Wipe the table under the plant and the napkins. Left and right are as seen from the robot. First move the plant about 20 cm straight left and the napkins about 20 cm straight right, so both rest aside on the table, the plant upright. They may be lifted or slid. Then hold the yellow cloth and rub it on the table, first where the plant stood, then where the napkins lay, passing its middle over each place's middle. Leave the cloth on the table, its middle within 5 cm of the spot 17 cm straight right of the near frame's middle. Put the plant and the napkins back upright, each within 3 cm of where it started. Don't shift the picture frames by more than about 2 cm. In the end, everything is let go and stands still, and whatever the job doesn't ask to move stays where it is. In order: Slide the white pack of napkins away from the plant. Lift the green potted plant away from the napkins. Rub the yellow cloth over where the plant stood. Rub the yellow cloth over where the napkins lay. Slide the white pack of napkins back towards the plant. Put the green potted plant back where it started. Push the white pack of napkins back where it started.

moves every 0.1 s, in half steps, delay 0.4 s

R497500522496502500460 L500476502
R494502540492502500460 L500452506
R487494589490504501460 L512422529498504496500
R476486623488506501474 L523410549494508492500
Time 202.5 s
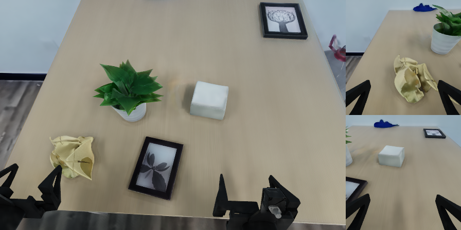C560 R534613274503536593600500496099e541624158 L420613281503536593600502496099e403624166

R467486642486504503490 L541430586481514485500
R469494640482504503500 L554458609469518478500
R471502638480504503500 L561484629461520478500
R469502638480504503500 L569498629457520476500
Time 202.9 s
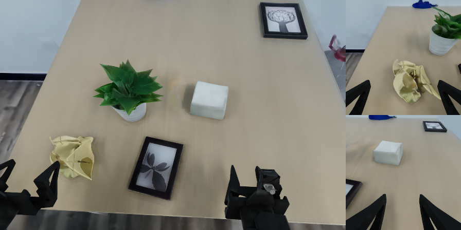C560 R534614286506544589600500493042e539623171 L422605285506543590600498494099e404623177

R469502634480504501500 L575504626455522474500
R469502634480504501500 L575504624453522474500
R470504614480504501500e492414621 L564510611455520478500
R473506598482504501500e495414602 L557516595459518480500e506394610
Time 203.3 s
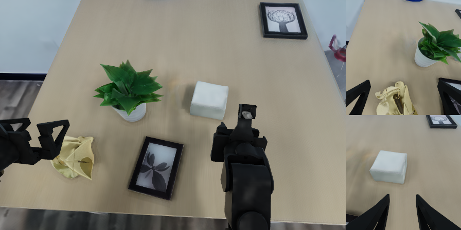C560 R530614311508555583599501489039e534616199 L432597307526560576597480483099e407614207

R481522559486500499500 L547536558465514486500e498424568
R490536531488502501500 L530556528472510495500
R486528509492500500500 L506546508482504497500
R484508507 L500528500490500499500
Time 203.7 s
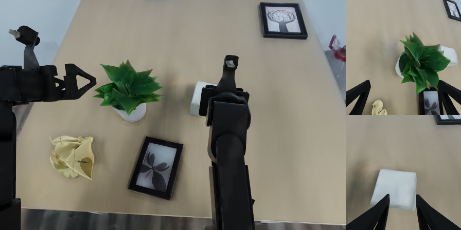C560 R526614333511565575599501485039e532604220 L446593329548570553587458476099e411598231

R491484511 L500506500
R491480511
R491480511
R491480511
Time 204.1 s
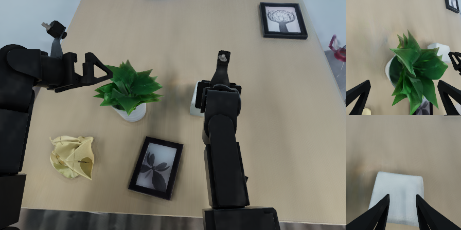C560 R526621336512570571599500484039e531598225 L450601332552574542586453479099e412590238

R490484509
R492494504
hold
hold
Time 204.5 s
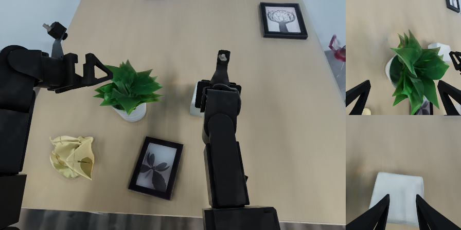C560 R526619336512569571599500484039e531598226 L450601332552574542585453479099e412590238

hold
hold
R496516504 L506514502
R492532506 L516530503
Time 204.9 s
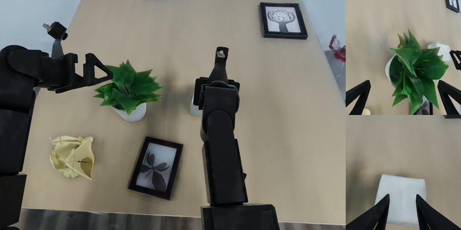C560 R525618337511569571599500484039e531597227 L450600332552574542585452478099e412590238

R492546502 L522546503
R494546500 L528552503
R498542498 L536552500
R500538498 L538552498
R500538498e510498501 L534546498
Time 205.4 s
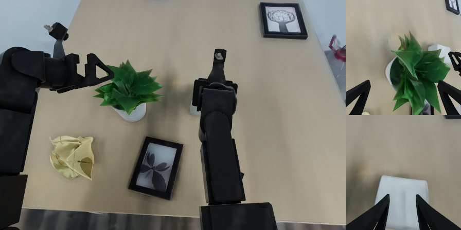C560 R524623338512568572599499484039e530597227 L450603334552573544585453479099e412590238

R500548494e510498501 L530544498e506494506
R507548488494498498500 L522530497e502496504
R513546481490500501500 L510518495
R513546479490502501500 L498506500
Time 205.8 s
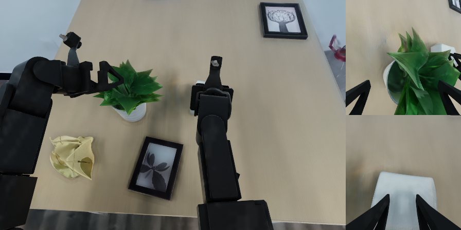C560 R523626340511566574599502483039e530596227 L455611335552573544585452479099e414590238

R515546479490502501500 L498506500
R513546479490502501500 L498506500
R513546479490502501500 L498506498
R513546479490502501500 L500506498
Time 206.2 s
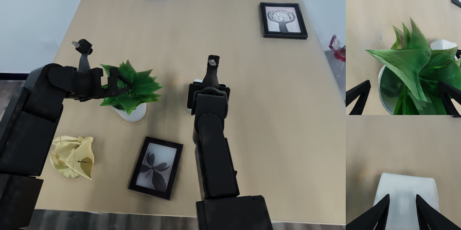C560 R521626341511565575599501485039e530595228 L458614335553574542585452478099e414589239

R513546479490502501500 L500506498
R513546479490502501500 L502504498
R513546479490502501500 L502504498
R513546479490500501500
R513546479490502501500 L502502500500500500492
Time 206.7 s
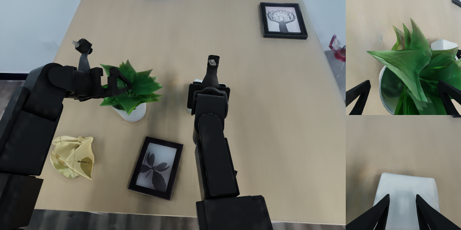C560 R521626341511565575599501485039e530595228 L458614335552574542585453478099e414589239

R515546479490502501500 L502502500500500500492
R513546479490502501500 L502502498498500500485
R513546479490502501500 L502496500500500500485
R513546479490502501500 L504496500502500500485
R513546479490502501500 L504496500502500500485
R513546479490502501500 L504498498500500500485
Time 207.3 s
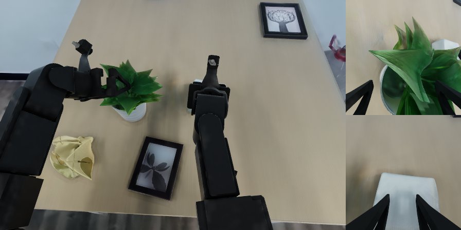C560 R521626341511565575599501485039e530595228 L458615335552574542586453478086e414589239

R513546479490502501500 L504498498500500500485
R513546479490502501500 L504496500500500500492
R513546479490502501500 L504496500500500500492
R513546479490502501500 L502496500500502500492
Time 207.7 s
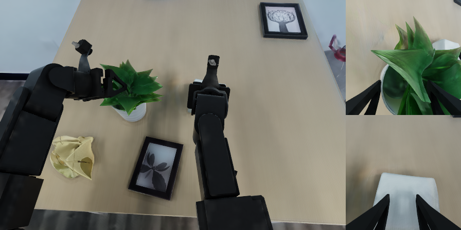C560 R521626341511565575599501485039e530595228 L458615335551575542586453479067e414589239

R513546479490502501500
R513546479490502501500
R513546479490502501500
R519552479490502501500 L496482500
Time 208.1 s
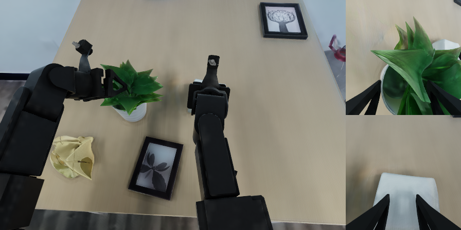C560 R521626341511565575599501485039e530595228 L458615335551575542586453479066e414589239

R525560479490502501500 L492466500
R547560476488502501500 L468462508
R569560470486502501500 L443460513506498500490
R597552471488504499500 L415470516506496500490
R619550470490508499500 L393478520506494500490
R614550468490510499500 L407484515504494500490
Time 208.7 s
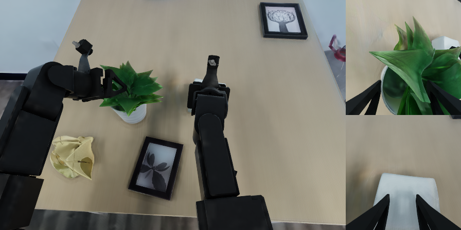C560 R521626342509564576599502487039e531595228 L458613333552576539586453479066e413589239

R610552466490508499500 L415488512
R600552465490506501500 L417490512
R598550465490506501500 L415492512
R604552462490506501500 L405492513
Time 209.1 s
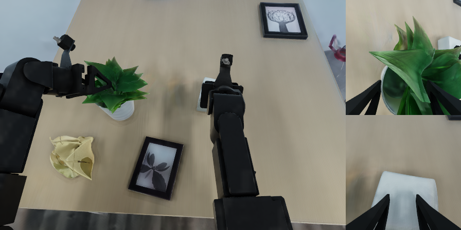C560 R534626341509564576599501487039e538594228 L445610335552575541586453478066e407588238

R604552462490506501500 L408492511e442468501
R600552465490508499500 L414494511e446468503
R604552464488508499500 L404496511500496506490
R606552464488506501500 L410496511
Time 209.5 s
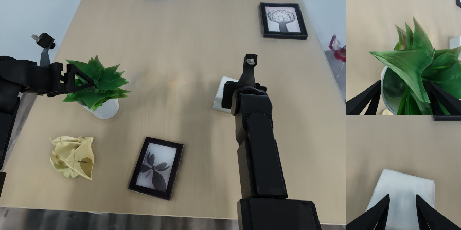C560 R546626341508564576599501488039e545594226 L434610336552575541585453477066e400586238

R604552462488508501500 L418496508
R602552461486510501500 L426502508500494500490
R584552464486508501500 L440508507
R576552464488506501500 L450510505
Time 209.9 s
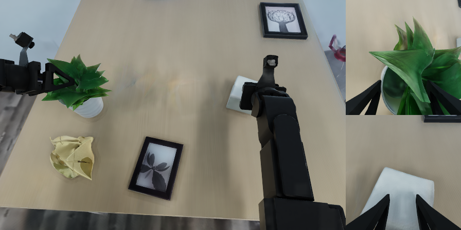C560 R557626340508563577599501489039e552592225 L421609337553574541585453476066e393581238

R564552463488506501500 L458502504
R558546463488508501500 L466506504
R550540465488508501500 L474508505
R546536466488506503500 L474512501
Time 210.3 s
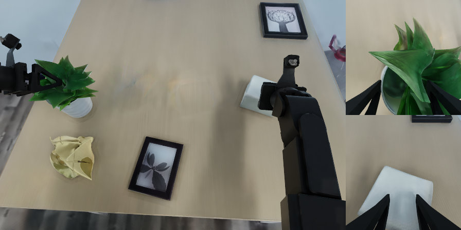C560 R568626339508563577599501489039e557589225 L413612337553574541585452477066e389578239

R546534468490506503500 L474508501
R542528470490508501500 L474498503
R535524472490506501500 L474498501
R531518474492506500500 L474498501
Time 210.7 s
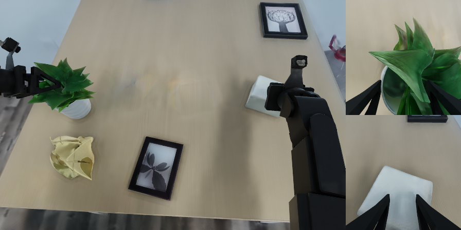C560 R571626339509564576599501488039e559588225 L412614337553574541585452478066e388576239

R529512476494504500500 L474498501
R527510479 L478498501
R527514479 L488498501
R527518481
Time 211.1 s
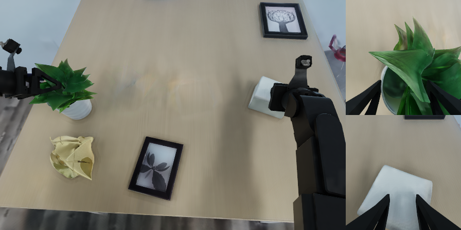C560 R573626337509567574599501487039e560588224 L412614338553574542585452477066e388576239

R525518481
R527520479
R525520479
R521522481
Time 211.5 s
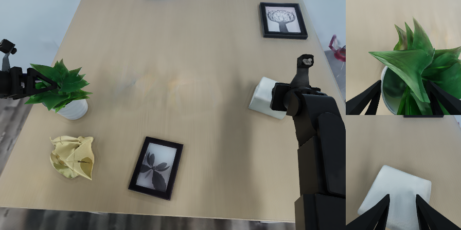C560 R574625337510567573599501486039e561587224 L409615338552574542585452479066e387575239

R507524484
R499520490
R500516492
R500514492
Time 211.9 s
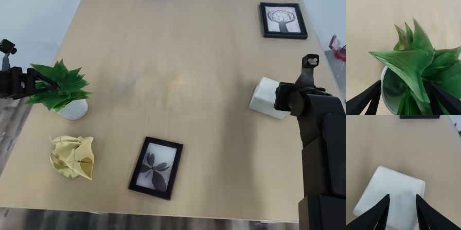C560 R577625336511567573599500485039e562588224 L409615338552574542585452479066e387575239

R500512494
R500512494
R500510496
R500510496
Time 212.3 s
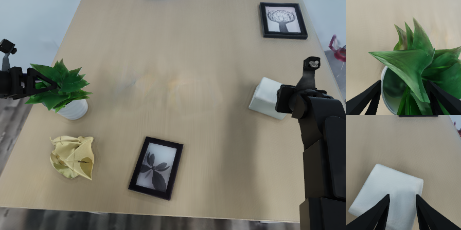C560 R577626335511567573599500485039e562588223 L409614338552574542585452479066e387575239

R500510496
R500510496
R500510496
R500510496
R500510496
R500500496 L500500500500500500531
R500492496 L500500500500500500531
R500472498 L500500500498500500522
R500456500 L500504498498500500505
R502442506 L490486493
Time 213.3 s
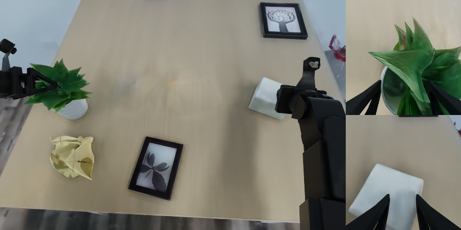C560 R577626335511567573599500485039e562589222 L409614338552574542585452479073e387575239

R505432512508502498500 L477470489
R507436516512502497500 L463436488
R503442520512500497500 L453422482504502500500
R505454516510500497500 L470420460514516503500
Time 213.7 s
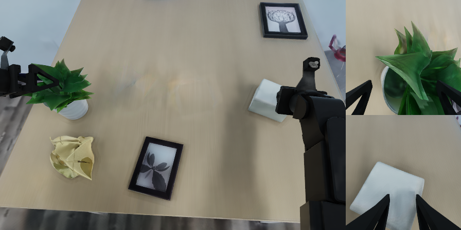C560 R576625332510571569599501485039e562589222 L409613338552575541585453479095e386575239

R505458516510500497500 L491426436520528503500
R505458516510500497500 L513444413526540507500
R505458516508500498500 L525452403528546509500e447536437
R505464514508500500500 L535460398530548508500e432518433
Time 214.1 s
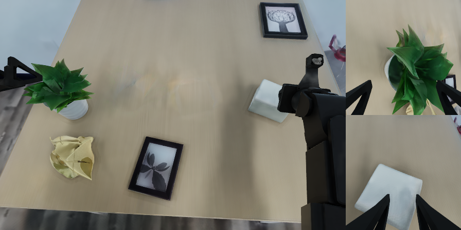C560 R576623333510571570599500485039e562590221 L402600333553575540585453474095e382577235

R503468512506500500500 L532482392529550521500
R501472512 L551506395527552513505
R499480510 L559522401527554511505e459506452
R498490506 L548552421525552511500e464496466
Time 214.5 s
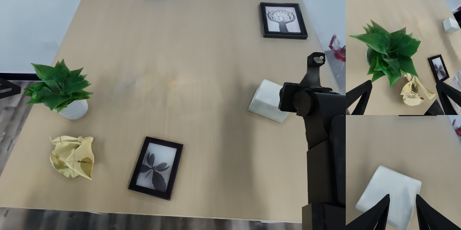C560 R577621333511570571599500485039e562590221 L407589315564569535572463442095e374584226

R498490506 L531574438525550515500
R498490504 L530594462518544509500
R498490504 L529606476512538505500e517506513
R498490506 L531588488504528500500e517500519
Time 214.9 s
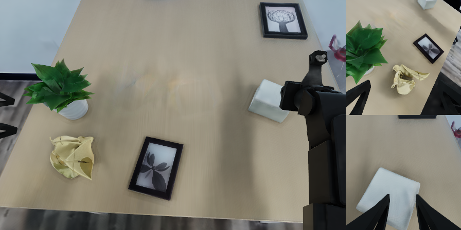C560 R577620333511569571599500485039e562590221 L417591297570567524546484412099e367585217

R498490506 L521564489500520504500
R498490506 L516520503502508498500
R498494502 L518500505500502494500
L512498503
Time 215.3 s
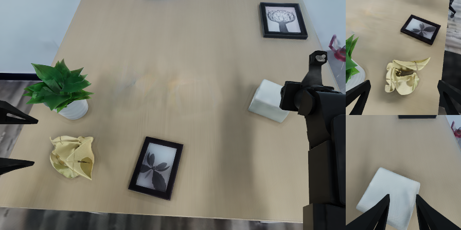C560 R577620333511569571599500485039e562590221 L421610290570570513519499402099e366585216

L510498503
L510498501
L512498501
L512498501
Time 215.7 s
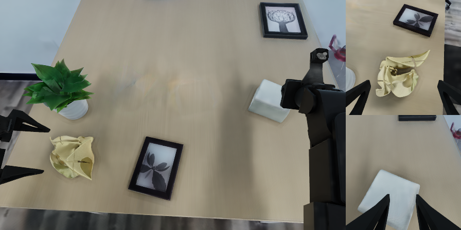C560 R577619334511569572599500485039e562589222 L422613290570571511516500401099e367585218

L508498502
hold
hold
hold
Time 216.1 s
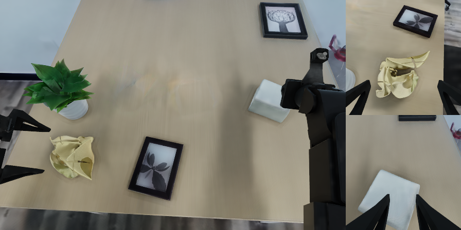C560 R577618334511569572599500485039e562589222 L423612290571570511515500401099e367586218

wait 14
L496516506500508508500
L493534510499518514500
L499554516497518518500
L505572514493516520500
L520572505494508508500
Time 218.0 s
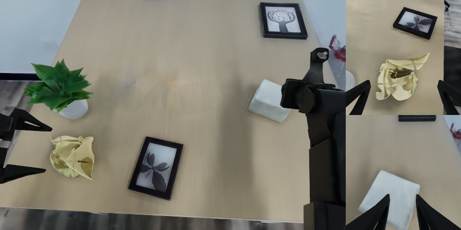C560 R577618334511569572599500485039e562589222 L423613290570570510513501401099e369585220

L510562501497502510500
L516554499500500506500
L534550492
L520534491e500496502
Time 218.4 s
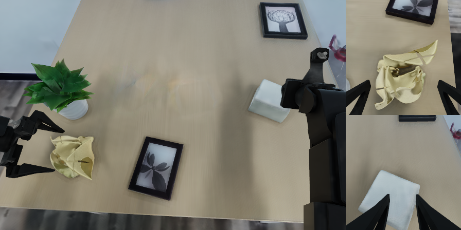C560 R577618334511569572599500485039e562589222 L423625293561579501501500400099e374583226

L506512494e490488503
L485510491498502508495
L476502499500498506495
L482498499500498502494e476476501
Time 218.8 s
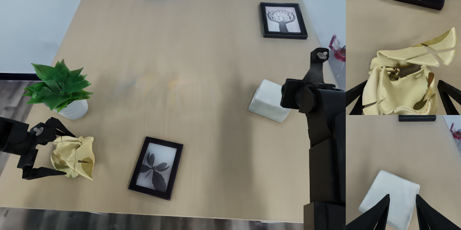C560 R577618334511569572599500485039e562589222 L428633294562579502502501400099e377584228

L482500499500498504494e474470503
L476504495501502510494
L496502498500502502494
L508500500500500498494
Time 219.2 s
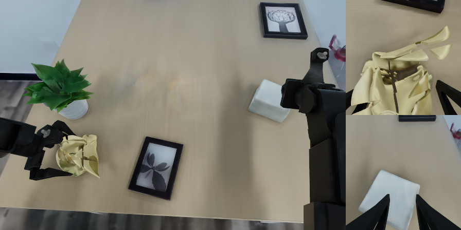C560 R577618334511569572599500485039e562589222 L429634293562578501502500400093e376582229

L508498500500500498494
L506500500500500500494
L502500500500500500494
L500498500500500498494
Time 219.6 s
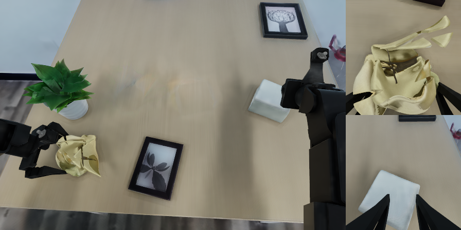C560 R577618334511569572599500485039e562589222 L426634293559581501501500400083e374580229

L498498500500500500494
L496500502500500502494
L496500502500500500494
L498498500500500500494
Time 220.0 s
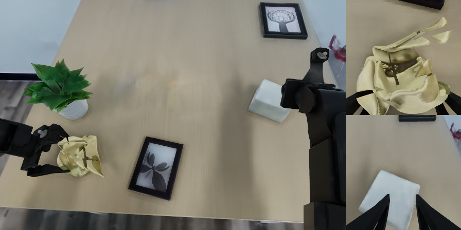C560 R577618334511569572599500485039e562589222 L427634293560580500501499400075e374580229

L496502498500498500494
L498502498500498498495
L498502498500500500495
L500502498500500500507
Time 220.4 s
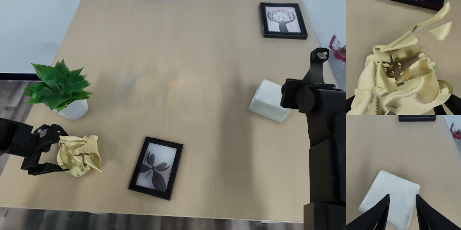C560 R577618334511569572599500485039e562589222 L427634293559581500501500400071e374579229

hold
hold
L500504498
hold
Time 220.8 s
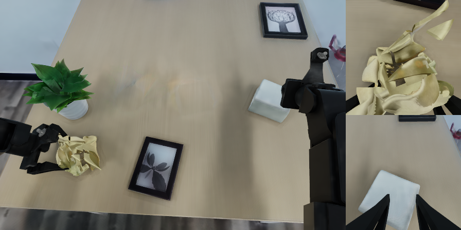C560 R577618334511569572599500485039e562589222 L427634293559581501501500400069e374579229

hold
hold
hold
hold
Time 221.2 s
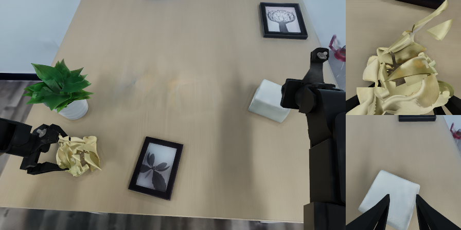C560 R577618334511569572599500485039e562589222 L426634293559581501501500400069e374579229

L510480505500496500500
L521460511500490500500
L539468514502472498500
L551486511502456498500e484532463
L554504493500452502500e491550450
L556500493500450504500
L570486502504448496500
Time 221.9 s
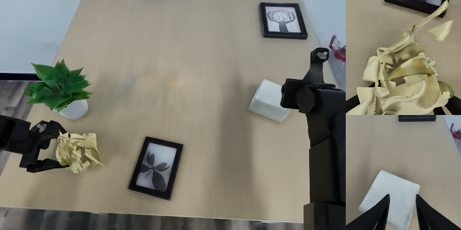C560 R577618334511569572599500485039e562589222 L430628297559580509515500401069e373582226

L581478512508448494500
L585478520506450492500
L575482526504450492500
L556484541504446494500
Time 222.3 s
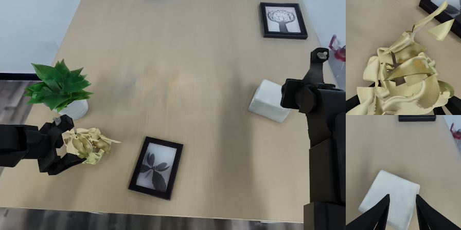C560 R577618334511569572599500485039e562589222 L435631299546583531556500417069e375591219

L552486543502446492500
L550492543502448492500
L547496548500448494500
L540518542498460496500
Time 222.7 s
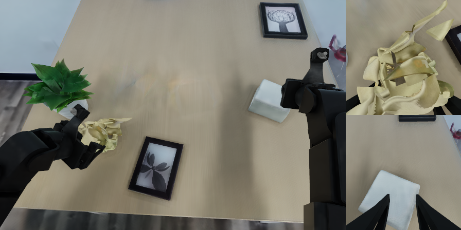C560 R577618334511569572599500485039e562589222 L443630305529582550585503448069e387602216

L542530540498474496500
L544544540496488498500
L554548545494498498500
L567526563
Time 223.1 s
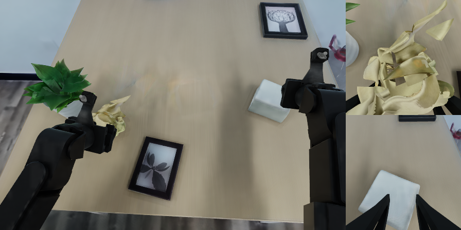C560 R577618334511569572599500485039e562589222 L449630314510580559598501481069e403605220

L576520568494500498500
L569518548492500498500
L554518529490500499500
L515516481494500498500
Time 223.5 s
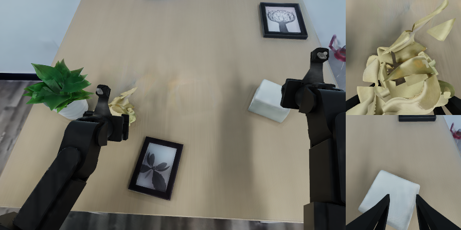C560 R577618334511569572599500485039e562589222 L456635324506578562599502488069e414601227

L489516437492500498500
L475514413
L458510418
L482500459
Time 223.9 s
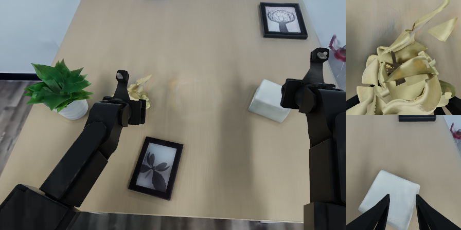C560 R577618334511569572599500485039e562589222 L464635332507580560599501488069e421596233

L512498493
L544500536
L567502563
L587500558496504498500
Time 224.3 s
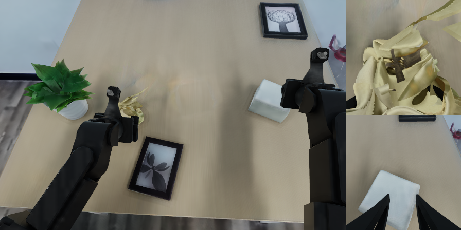C560 R577618334511569572599500485039e562589222 L459637318508581559599499488068e417603226

L588502539494506498500
L572504500492506500500e544464530
L567500470488508501500e527486511
L564486465496512502500
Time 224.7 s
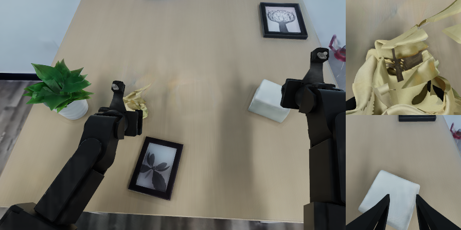C560 R577618334511569572599500485039e562589222 L467635327507579561599500488068e421599231

L566482466498510498500
L557486475498510498500
L542486490502506498500
L524488499
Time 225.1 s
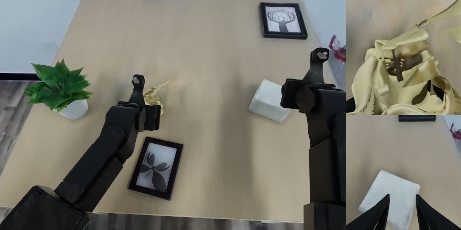C560 R577618334511569572599500485039e562589222 L475635326508582556599501485068e428593236

L522492497
L522492497
L524492497
L520492497
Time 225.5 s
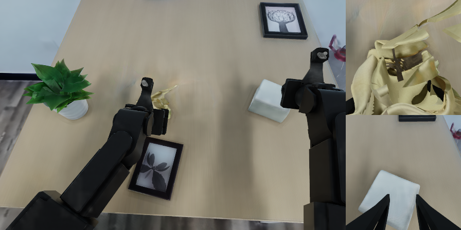C560 R577618334511569572599500485039e562589222 L480635323510583555598500482068e430594235

L514494499
L504496500
hold
hold
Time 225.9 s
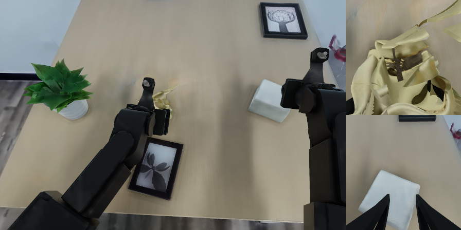C560 R577618334511569572599500485039e562589222 L482634323511583555598500481068e430594235

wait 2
L500500500500500500532
L500500500500500500532
L500500500498500500521
hold
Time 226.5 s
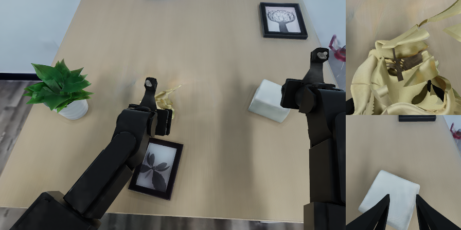C560 R577618334511569572599500485039e562589222 L482634323511583555598500481068e431594235

hold
L500500500e489490511
L498478494e480490509
L486454495
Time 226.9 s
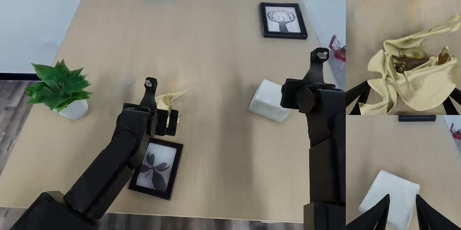C560 R577618334511569572599500485039e562589222 L483634323511583555598500481099e431594235

L476424491
L475410485
R480494499500498500540 L479404481508500498500
R460486496498498500540 L477406479508500498500
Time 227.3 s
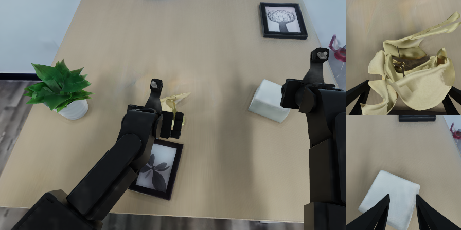C560 R577618334511569572599500485039e562589222 L485631320512584553598499480099e430593235

R416468494498494500540 L441428475512498497500e424500498
R375470491496490500528 L410448473516496497500e399512485
R353478484496488500516 L374472465518496497500
R355482480494488498506 L367492455518496497500
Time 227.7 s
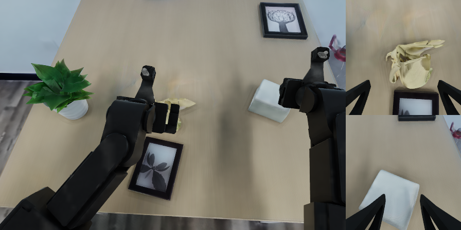C560 R576615334512569571599500483072e561590222 L482614315511583554598500480099e423593235

R361482479494490498500 L363496451518494495500
R359482481494490500500 L364484457520494495500
R355496480494488500500 L376480460518494495500
R353510478494488498500 L384484460516494495500
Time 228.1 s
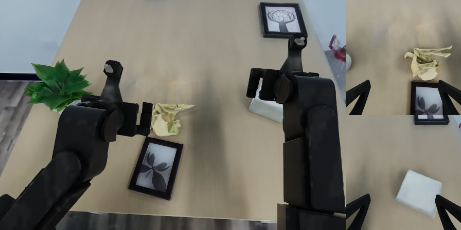C560 R554607332508572569599501488099e552594223 L464606309511576564598501483099e406596230

R356526473492490498500 L414490468512496497500
R354534474490490501500 L433494475508498500500
R356542473490490501500 L467498488
R356548473490490501500 L480502493
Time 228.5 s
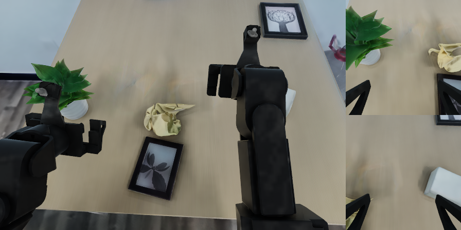C560 R529602330505574567600500492099e539596225 L440603303510566574599500487099e388601218

R368552473488490501500e446502501 L488504497
R380560472486490499500e458498502 L490504497
R417550478490492497500 L490504497
R435536485492494498500 L490504497
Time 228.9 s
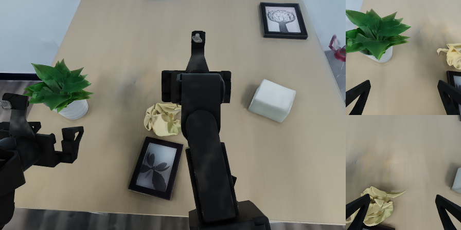C560 R503603327501575566600501497099e527597227 L433602300510563577599500487099e380601212

R459526488494496500500 L492502498
R482522491e500498502
R494516494e506498502
R496514496
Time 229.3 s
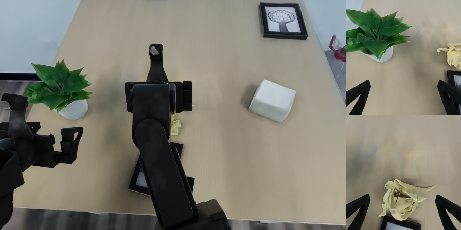C560 R486609324499579562600501501099e519596228 L433603300510564577599500487099e380601211

R508512500
R508512500
R506512500
R506508500
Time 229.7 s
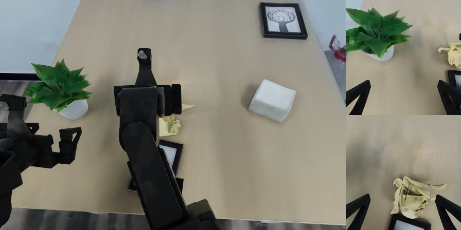C560 R483610323497579561600502502099e518596228 L432603299510564576599500487099e379601211

R502504498
hold
hold
hold
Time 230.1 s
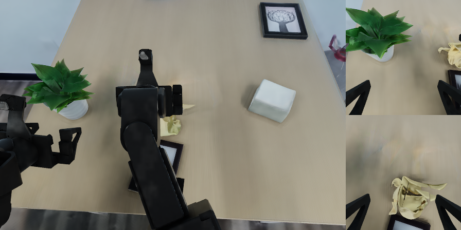C560 R483611323498580560600501502099e518596228 L432603299510564576599500487099e379601211

hold
R509518482498500500500
R516532463496500500500
R520562457492500500500
R516578463490500501500e531526474
R507576488492500500500e522506495
R506574508494498496500
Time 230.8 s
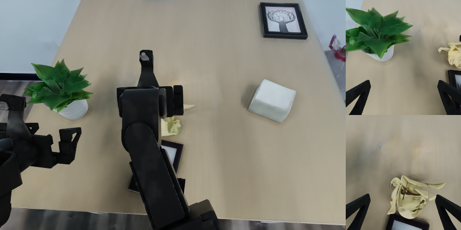C560 R485613321498580560600501502099e520597227 L432603299510564576599500487099e379601211

R498574508488500499500
R494562508488500499500
R490528509
R484502507
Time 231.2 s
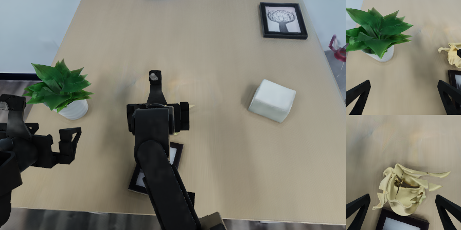C560 R488626319498582557600501502099e524601223 L432603299510564576599500487099e379601211

R479480511502498504495
R479478511504498504495
R479478511504500506494e503482518
R478478509502500506494e507482520
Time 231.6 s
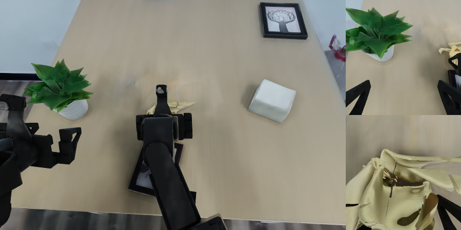C560 R490637318501586551600498501099e524601224 L432603299510564576599500487099e379601211

R495472516506496496494
R509476518506502498494
R504490508502502500494
R504500500500502500494
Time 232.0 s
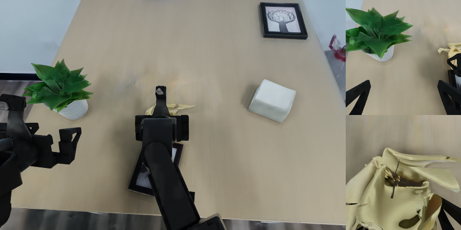C560 R486638317497586551600502503091e523600224 L432603299510564576599500487099e379601211

R504500500500500502494
R504500502500500500494
R504500502500500500494
R498498500500500500494
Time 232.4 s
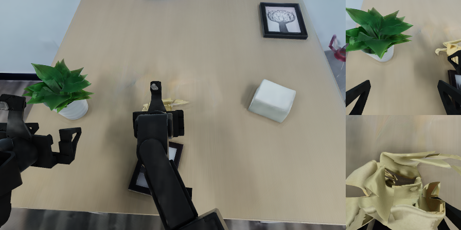C560 R486635319499585553600500502082e524599226 L432603299510564576599500487099e379601211

R498498500500500500494
R498500500500500500494
R498500500500500500494
R500500498500500500494
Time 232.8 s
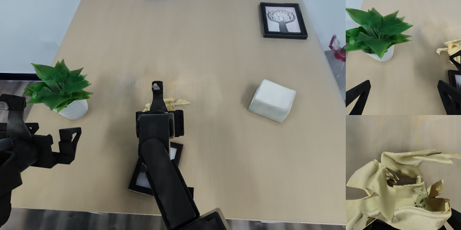C560 R487635319499585553600500502074e524599226 L432603299510564576599500487099e379601211

R500502498500500500495
R500502498500500500507
hold
hold
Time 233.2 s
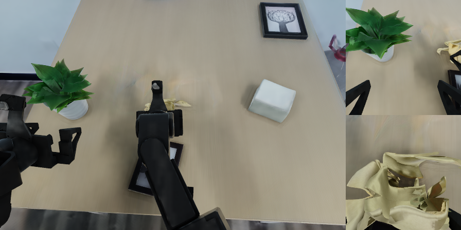C560 R487634319499585553600500502071e524598226 L432603299510564576599500487099e379601211

R506476502
R514448505
R552438527508496500500
R583438550514490501500
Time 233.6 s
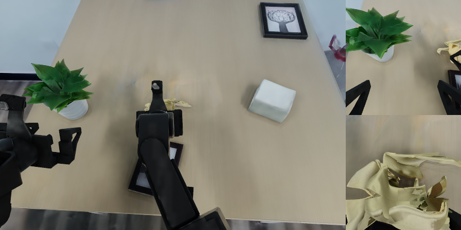C560 R487634319499585553600500502071e525598226 L432603299510564576599500487099e379601211

R607474554514492501500
R613504552512496501500
R578552530
R551582515
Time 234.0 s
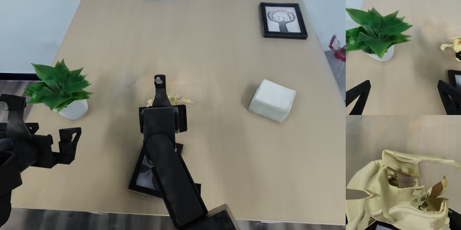C560 R493628322496585553600500507071e530596227 L432603299510564576599500487099e379601211

R551566515
R571534524
R596506537
R610498538500506498500
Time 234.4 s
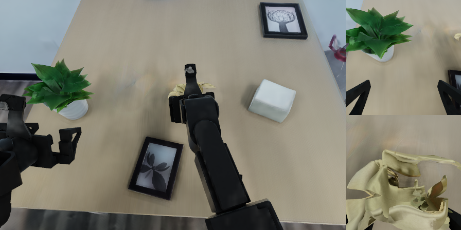C560 R509633330494580560599500510071e540593229 L432603299510564576599500487099e379601211

R569500518498506500507
R526504499
R463506474
R425506454
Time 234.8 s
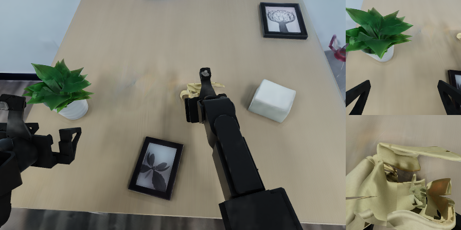C560 R523637335494580559599500511069e543589231 L432603299510564576599500487099e379601211

R407510447502494504500
R407540437498492502500
R460538462496494502500
R505524490498494502500
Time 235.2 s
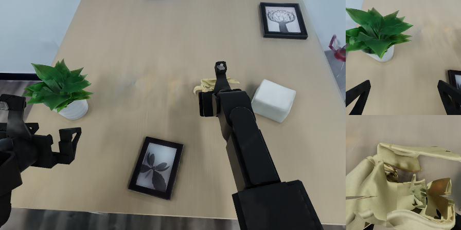C560 R525631335497580560600499506069e545588231 L432603299510564576599500487099e379601211

R557520509
R593524519494504500500
R587510517496508498500
R553492515500506500500
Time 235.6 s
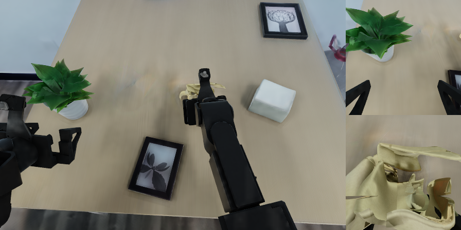C560 R516634330493580560599500511068e545593227 L432603299510564576599500487099e379601211

R477498483
R436500461
R405496451
R392528430496494502500
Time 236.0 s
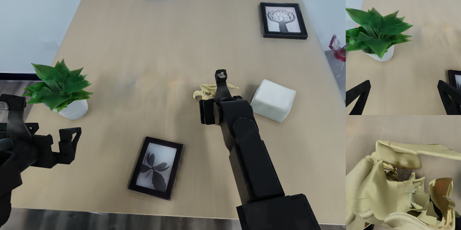C560 R530637332495581558600499509068e548591228 L432603299510564576599500487099e379601211

R419504436494494502500
R449460453498494504500
R487442443504496502500
R509460413506498500500
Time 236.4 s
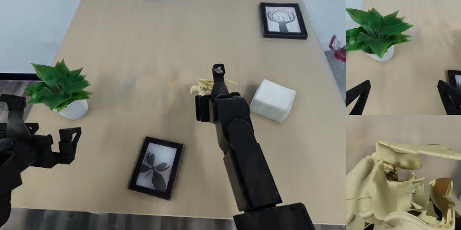C560 R521632327497580560600499507068e548594225 L432603299510564576599500487099e379601211

R531504370
R534530346500500500500
R528524348
R529514356504500502500
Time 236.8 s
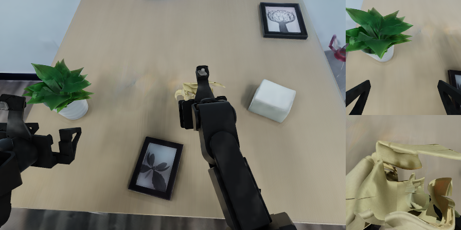C560 R515620318494579560600500510068e549600217 L432603299510564576599500487099e379601211

R522524393
R516546417
R509562447
R510566457
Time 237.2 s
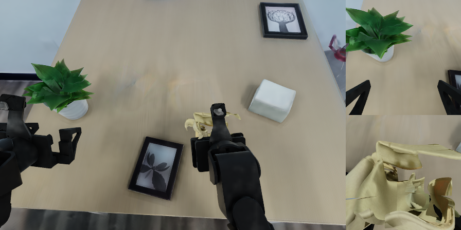C560 R521623292494579561600500509068e558609199 L432603299510564576599500487099e379601211

R510550469
R511538473494502498500
R511530479494502498500
R511530479494502498500
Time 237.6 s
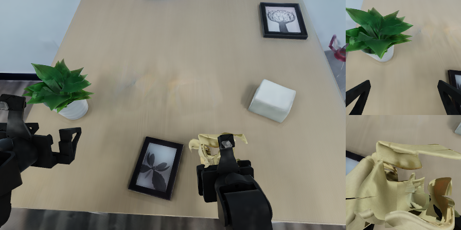C560 R522628284493577564600501510068e561613188 L432603299510564576599500487099e379601211

R511530477494502500500
R511530477494502500500
R507526482494502498500
R502512492
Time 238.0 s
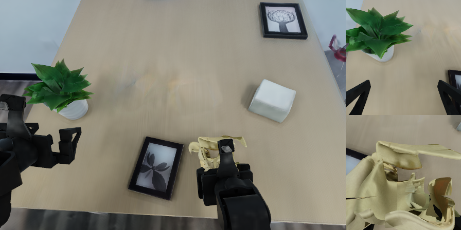C560 R522629283493577564599501510068e561614185 L432603299510564576599500487099e379601211

hold
hold
hold
R498502498500500502532
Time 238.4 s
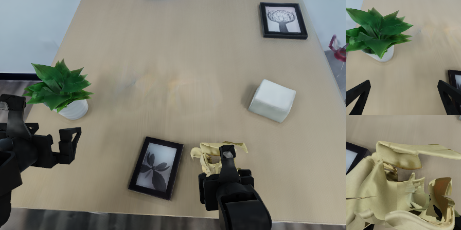C560 R524633281494578562600500509068e561614183 L432603299510564576599500487100e379601211

R498500498500500500532
R498500498498500500521
hold
R498496502
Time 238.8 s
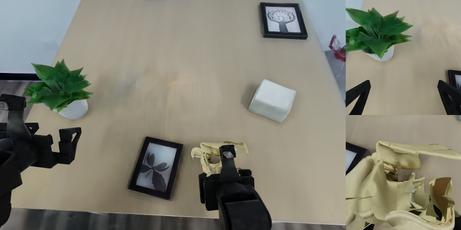C560 R524633280494578562600500509079e561614183 L432603299510564576599500487100e379601211

R498496502
R498472494 L485492511496502494496
R499450488 L467484522491504490500
R501414482506500502500 L427470550485502485500
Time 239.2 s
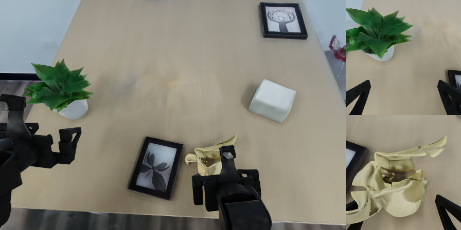C560 R524633280494579561600500509099e561614183 L432603299510564576599500487100e378601211

R507394480508500500500 L404462573479504479500
R513386487510500499500 L383466594479500479500
R516386497512500499500e538468536 L385480600475500477500
R536412538514504499500e543458548 L395502604473500475500
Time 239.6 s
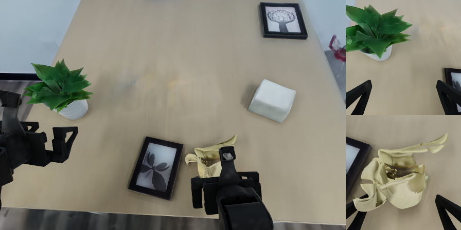C560 R523629276494581558600502509099e562614183 L430601301521568570598490480096e375597213

R554426579518504495500 L401512605473500475500
R570458610514508497500 L415524589473498479500e508418570
R584482622510512499500 L434528576473500479500e518416569
R605486631510518497495 L466542548477500487500
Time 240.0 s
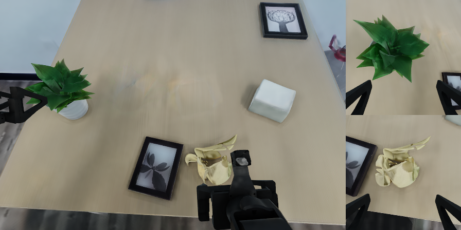C560 R527615272495580559600502507099e566611185 L413594319538572558593471475096e370585221

R603482631510518497495e520446575 L497552528479498487500
R601482631508516498494e514444579 L529548511485504491500
R603480629508516496494 L530528504492502494500
R597484627508516500494 L516502503
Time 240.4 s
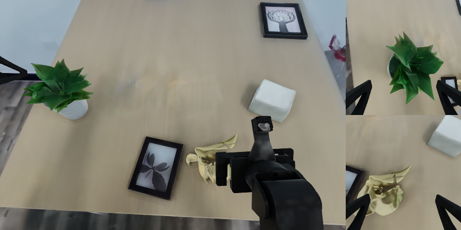C560 R537613289497576565600501503098e570605193 L399594333547573549588459478096e371573231

R593486625506516502494 L516496503
R582482616506514504494 L516498503
R566480607506512506494 L516498503
R544484578504510504494 L516498503e500490506
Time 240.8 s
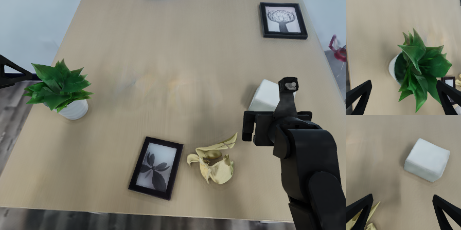C560 R557614314506572570600498494088e571596207 L399601334550575544586453481096e374570235

R527488555502508504494 L514498503e500488506
R506484534502502502494
R495474522502500502494 L496500500
R491462522506498502494
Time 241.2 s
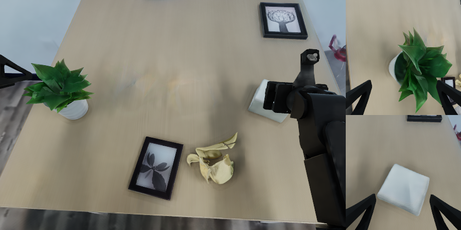C560 R572615332511569571599499485079e570587218 L401601335552573544585451481096e374570235

R489456525508498502494
R489458523506500502494
R491458522506500502494
R489464519506498502494
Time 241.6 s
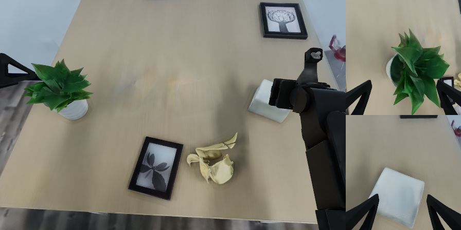C560 R574618333512570570599499484070e569584222 L401601335551574543586453480096e374569235

R495482510502498500494
R498498502500500500494
R498500502500500500494
R498498502500500500494
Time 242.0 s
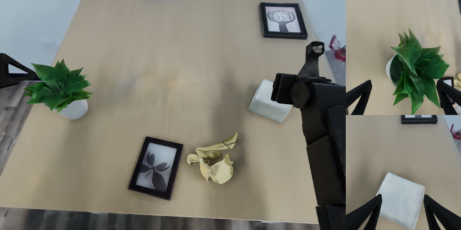C560 R573614335512569572599500484062e568583222 L402601335551574543586453480096e374569235

R498498500500500500494
R500496502500500500494
R500498500500500500494
R500498500500500500494
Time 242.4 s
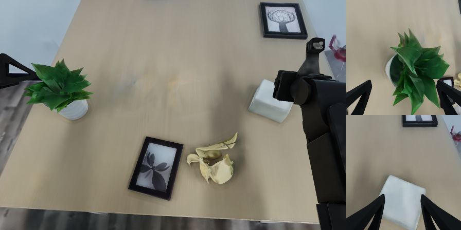C560 R572613336511568572599500484052e568582223 L402601335551574543586453480096e374569235

R500502500500500500495
hold
hold
hold
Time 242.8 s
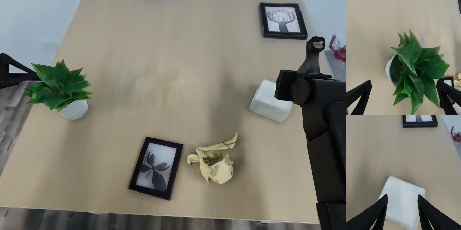C560 R572613336511568572599500484042e568582223 L402601335551574543586453480096e374569235

R502524498 L506514504
R502546498 L516528505
R504568494 L526544507
R504580492 L536554506
R503578488 L548558505
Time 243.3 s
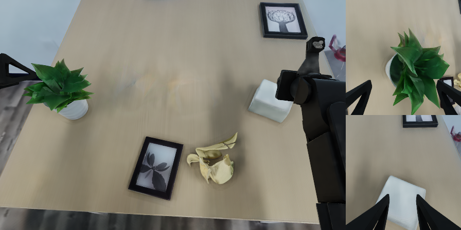C560 R573613336512567573599500484040e568582223 L402601335551574544586453480096e374569236

R503572488494502500500 L548556503
R503560490 L540550502
R503560488 L536548502
R501546488492500500500 L532534500
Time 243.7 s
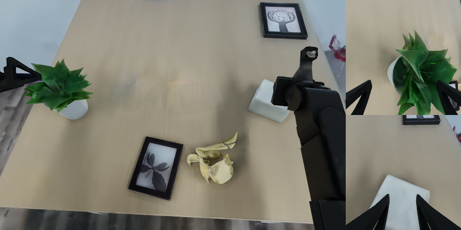C560 R573623337511567573599501484040e566583224 L404607337550574545586453481096e376569237

R501546482490500501500 L526520499
R501544478490500499500 L522506499
R501544478490500499500 L520506499
R501540480492500500500 L520506499
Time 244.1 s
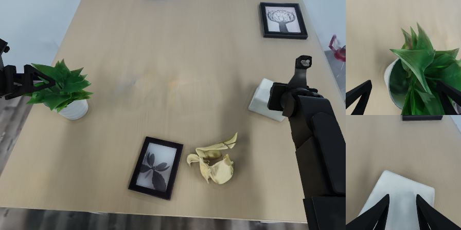C560 R573626339511565575599501484040e565582225 L407614338550574544586453482096e380570238

R501538482492500500500 L520506499
R501540482492500498500 L518506499
R503540480492500498500 L512504499
R501542480490500501500 L504504500
R501540480492500500500
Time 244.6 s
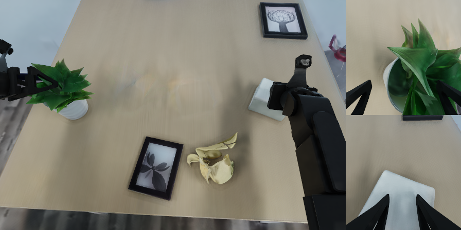C560 R573626339511565575599501484040e565582226 L408614338550574544586453481096e381570239

R501542480492500500500
R501542480490502501500
R503538482492502498500
R501542480492500500500
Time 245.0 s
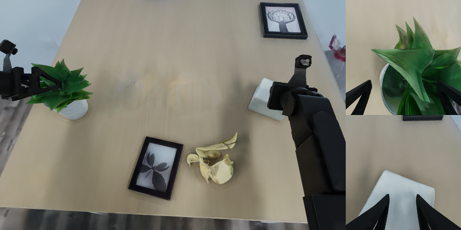C560 R573626339511565575599501484040e565582226 L410615338551574544586452481096e381570239

R501542480490500501500
R503540480492500498500 L500500500500500500492
R503542478490500499500 L500498500500500500492
R501542480490500501500 L500498500500500500485
R501538482492500500500 L500498500500498500485
R503542478490502499500 L500498500500500500485
R503544478490502499500 L502496500502502500485
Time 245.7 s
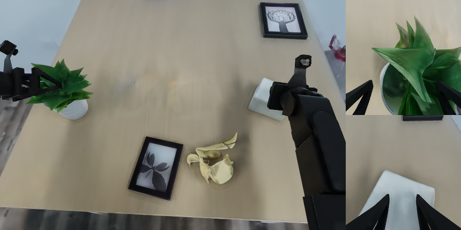C560 R573626339511565575599501484040e565582226 L410615338551574543586452481087e381570239

R501538482492500500500 L500498500500500500485
R501538482492500500500 L498500500500498500485
R503540480492500498500 L500498500500500500492
R503542480492500498500 L502496500500500500492
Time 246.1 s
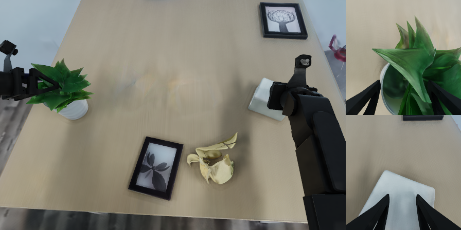C560 R573626339511565575599501484040e565582226 L410615338551574543586452481068e381570239

R503540480492500500500 L500498500500500500492
R503538480492500500500
R503538480492500498500
R503538482492500500500
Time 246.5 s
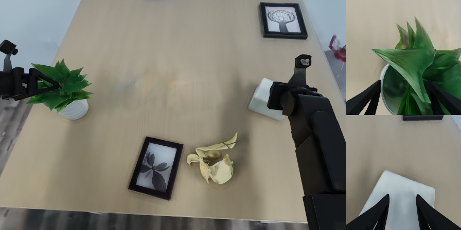C560 R573626339511565575599501484040e565582226 L410615338551574543586452481067e381570239

R497542482492500500500 L502482500
R491550480492502498500 L504464500
R473554479490502501500 L528460501
R451550483490500501500 L548466501
R425550482490496501500 L568478498
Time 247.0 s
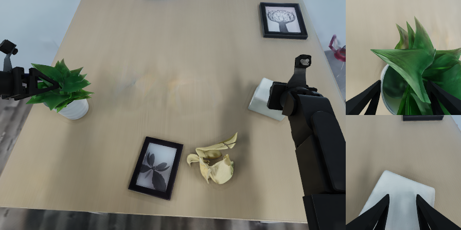C560 R573626339511565575599501485040e564582226 L410615337550575543586453482067e381571239

R405550483492494500500 L582492496
R419554476494494500500 L580496496
R426558472492496498500 L578494496
R432556470492498496500 L572496498
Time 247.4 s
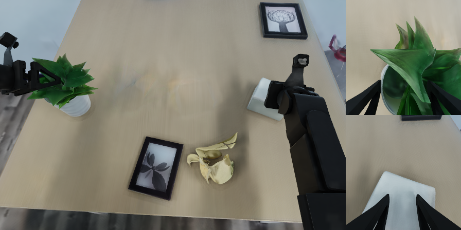C560 R568626340513566574598502481040e562583227 L416609337549575544587453483067e383572239

R431552474492496498500 L568496498
R421552474492496500500 L578496496
R425552474492498500500 L578498494
R433550474492496500500 L568500494
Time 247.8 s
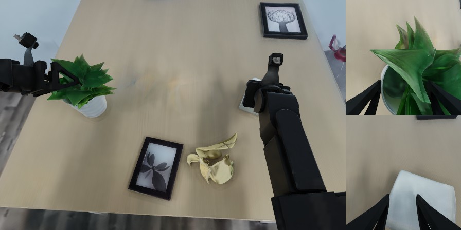C560 R555626341513565575598501482040e556586228 L429609337550575544586452483067e388576239

R431550474494496498500 L574498494
R437546475494500496500 L572498496
R441544475494498498500 L568498496e542514506
R441542477494496500500 L560504497e540514504
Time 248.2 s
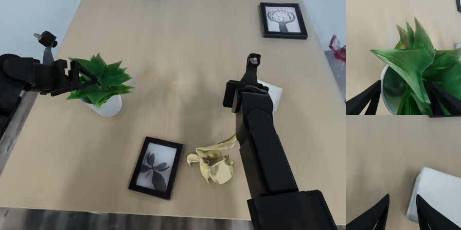C560 R541627341510566574599503484040e549588229 L443609336551575543586452482067e394578241

R457542476 L546510496
R465542478 L528516499
R473536477 L514524499
R483528477 L508526500
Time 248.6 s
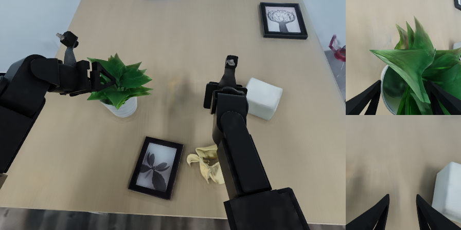C560 R530627341511566574599502484040e543589231 L455609335550575543586454480066e400580242

R493524478 L502530498
R493522480 L502524500
R495522480 L502516500
R497520480 L504510500
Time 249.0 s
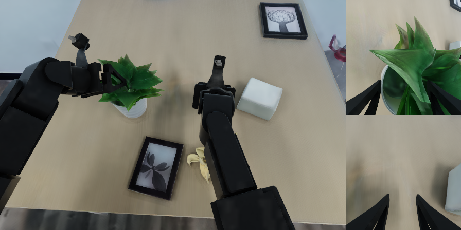C560 R524628340510567573599502484040e540590231 L458611335551574544586452480066e403581242

R497516482 L504506500
R501516482 L504506500
R503520482 L504506500
R505524484 L504504500
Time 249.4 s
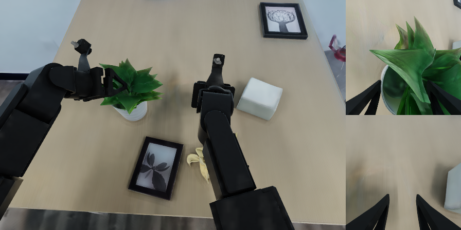C560 R524626340510567573599502484040e539590231 L458614335551574543586452481066e404582242

R507530482
R507530482
R507530482
R507530482
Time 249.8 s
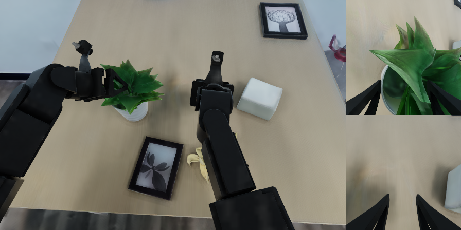C560 R523624340510567573599502485040e539590231 L458614335551575543586452481066e404582242

R507532482
R505528486
R506512494
R504500500
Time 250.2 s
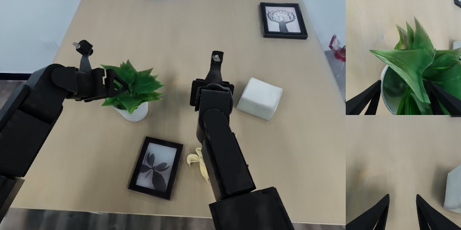C560 R522624340510567573599502485040e539590231 L458615335551575543586452481066e404582242

R504498502
R504498502
R504498500
R504498500
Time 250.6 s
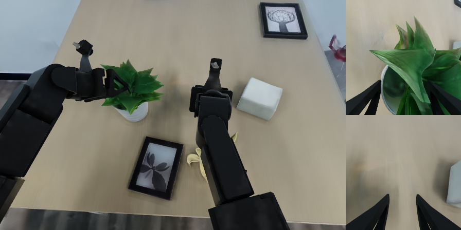C560 R523627338510568572599501485040e539592230 L458615335551575543586452481066e404582242

R504498502
R504500500
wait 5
R500488500 L498500500500500500530
R500476500 L500500500500500500530
R500448502 L500500500500500500521
R500428502
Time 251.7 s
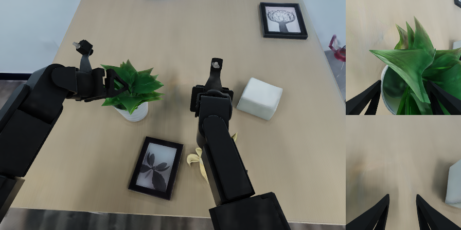C560 R523627338510568572599501485040e540592230 L458615335551575543586452481066e404582242

R506402492506500500540 L488482497
R513386481508500500540 L478466493
R513398479510498499540 L463438490
R509430480508498500527 L441424491
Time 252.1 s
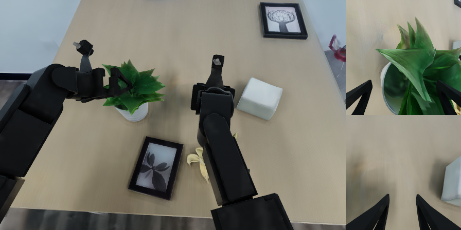C560 R523622336511571570599501484040e542591229 L459615335551575543586452481094e404582242

R499472486502498500516 L431420492506496502500
R496496492500498500506 L437420491
R496508494 L456430492
R498508496 L462442496
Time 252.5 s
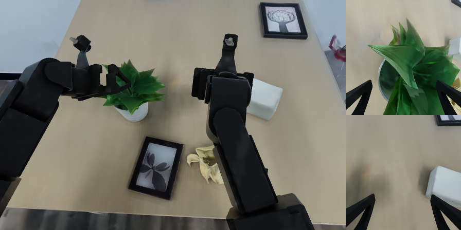C560 R527604333512568572599501484094e547591228 L456607332551575541586452481094e401581241

R498508496 L472468497
R498508496 L478486499
R500506498 L482494499
L482494499
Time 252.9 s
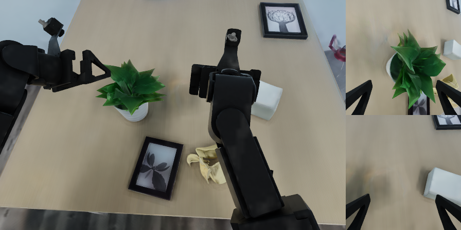C560 R527603332511568573599501484099e548591228 L449595331550575543586453481094e396580241

L482494499
L484496501
L492500500
hold
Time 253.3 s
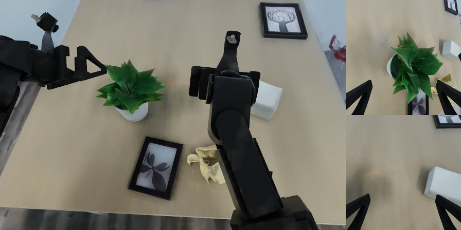C560 R527604332511568572599501484099e548591228 L448594331550575543586453480094e394579241

hold
hold
R524504505502502508466
R548508507503504514466
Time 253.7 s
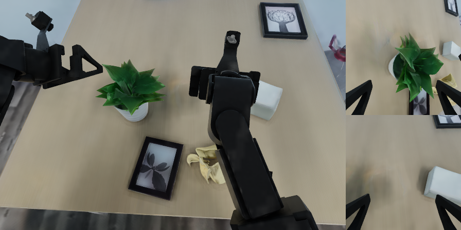C560 R527604332511568572599501484099e548591227 L447593331550575544586453481094e393579240

R599520509503510526478
R633530513504512534500
R657542512502516536500
R657544514500518536500
R633550509499514528500
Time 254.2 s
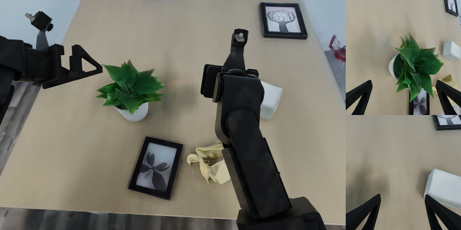C560 R532603334505565575598510485062e552591226 L446593331550575544586453481094e393579240

R613548510499510520500
R578538506499506512500
R557520509500506506500
R525482521506504504500
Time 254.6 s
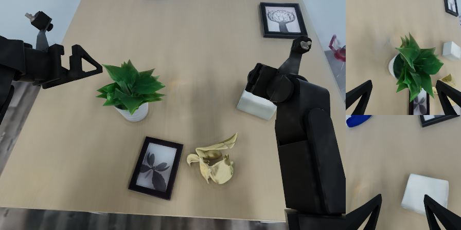C560 R560612335496564577593531479064e561590221 L446593331550575544586453481094e393579240

R509466524506502504500
R503454524506502504500
R501450526508502504500
R501452526508502504500
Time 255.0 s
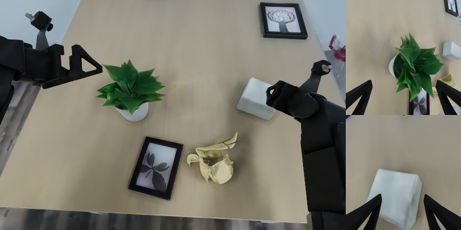C560 R571625333496566575591534476064e566589219 L446593331550575544586453481094e393579240

R501452524508500504500
R499460520506500504500
R500484508
hold
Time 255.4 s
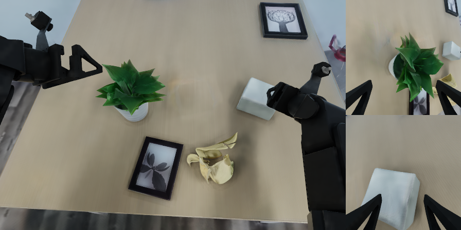C560 R571624334496566575591534475064e566588220 L446593331550575544586453481094e393579240

hold
hold
hold
hold
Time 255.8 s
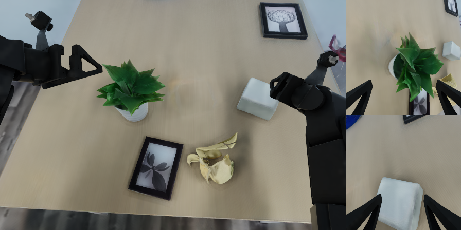C560 R571619336495564577590536476064e566587222 L446593331550575544586453481094e393579240

R498518500
R496536500
R496548498
R494550498
R490546499
R484544501
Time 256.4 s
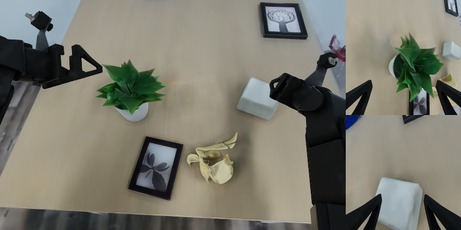C560 R572621336495563577590536476064e566587222 L446593331550575544586453481094e393579240

R480540505
R480542503
R482538497
R482536491492498498500
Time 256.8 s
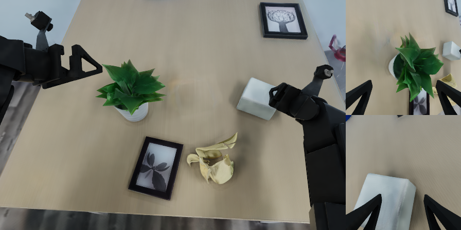C560 R574629335496563578590536475064e566586222 L446593331550575544586453481094e393579240

R481534489492498498500
R479534489494498500500
R479534489494496500500
R479534489492496498500
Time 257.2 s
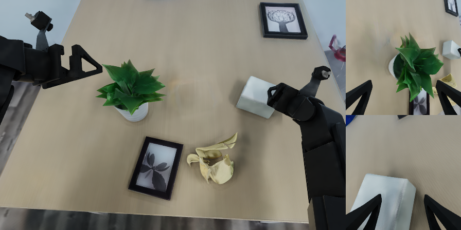C560 R574629337496561579590537476064e565584224 L446593331550575544586453481094e393579240

R481536489492498498500
R479534489494498500500
R463534490494494500500
R449532491494492500500
R420522494494488500500
R398524493496484500500
R419530488498486498500
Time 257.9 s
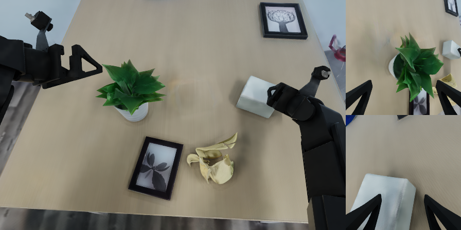C560 R574629338496561579590537476064e564585224 L446593331550575544586453481094e393579240

R429538480496488498500
R431532480496488498500
R433528483498488498500
R419528486498486498500
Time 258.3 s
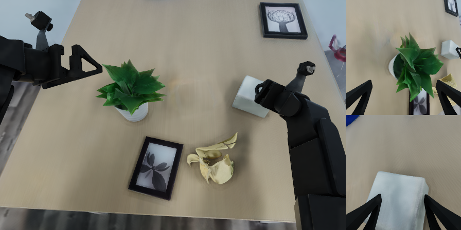C560 R561628339490562578590538481064e561587225 L446593331550575544586453481094e393579240

R419528484498486498500
R431528484498488498500
R431532482496488498500
R441530481496490498500
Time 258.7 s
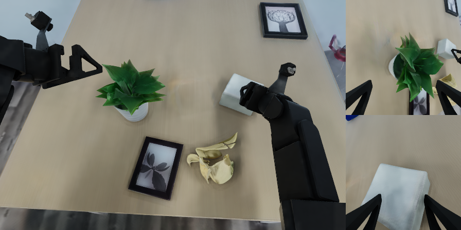C560 R551629339487562577591538486064e557590224 L446593331550575544586453481094e393579240

R441530481498490498500
R453530480498492498500
R461530480496494498500
R467526480496494498500
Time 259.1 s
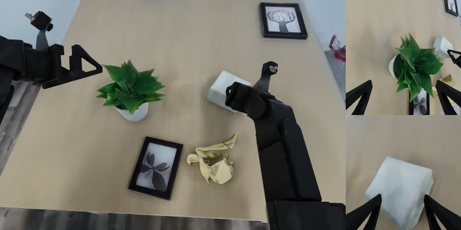C560 R542628339483562576592537491064e554591225 L446593331550575544586453481094e393579240

R463524482498494498500
R465526482498494500500
R471518479496494500500
R479508481
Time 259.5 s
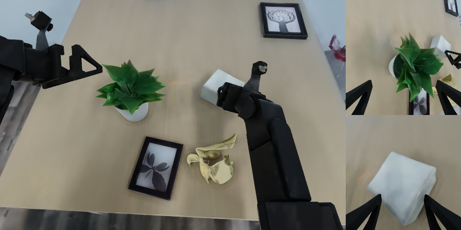C560 R536628339481562576593537493064e552592225 L446593331550575544586453481094e393579240

R483508483
R485518483
R487526483
R489530481
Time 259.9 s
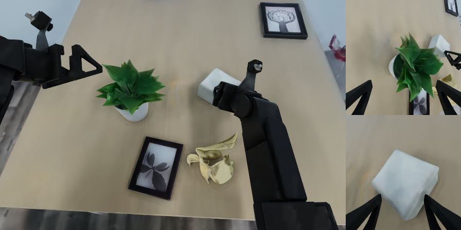C560 R534626339480563575593537494064e551592225 L446593331550575544586453481094e393579240

R489530481
R491526484
R494512492
R494500500
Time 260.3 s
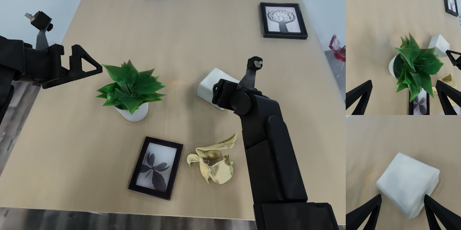C560 R533625339479562576593537495064e551593225 L446593331550575544586453481094e393579240

R496498500
hold
hold
hold
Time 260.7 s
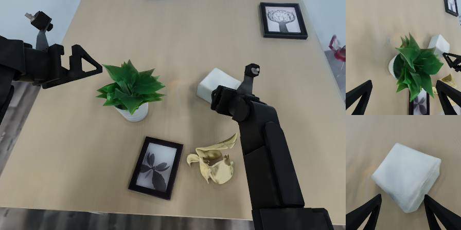C560 R532629337479563574593537495064e551594224 L446593331550575544586453481094e393579240

hold
R504488496502502492500
R506474492503504484500
R502462494507502480500
R504460500509502478500
R505466516509504474500
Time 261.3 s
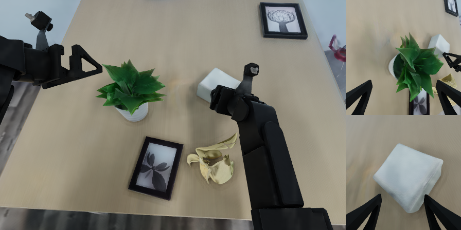C560 R533628337481564574594535494064e550594223 L446593331550575544586453481094e393579240

R505474528508506470500
R500476542509506472466
R497476550507504474466
R506470568507502484478
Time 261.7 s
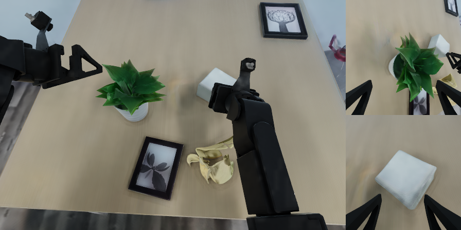C560 R533622336494563578598518493064e549595223 L446593331550575544586453481094e393579240

R514474577508502494500
R519500553
R515514527
R508522508
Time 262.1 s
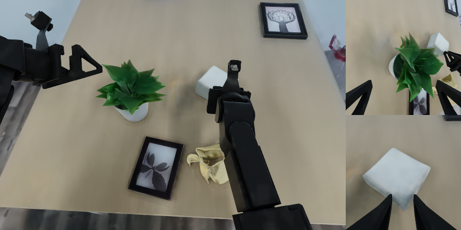C560 R532625342507560580600501491027e546592228 L446593331550575544586453481094e393579240

R506530496494504502500
R501536490494502502500
R499542486494502502500
R499542486492502502500
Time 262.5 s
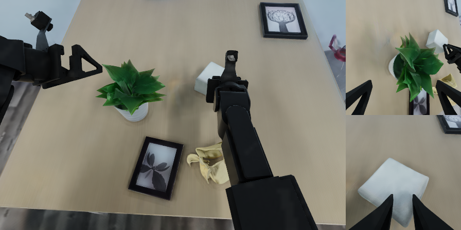C560 R533626349508556582600499491029e543585234 L446593331550575544586453481094e393579240

R499540484490502505500
R499540484490502505500
R501540484490502503500
R501540484488502503500
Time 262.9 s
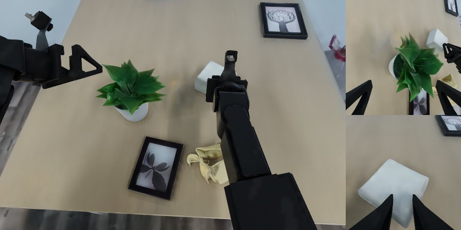C560 R533626349509554584600499490029e542584235 L446593331550575544586453481094e393579240

R499540484490502505500
R499540484490502505500
R501540484490502503500
R501546480490502503500
R499550478488502503500
R499556474488502505500
R498560470490502505500
R500566468490502503500
R500572464488502503500
R500574462486502503500
R500578458486502503500
R502580454484502503500
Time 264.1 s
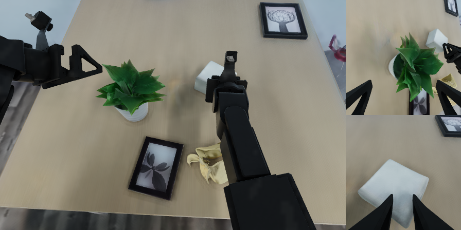C560 R533626349509553585600499490029e542585234 L446593331550575544586453481094e393579240

R503578452484502503500
R507578452484502503500
R513578451484502501500
R516578455484502501500
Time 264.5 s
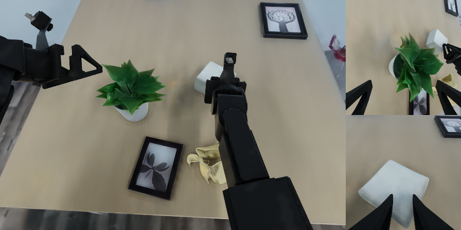C560 R532626348509552585599500490029e542586233 L446593331550575544586453481094e393579240

R518580459484502501500
R520580461482504501500
R522580461482504501500
R522580461482504501500
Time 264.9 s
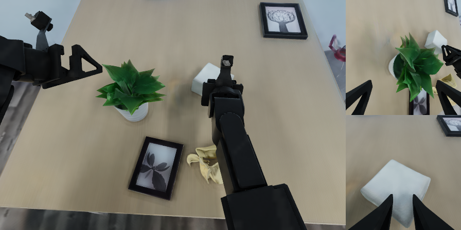C560 R530626347507551585600501491029e542589231 L446593331550575544586453481094e393579240

R520578461482504501500
R522578461482504501500
R522580463484504501500
R522580463484504501500
R520580457484504501500
R519582451482504501500
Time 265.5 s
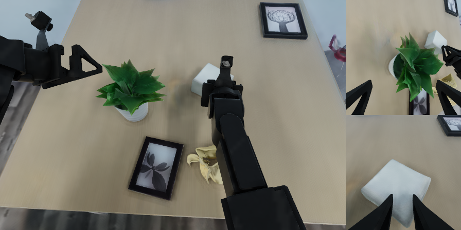C560 R529626346507552585600501491029e542589231 L446593331550575544586453481094e393579240

R519584447482504501500
R521586447482504499500
R521586443482504499500
R521588441482504499500
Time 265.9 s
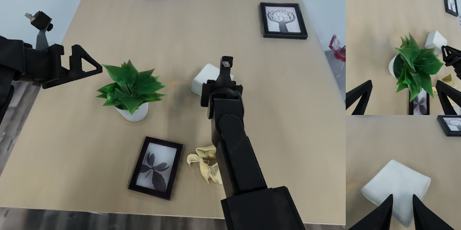C560 R529626346507551585600502491029e542590230 L446593331550575544586453481094e393579240

R521586437482504499500
R521588437482504499500
R523588435482502499500
R523588435482504499500
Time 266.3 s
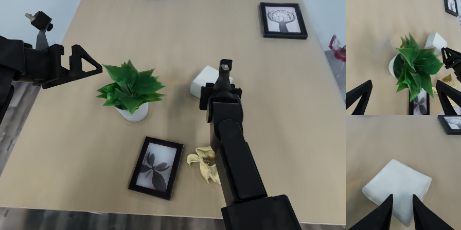C560 R528626343506551586600502491029e543593227 L446593331550575544586453481094e393579240

R523588435480504499500
R521588437480504497500
R521588437480504497500
R521588437480502499500
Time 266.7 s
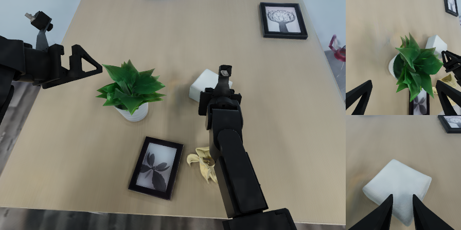C560 R527625339506550586600503491029e544597223 L446593331550575544586453481094e393579240

R521588445480502499500
R521588445482504497500
R519588445480504497500
R517588443480502497500
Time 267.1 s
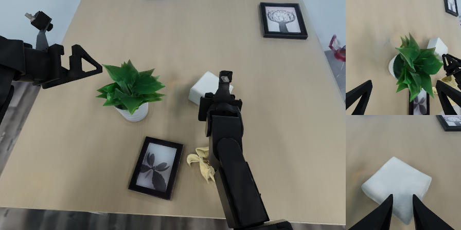C560 R527625334506551586600503491029e545600220 L446593331550575544586453481094e393579240

R519588445480502497500
R519588443480502497500
R519588445480502497500
R521588451480502497500
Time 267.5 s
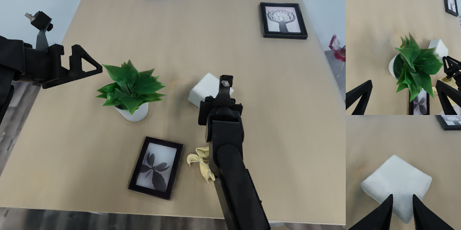C560 R527625332506551586600503491029e546602217 L446593331550575544586453481094e393579240

R522590457480504497500
R524588459480504497500
R522590459480504497500
R522588459480502497500
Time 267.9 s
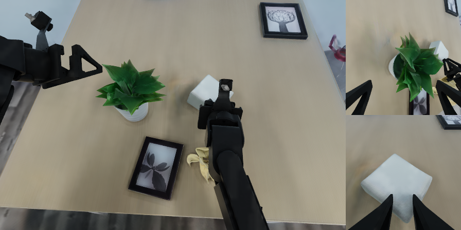C560 R526625330506550586600503491029e547604215 L446593331550575544586453481094e393579240

R522588459480502497500
R522590459480504497500
R524590459480504497500
R522590459480502497500
R520578463478502497500
R518568467478504497500
R519556473480504497500
R515544479482502497500
R513534485484502497500
R512522491488502497500
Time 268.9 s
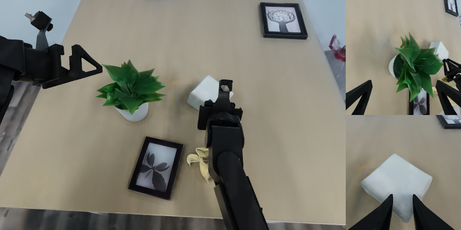C560 R526625329506552585600503491029e547604215 L446593331550575544586453481094e393579240

R512510497490502499500
R510500503490502499500
R512476503492502498500
R512456503
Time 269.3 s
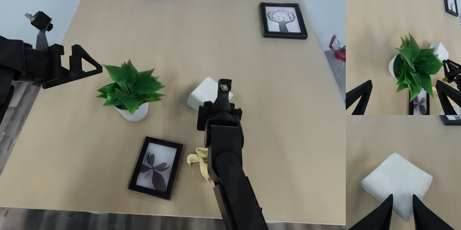C560 R525625328506555584600502491029e547604215 L446593331550575544586453481094e393579240

R520428503500502498540
R532410502500504498540
R548394497498504496540
R556378499496504498538
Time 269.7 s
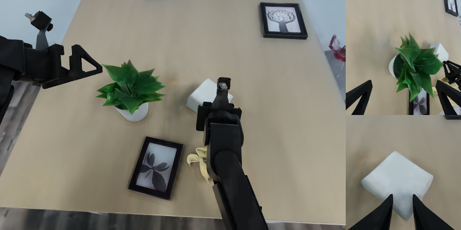C560 R524625326506561579600502491029e547603215 L446593331550575544586453481094e393579240

R553376509504504498526
R545386518508504498512
R527424515506502500500
R525444519508502500500
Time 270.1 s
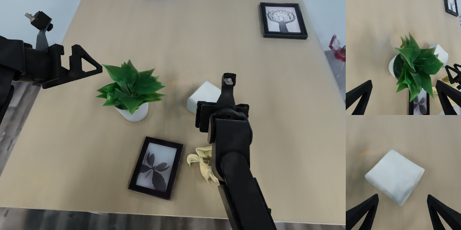C560 R528618320507570571599501490088e551602215 L446593331550575544586453481094e393579240

R523454519508504500500
R525454519508504500500
R521454519508502500500
R523454519508502500500
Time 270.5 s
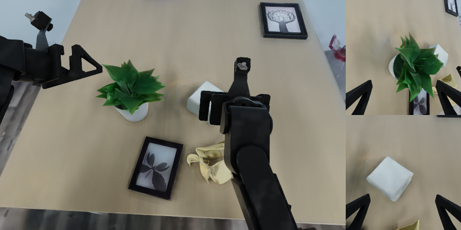C560 R531610320507570571599500490099e555599217 L446593331550575544586453481094e393579240

R519460517506504500500
R509478510
R500496502
hold
hold
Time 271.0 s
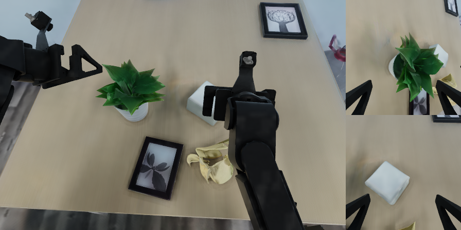C560 R534604322509568573599500488099e556597218 L446593331550575544586453481094e393579240

hold
hold
hold
hold
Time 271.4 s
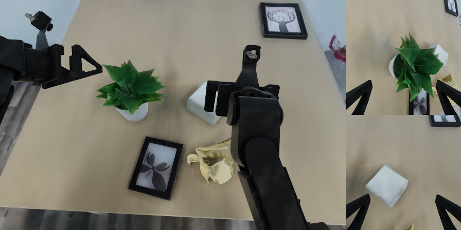C560 R534604322509567573599500488099e556596219 L446593331550575544586453481094e393579240

hold
hold
hold
hold
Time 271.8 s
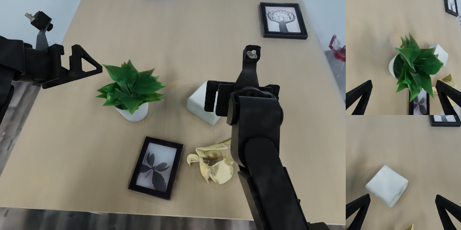C560 R534604322509567573599500488099e556596219 L446593331550575544586453481094e393579240

hold
hold
hold
hold
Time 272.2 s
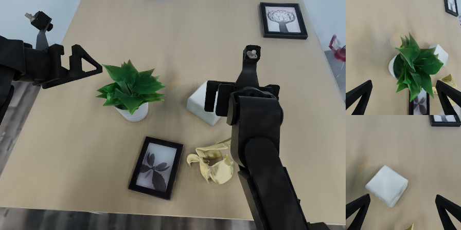C560 R534604322509567573599500488099e556596219 L446593331550575544586453481094e393579240

done
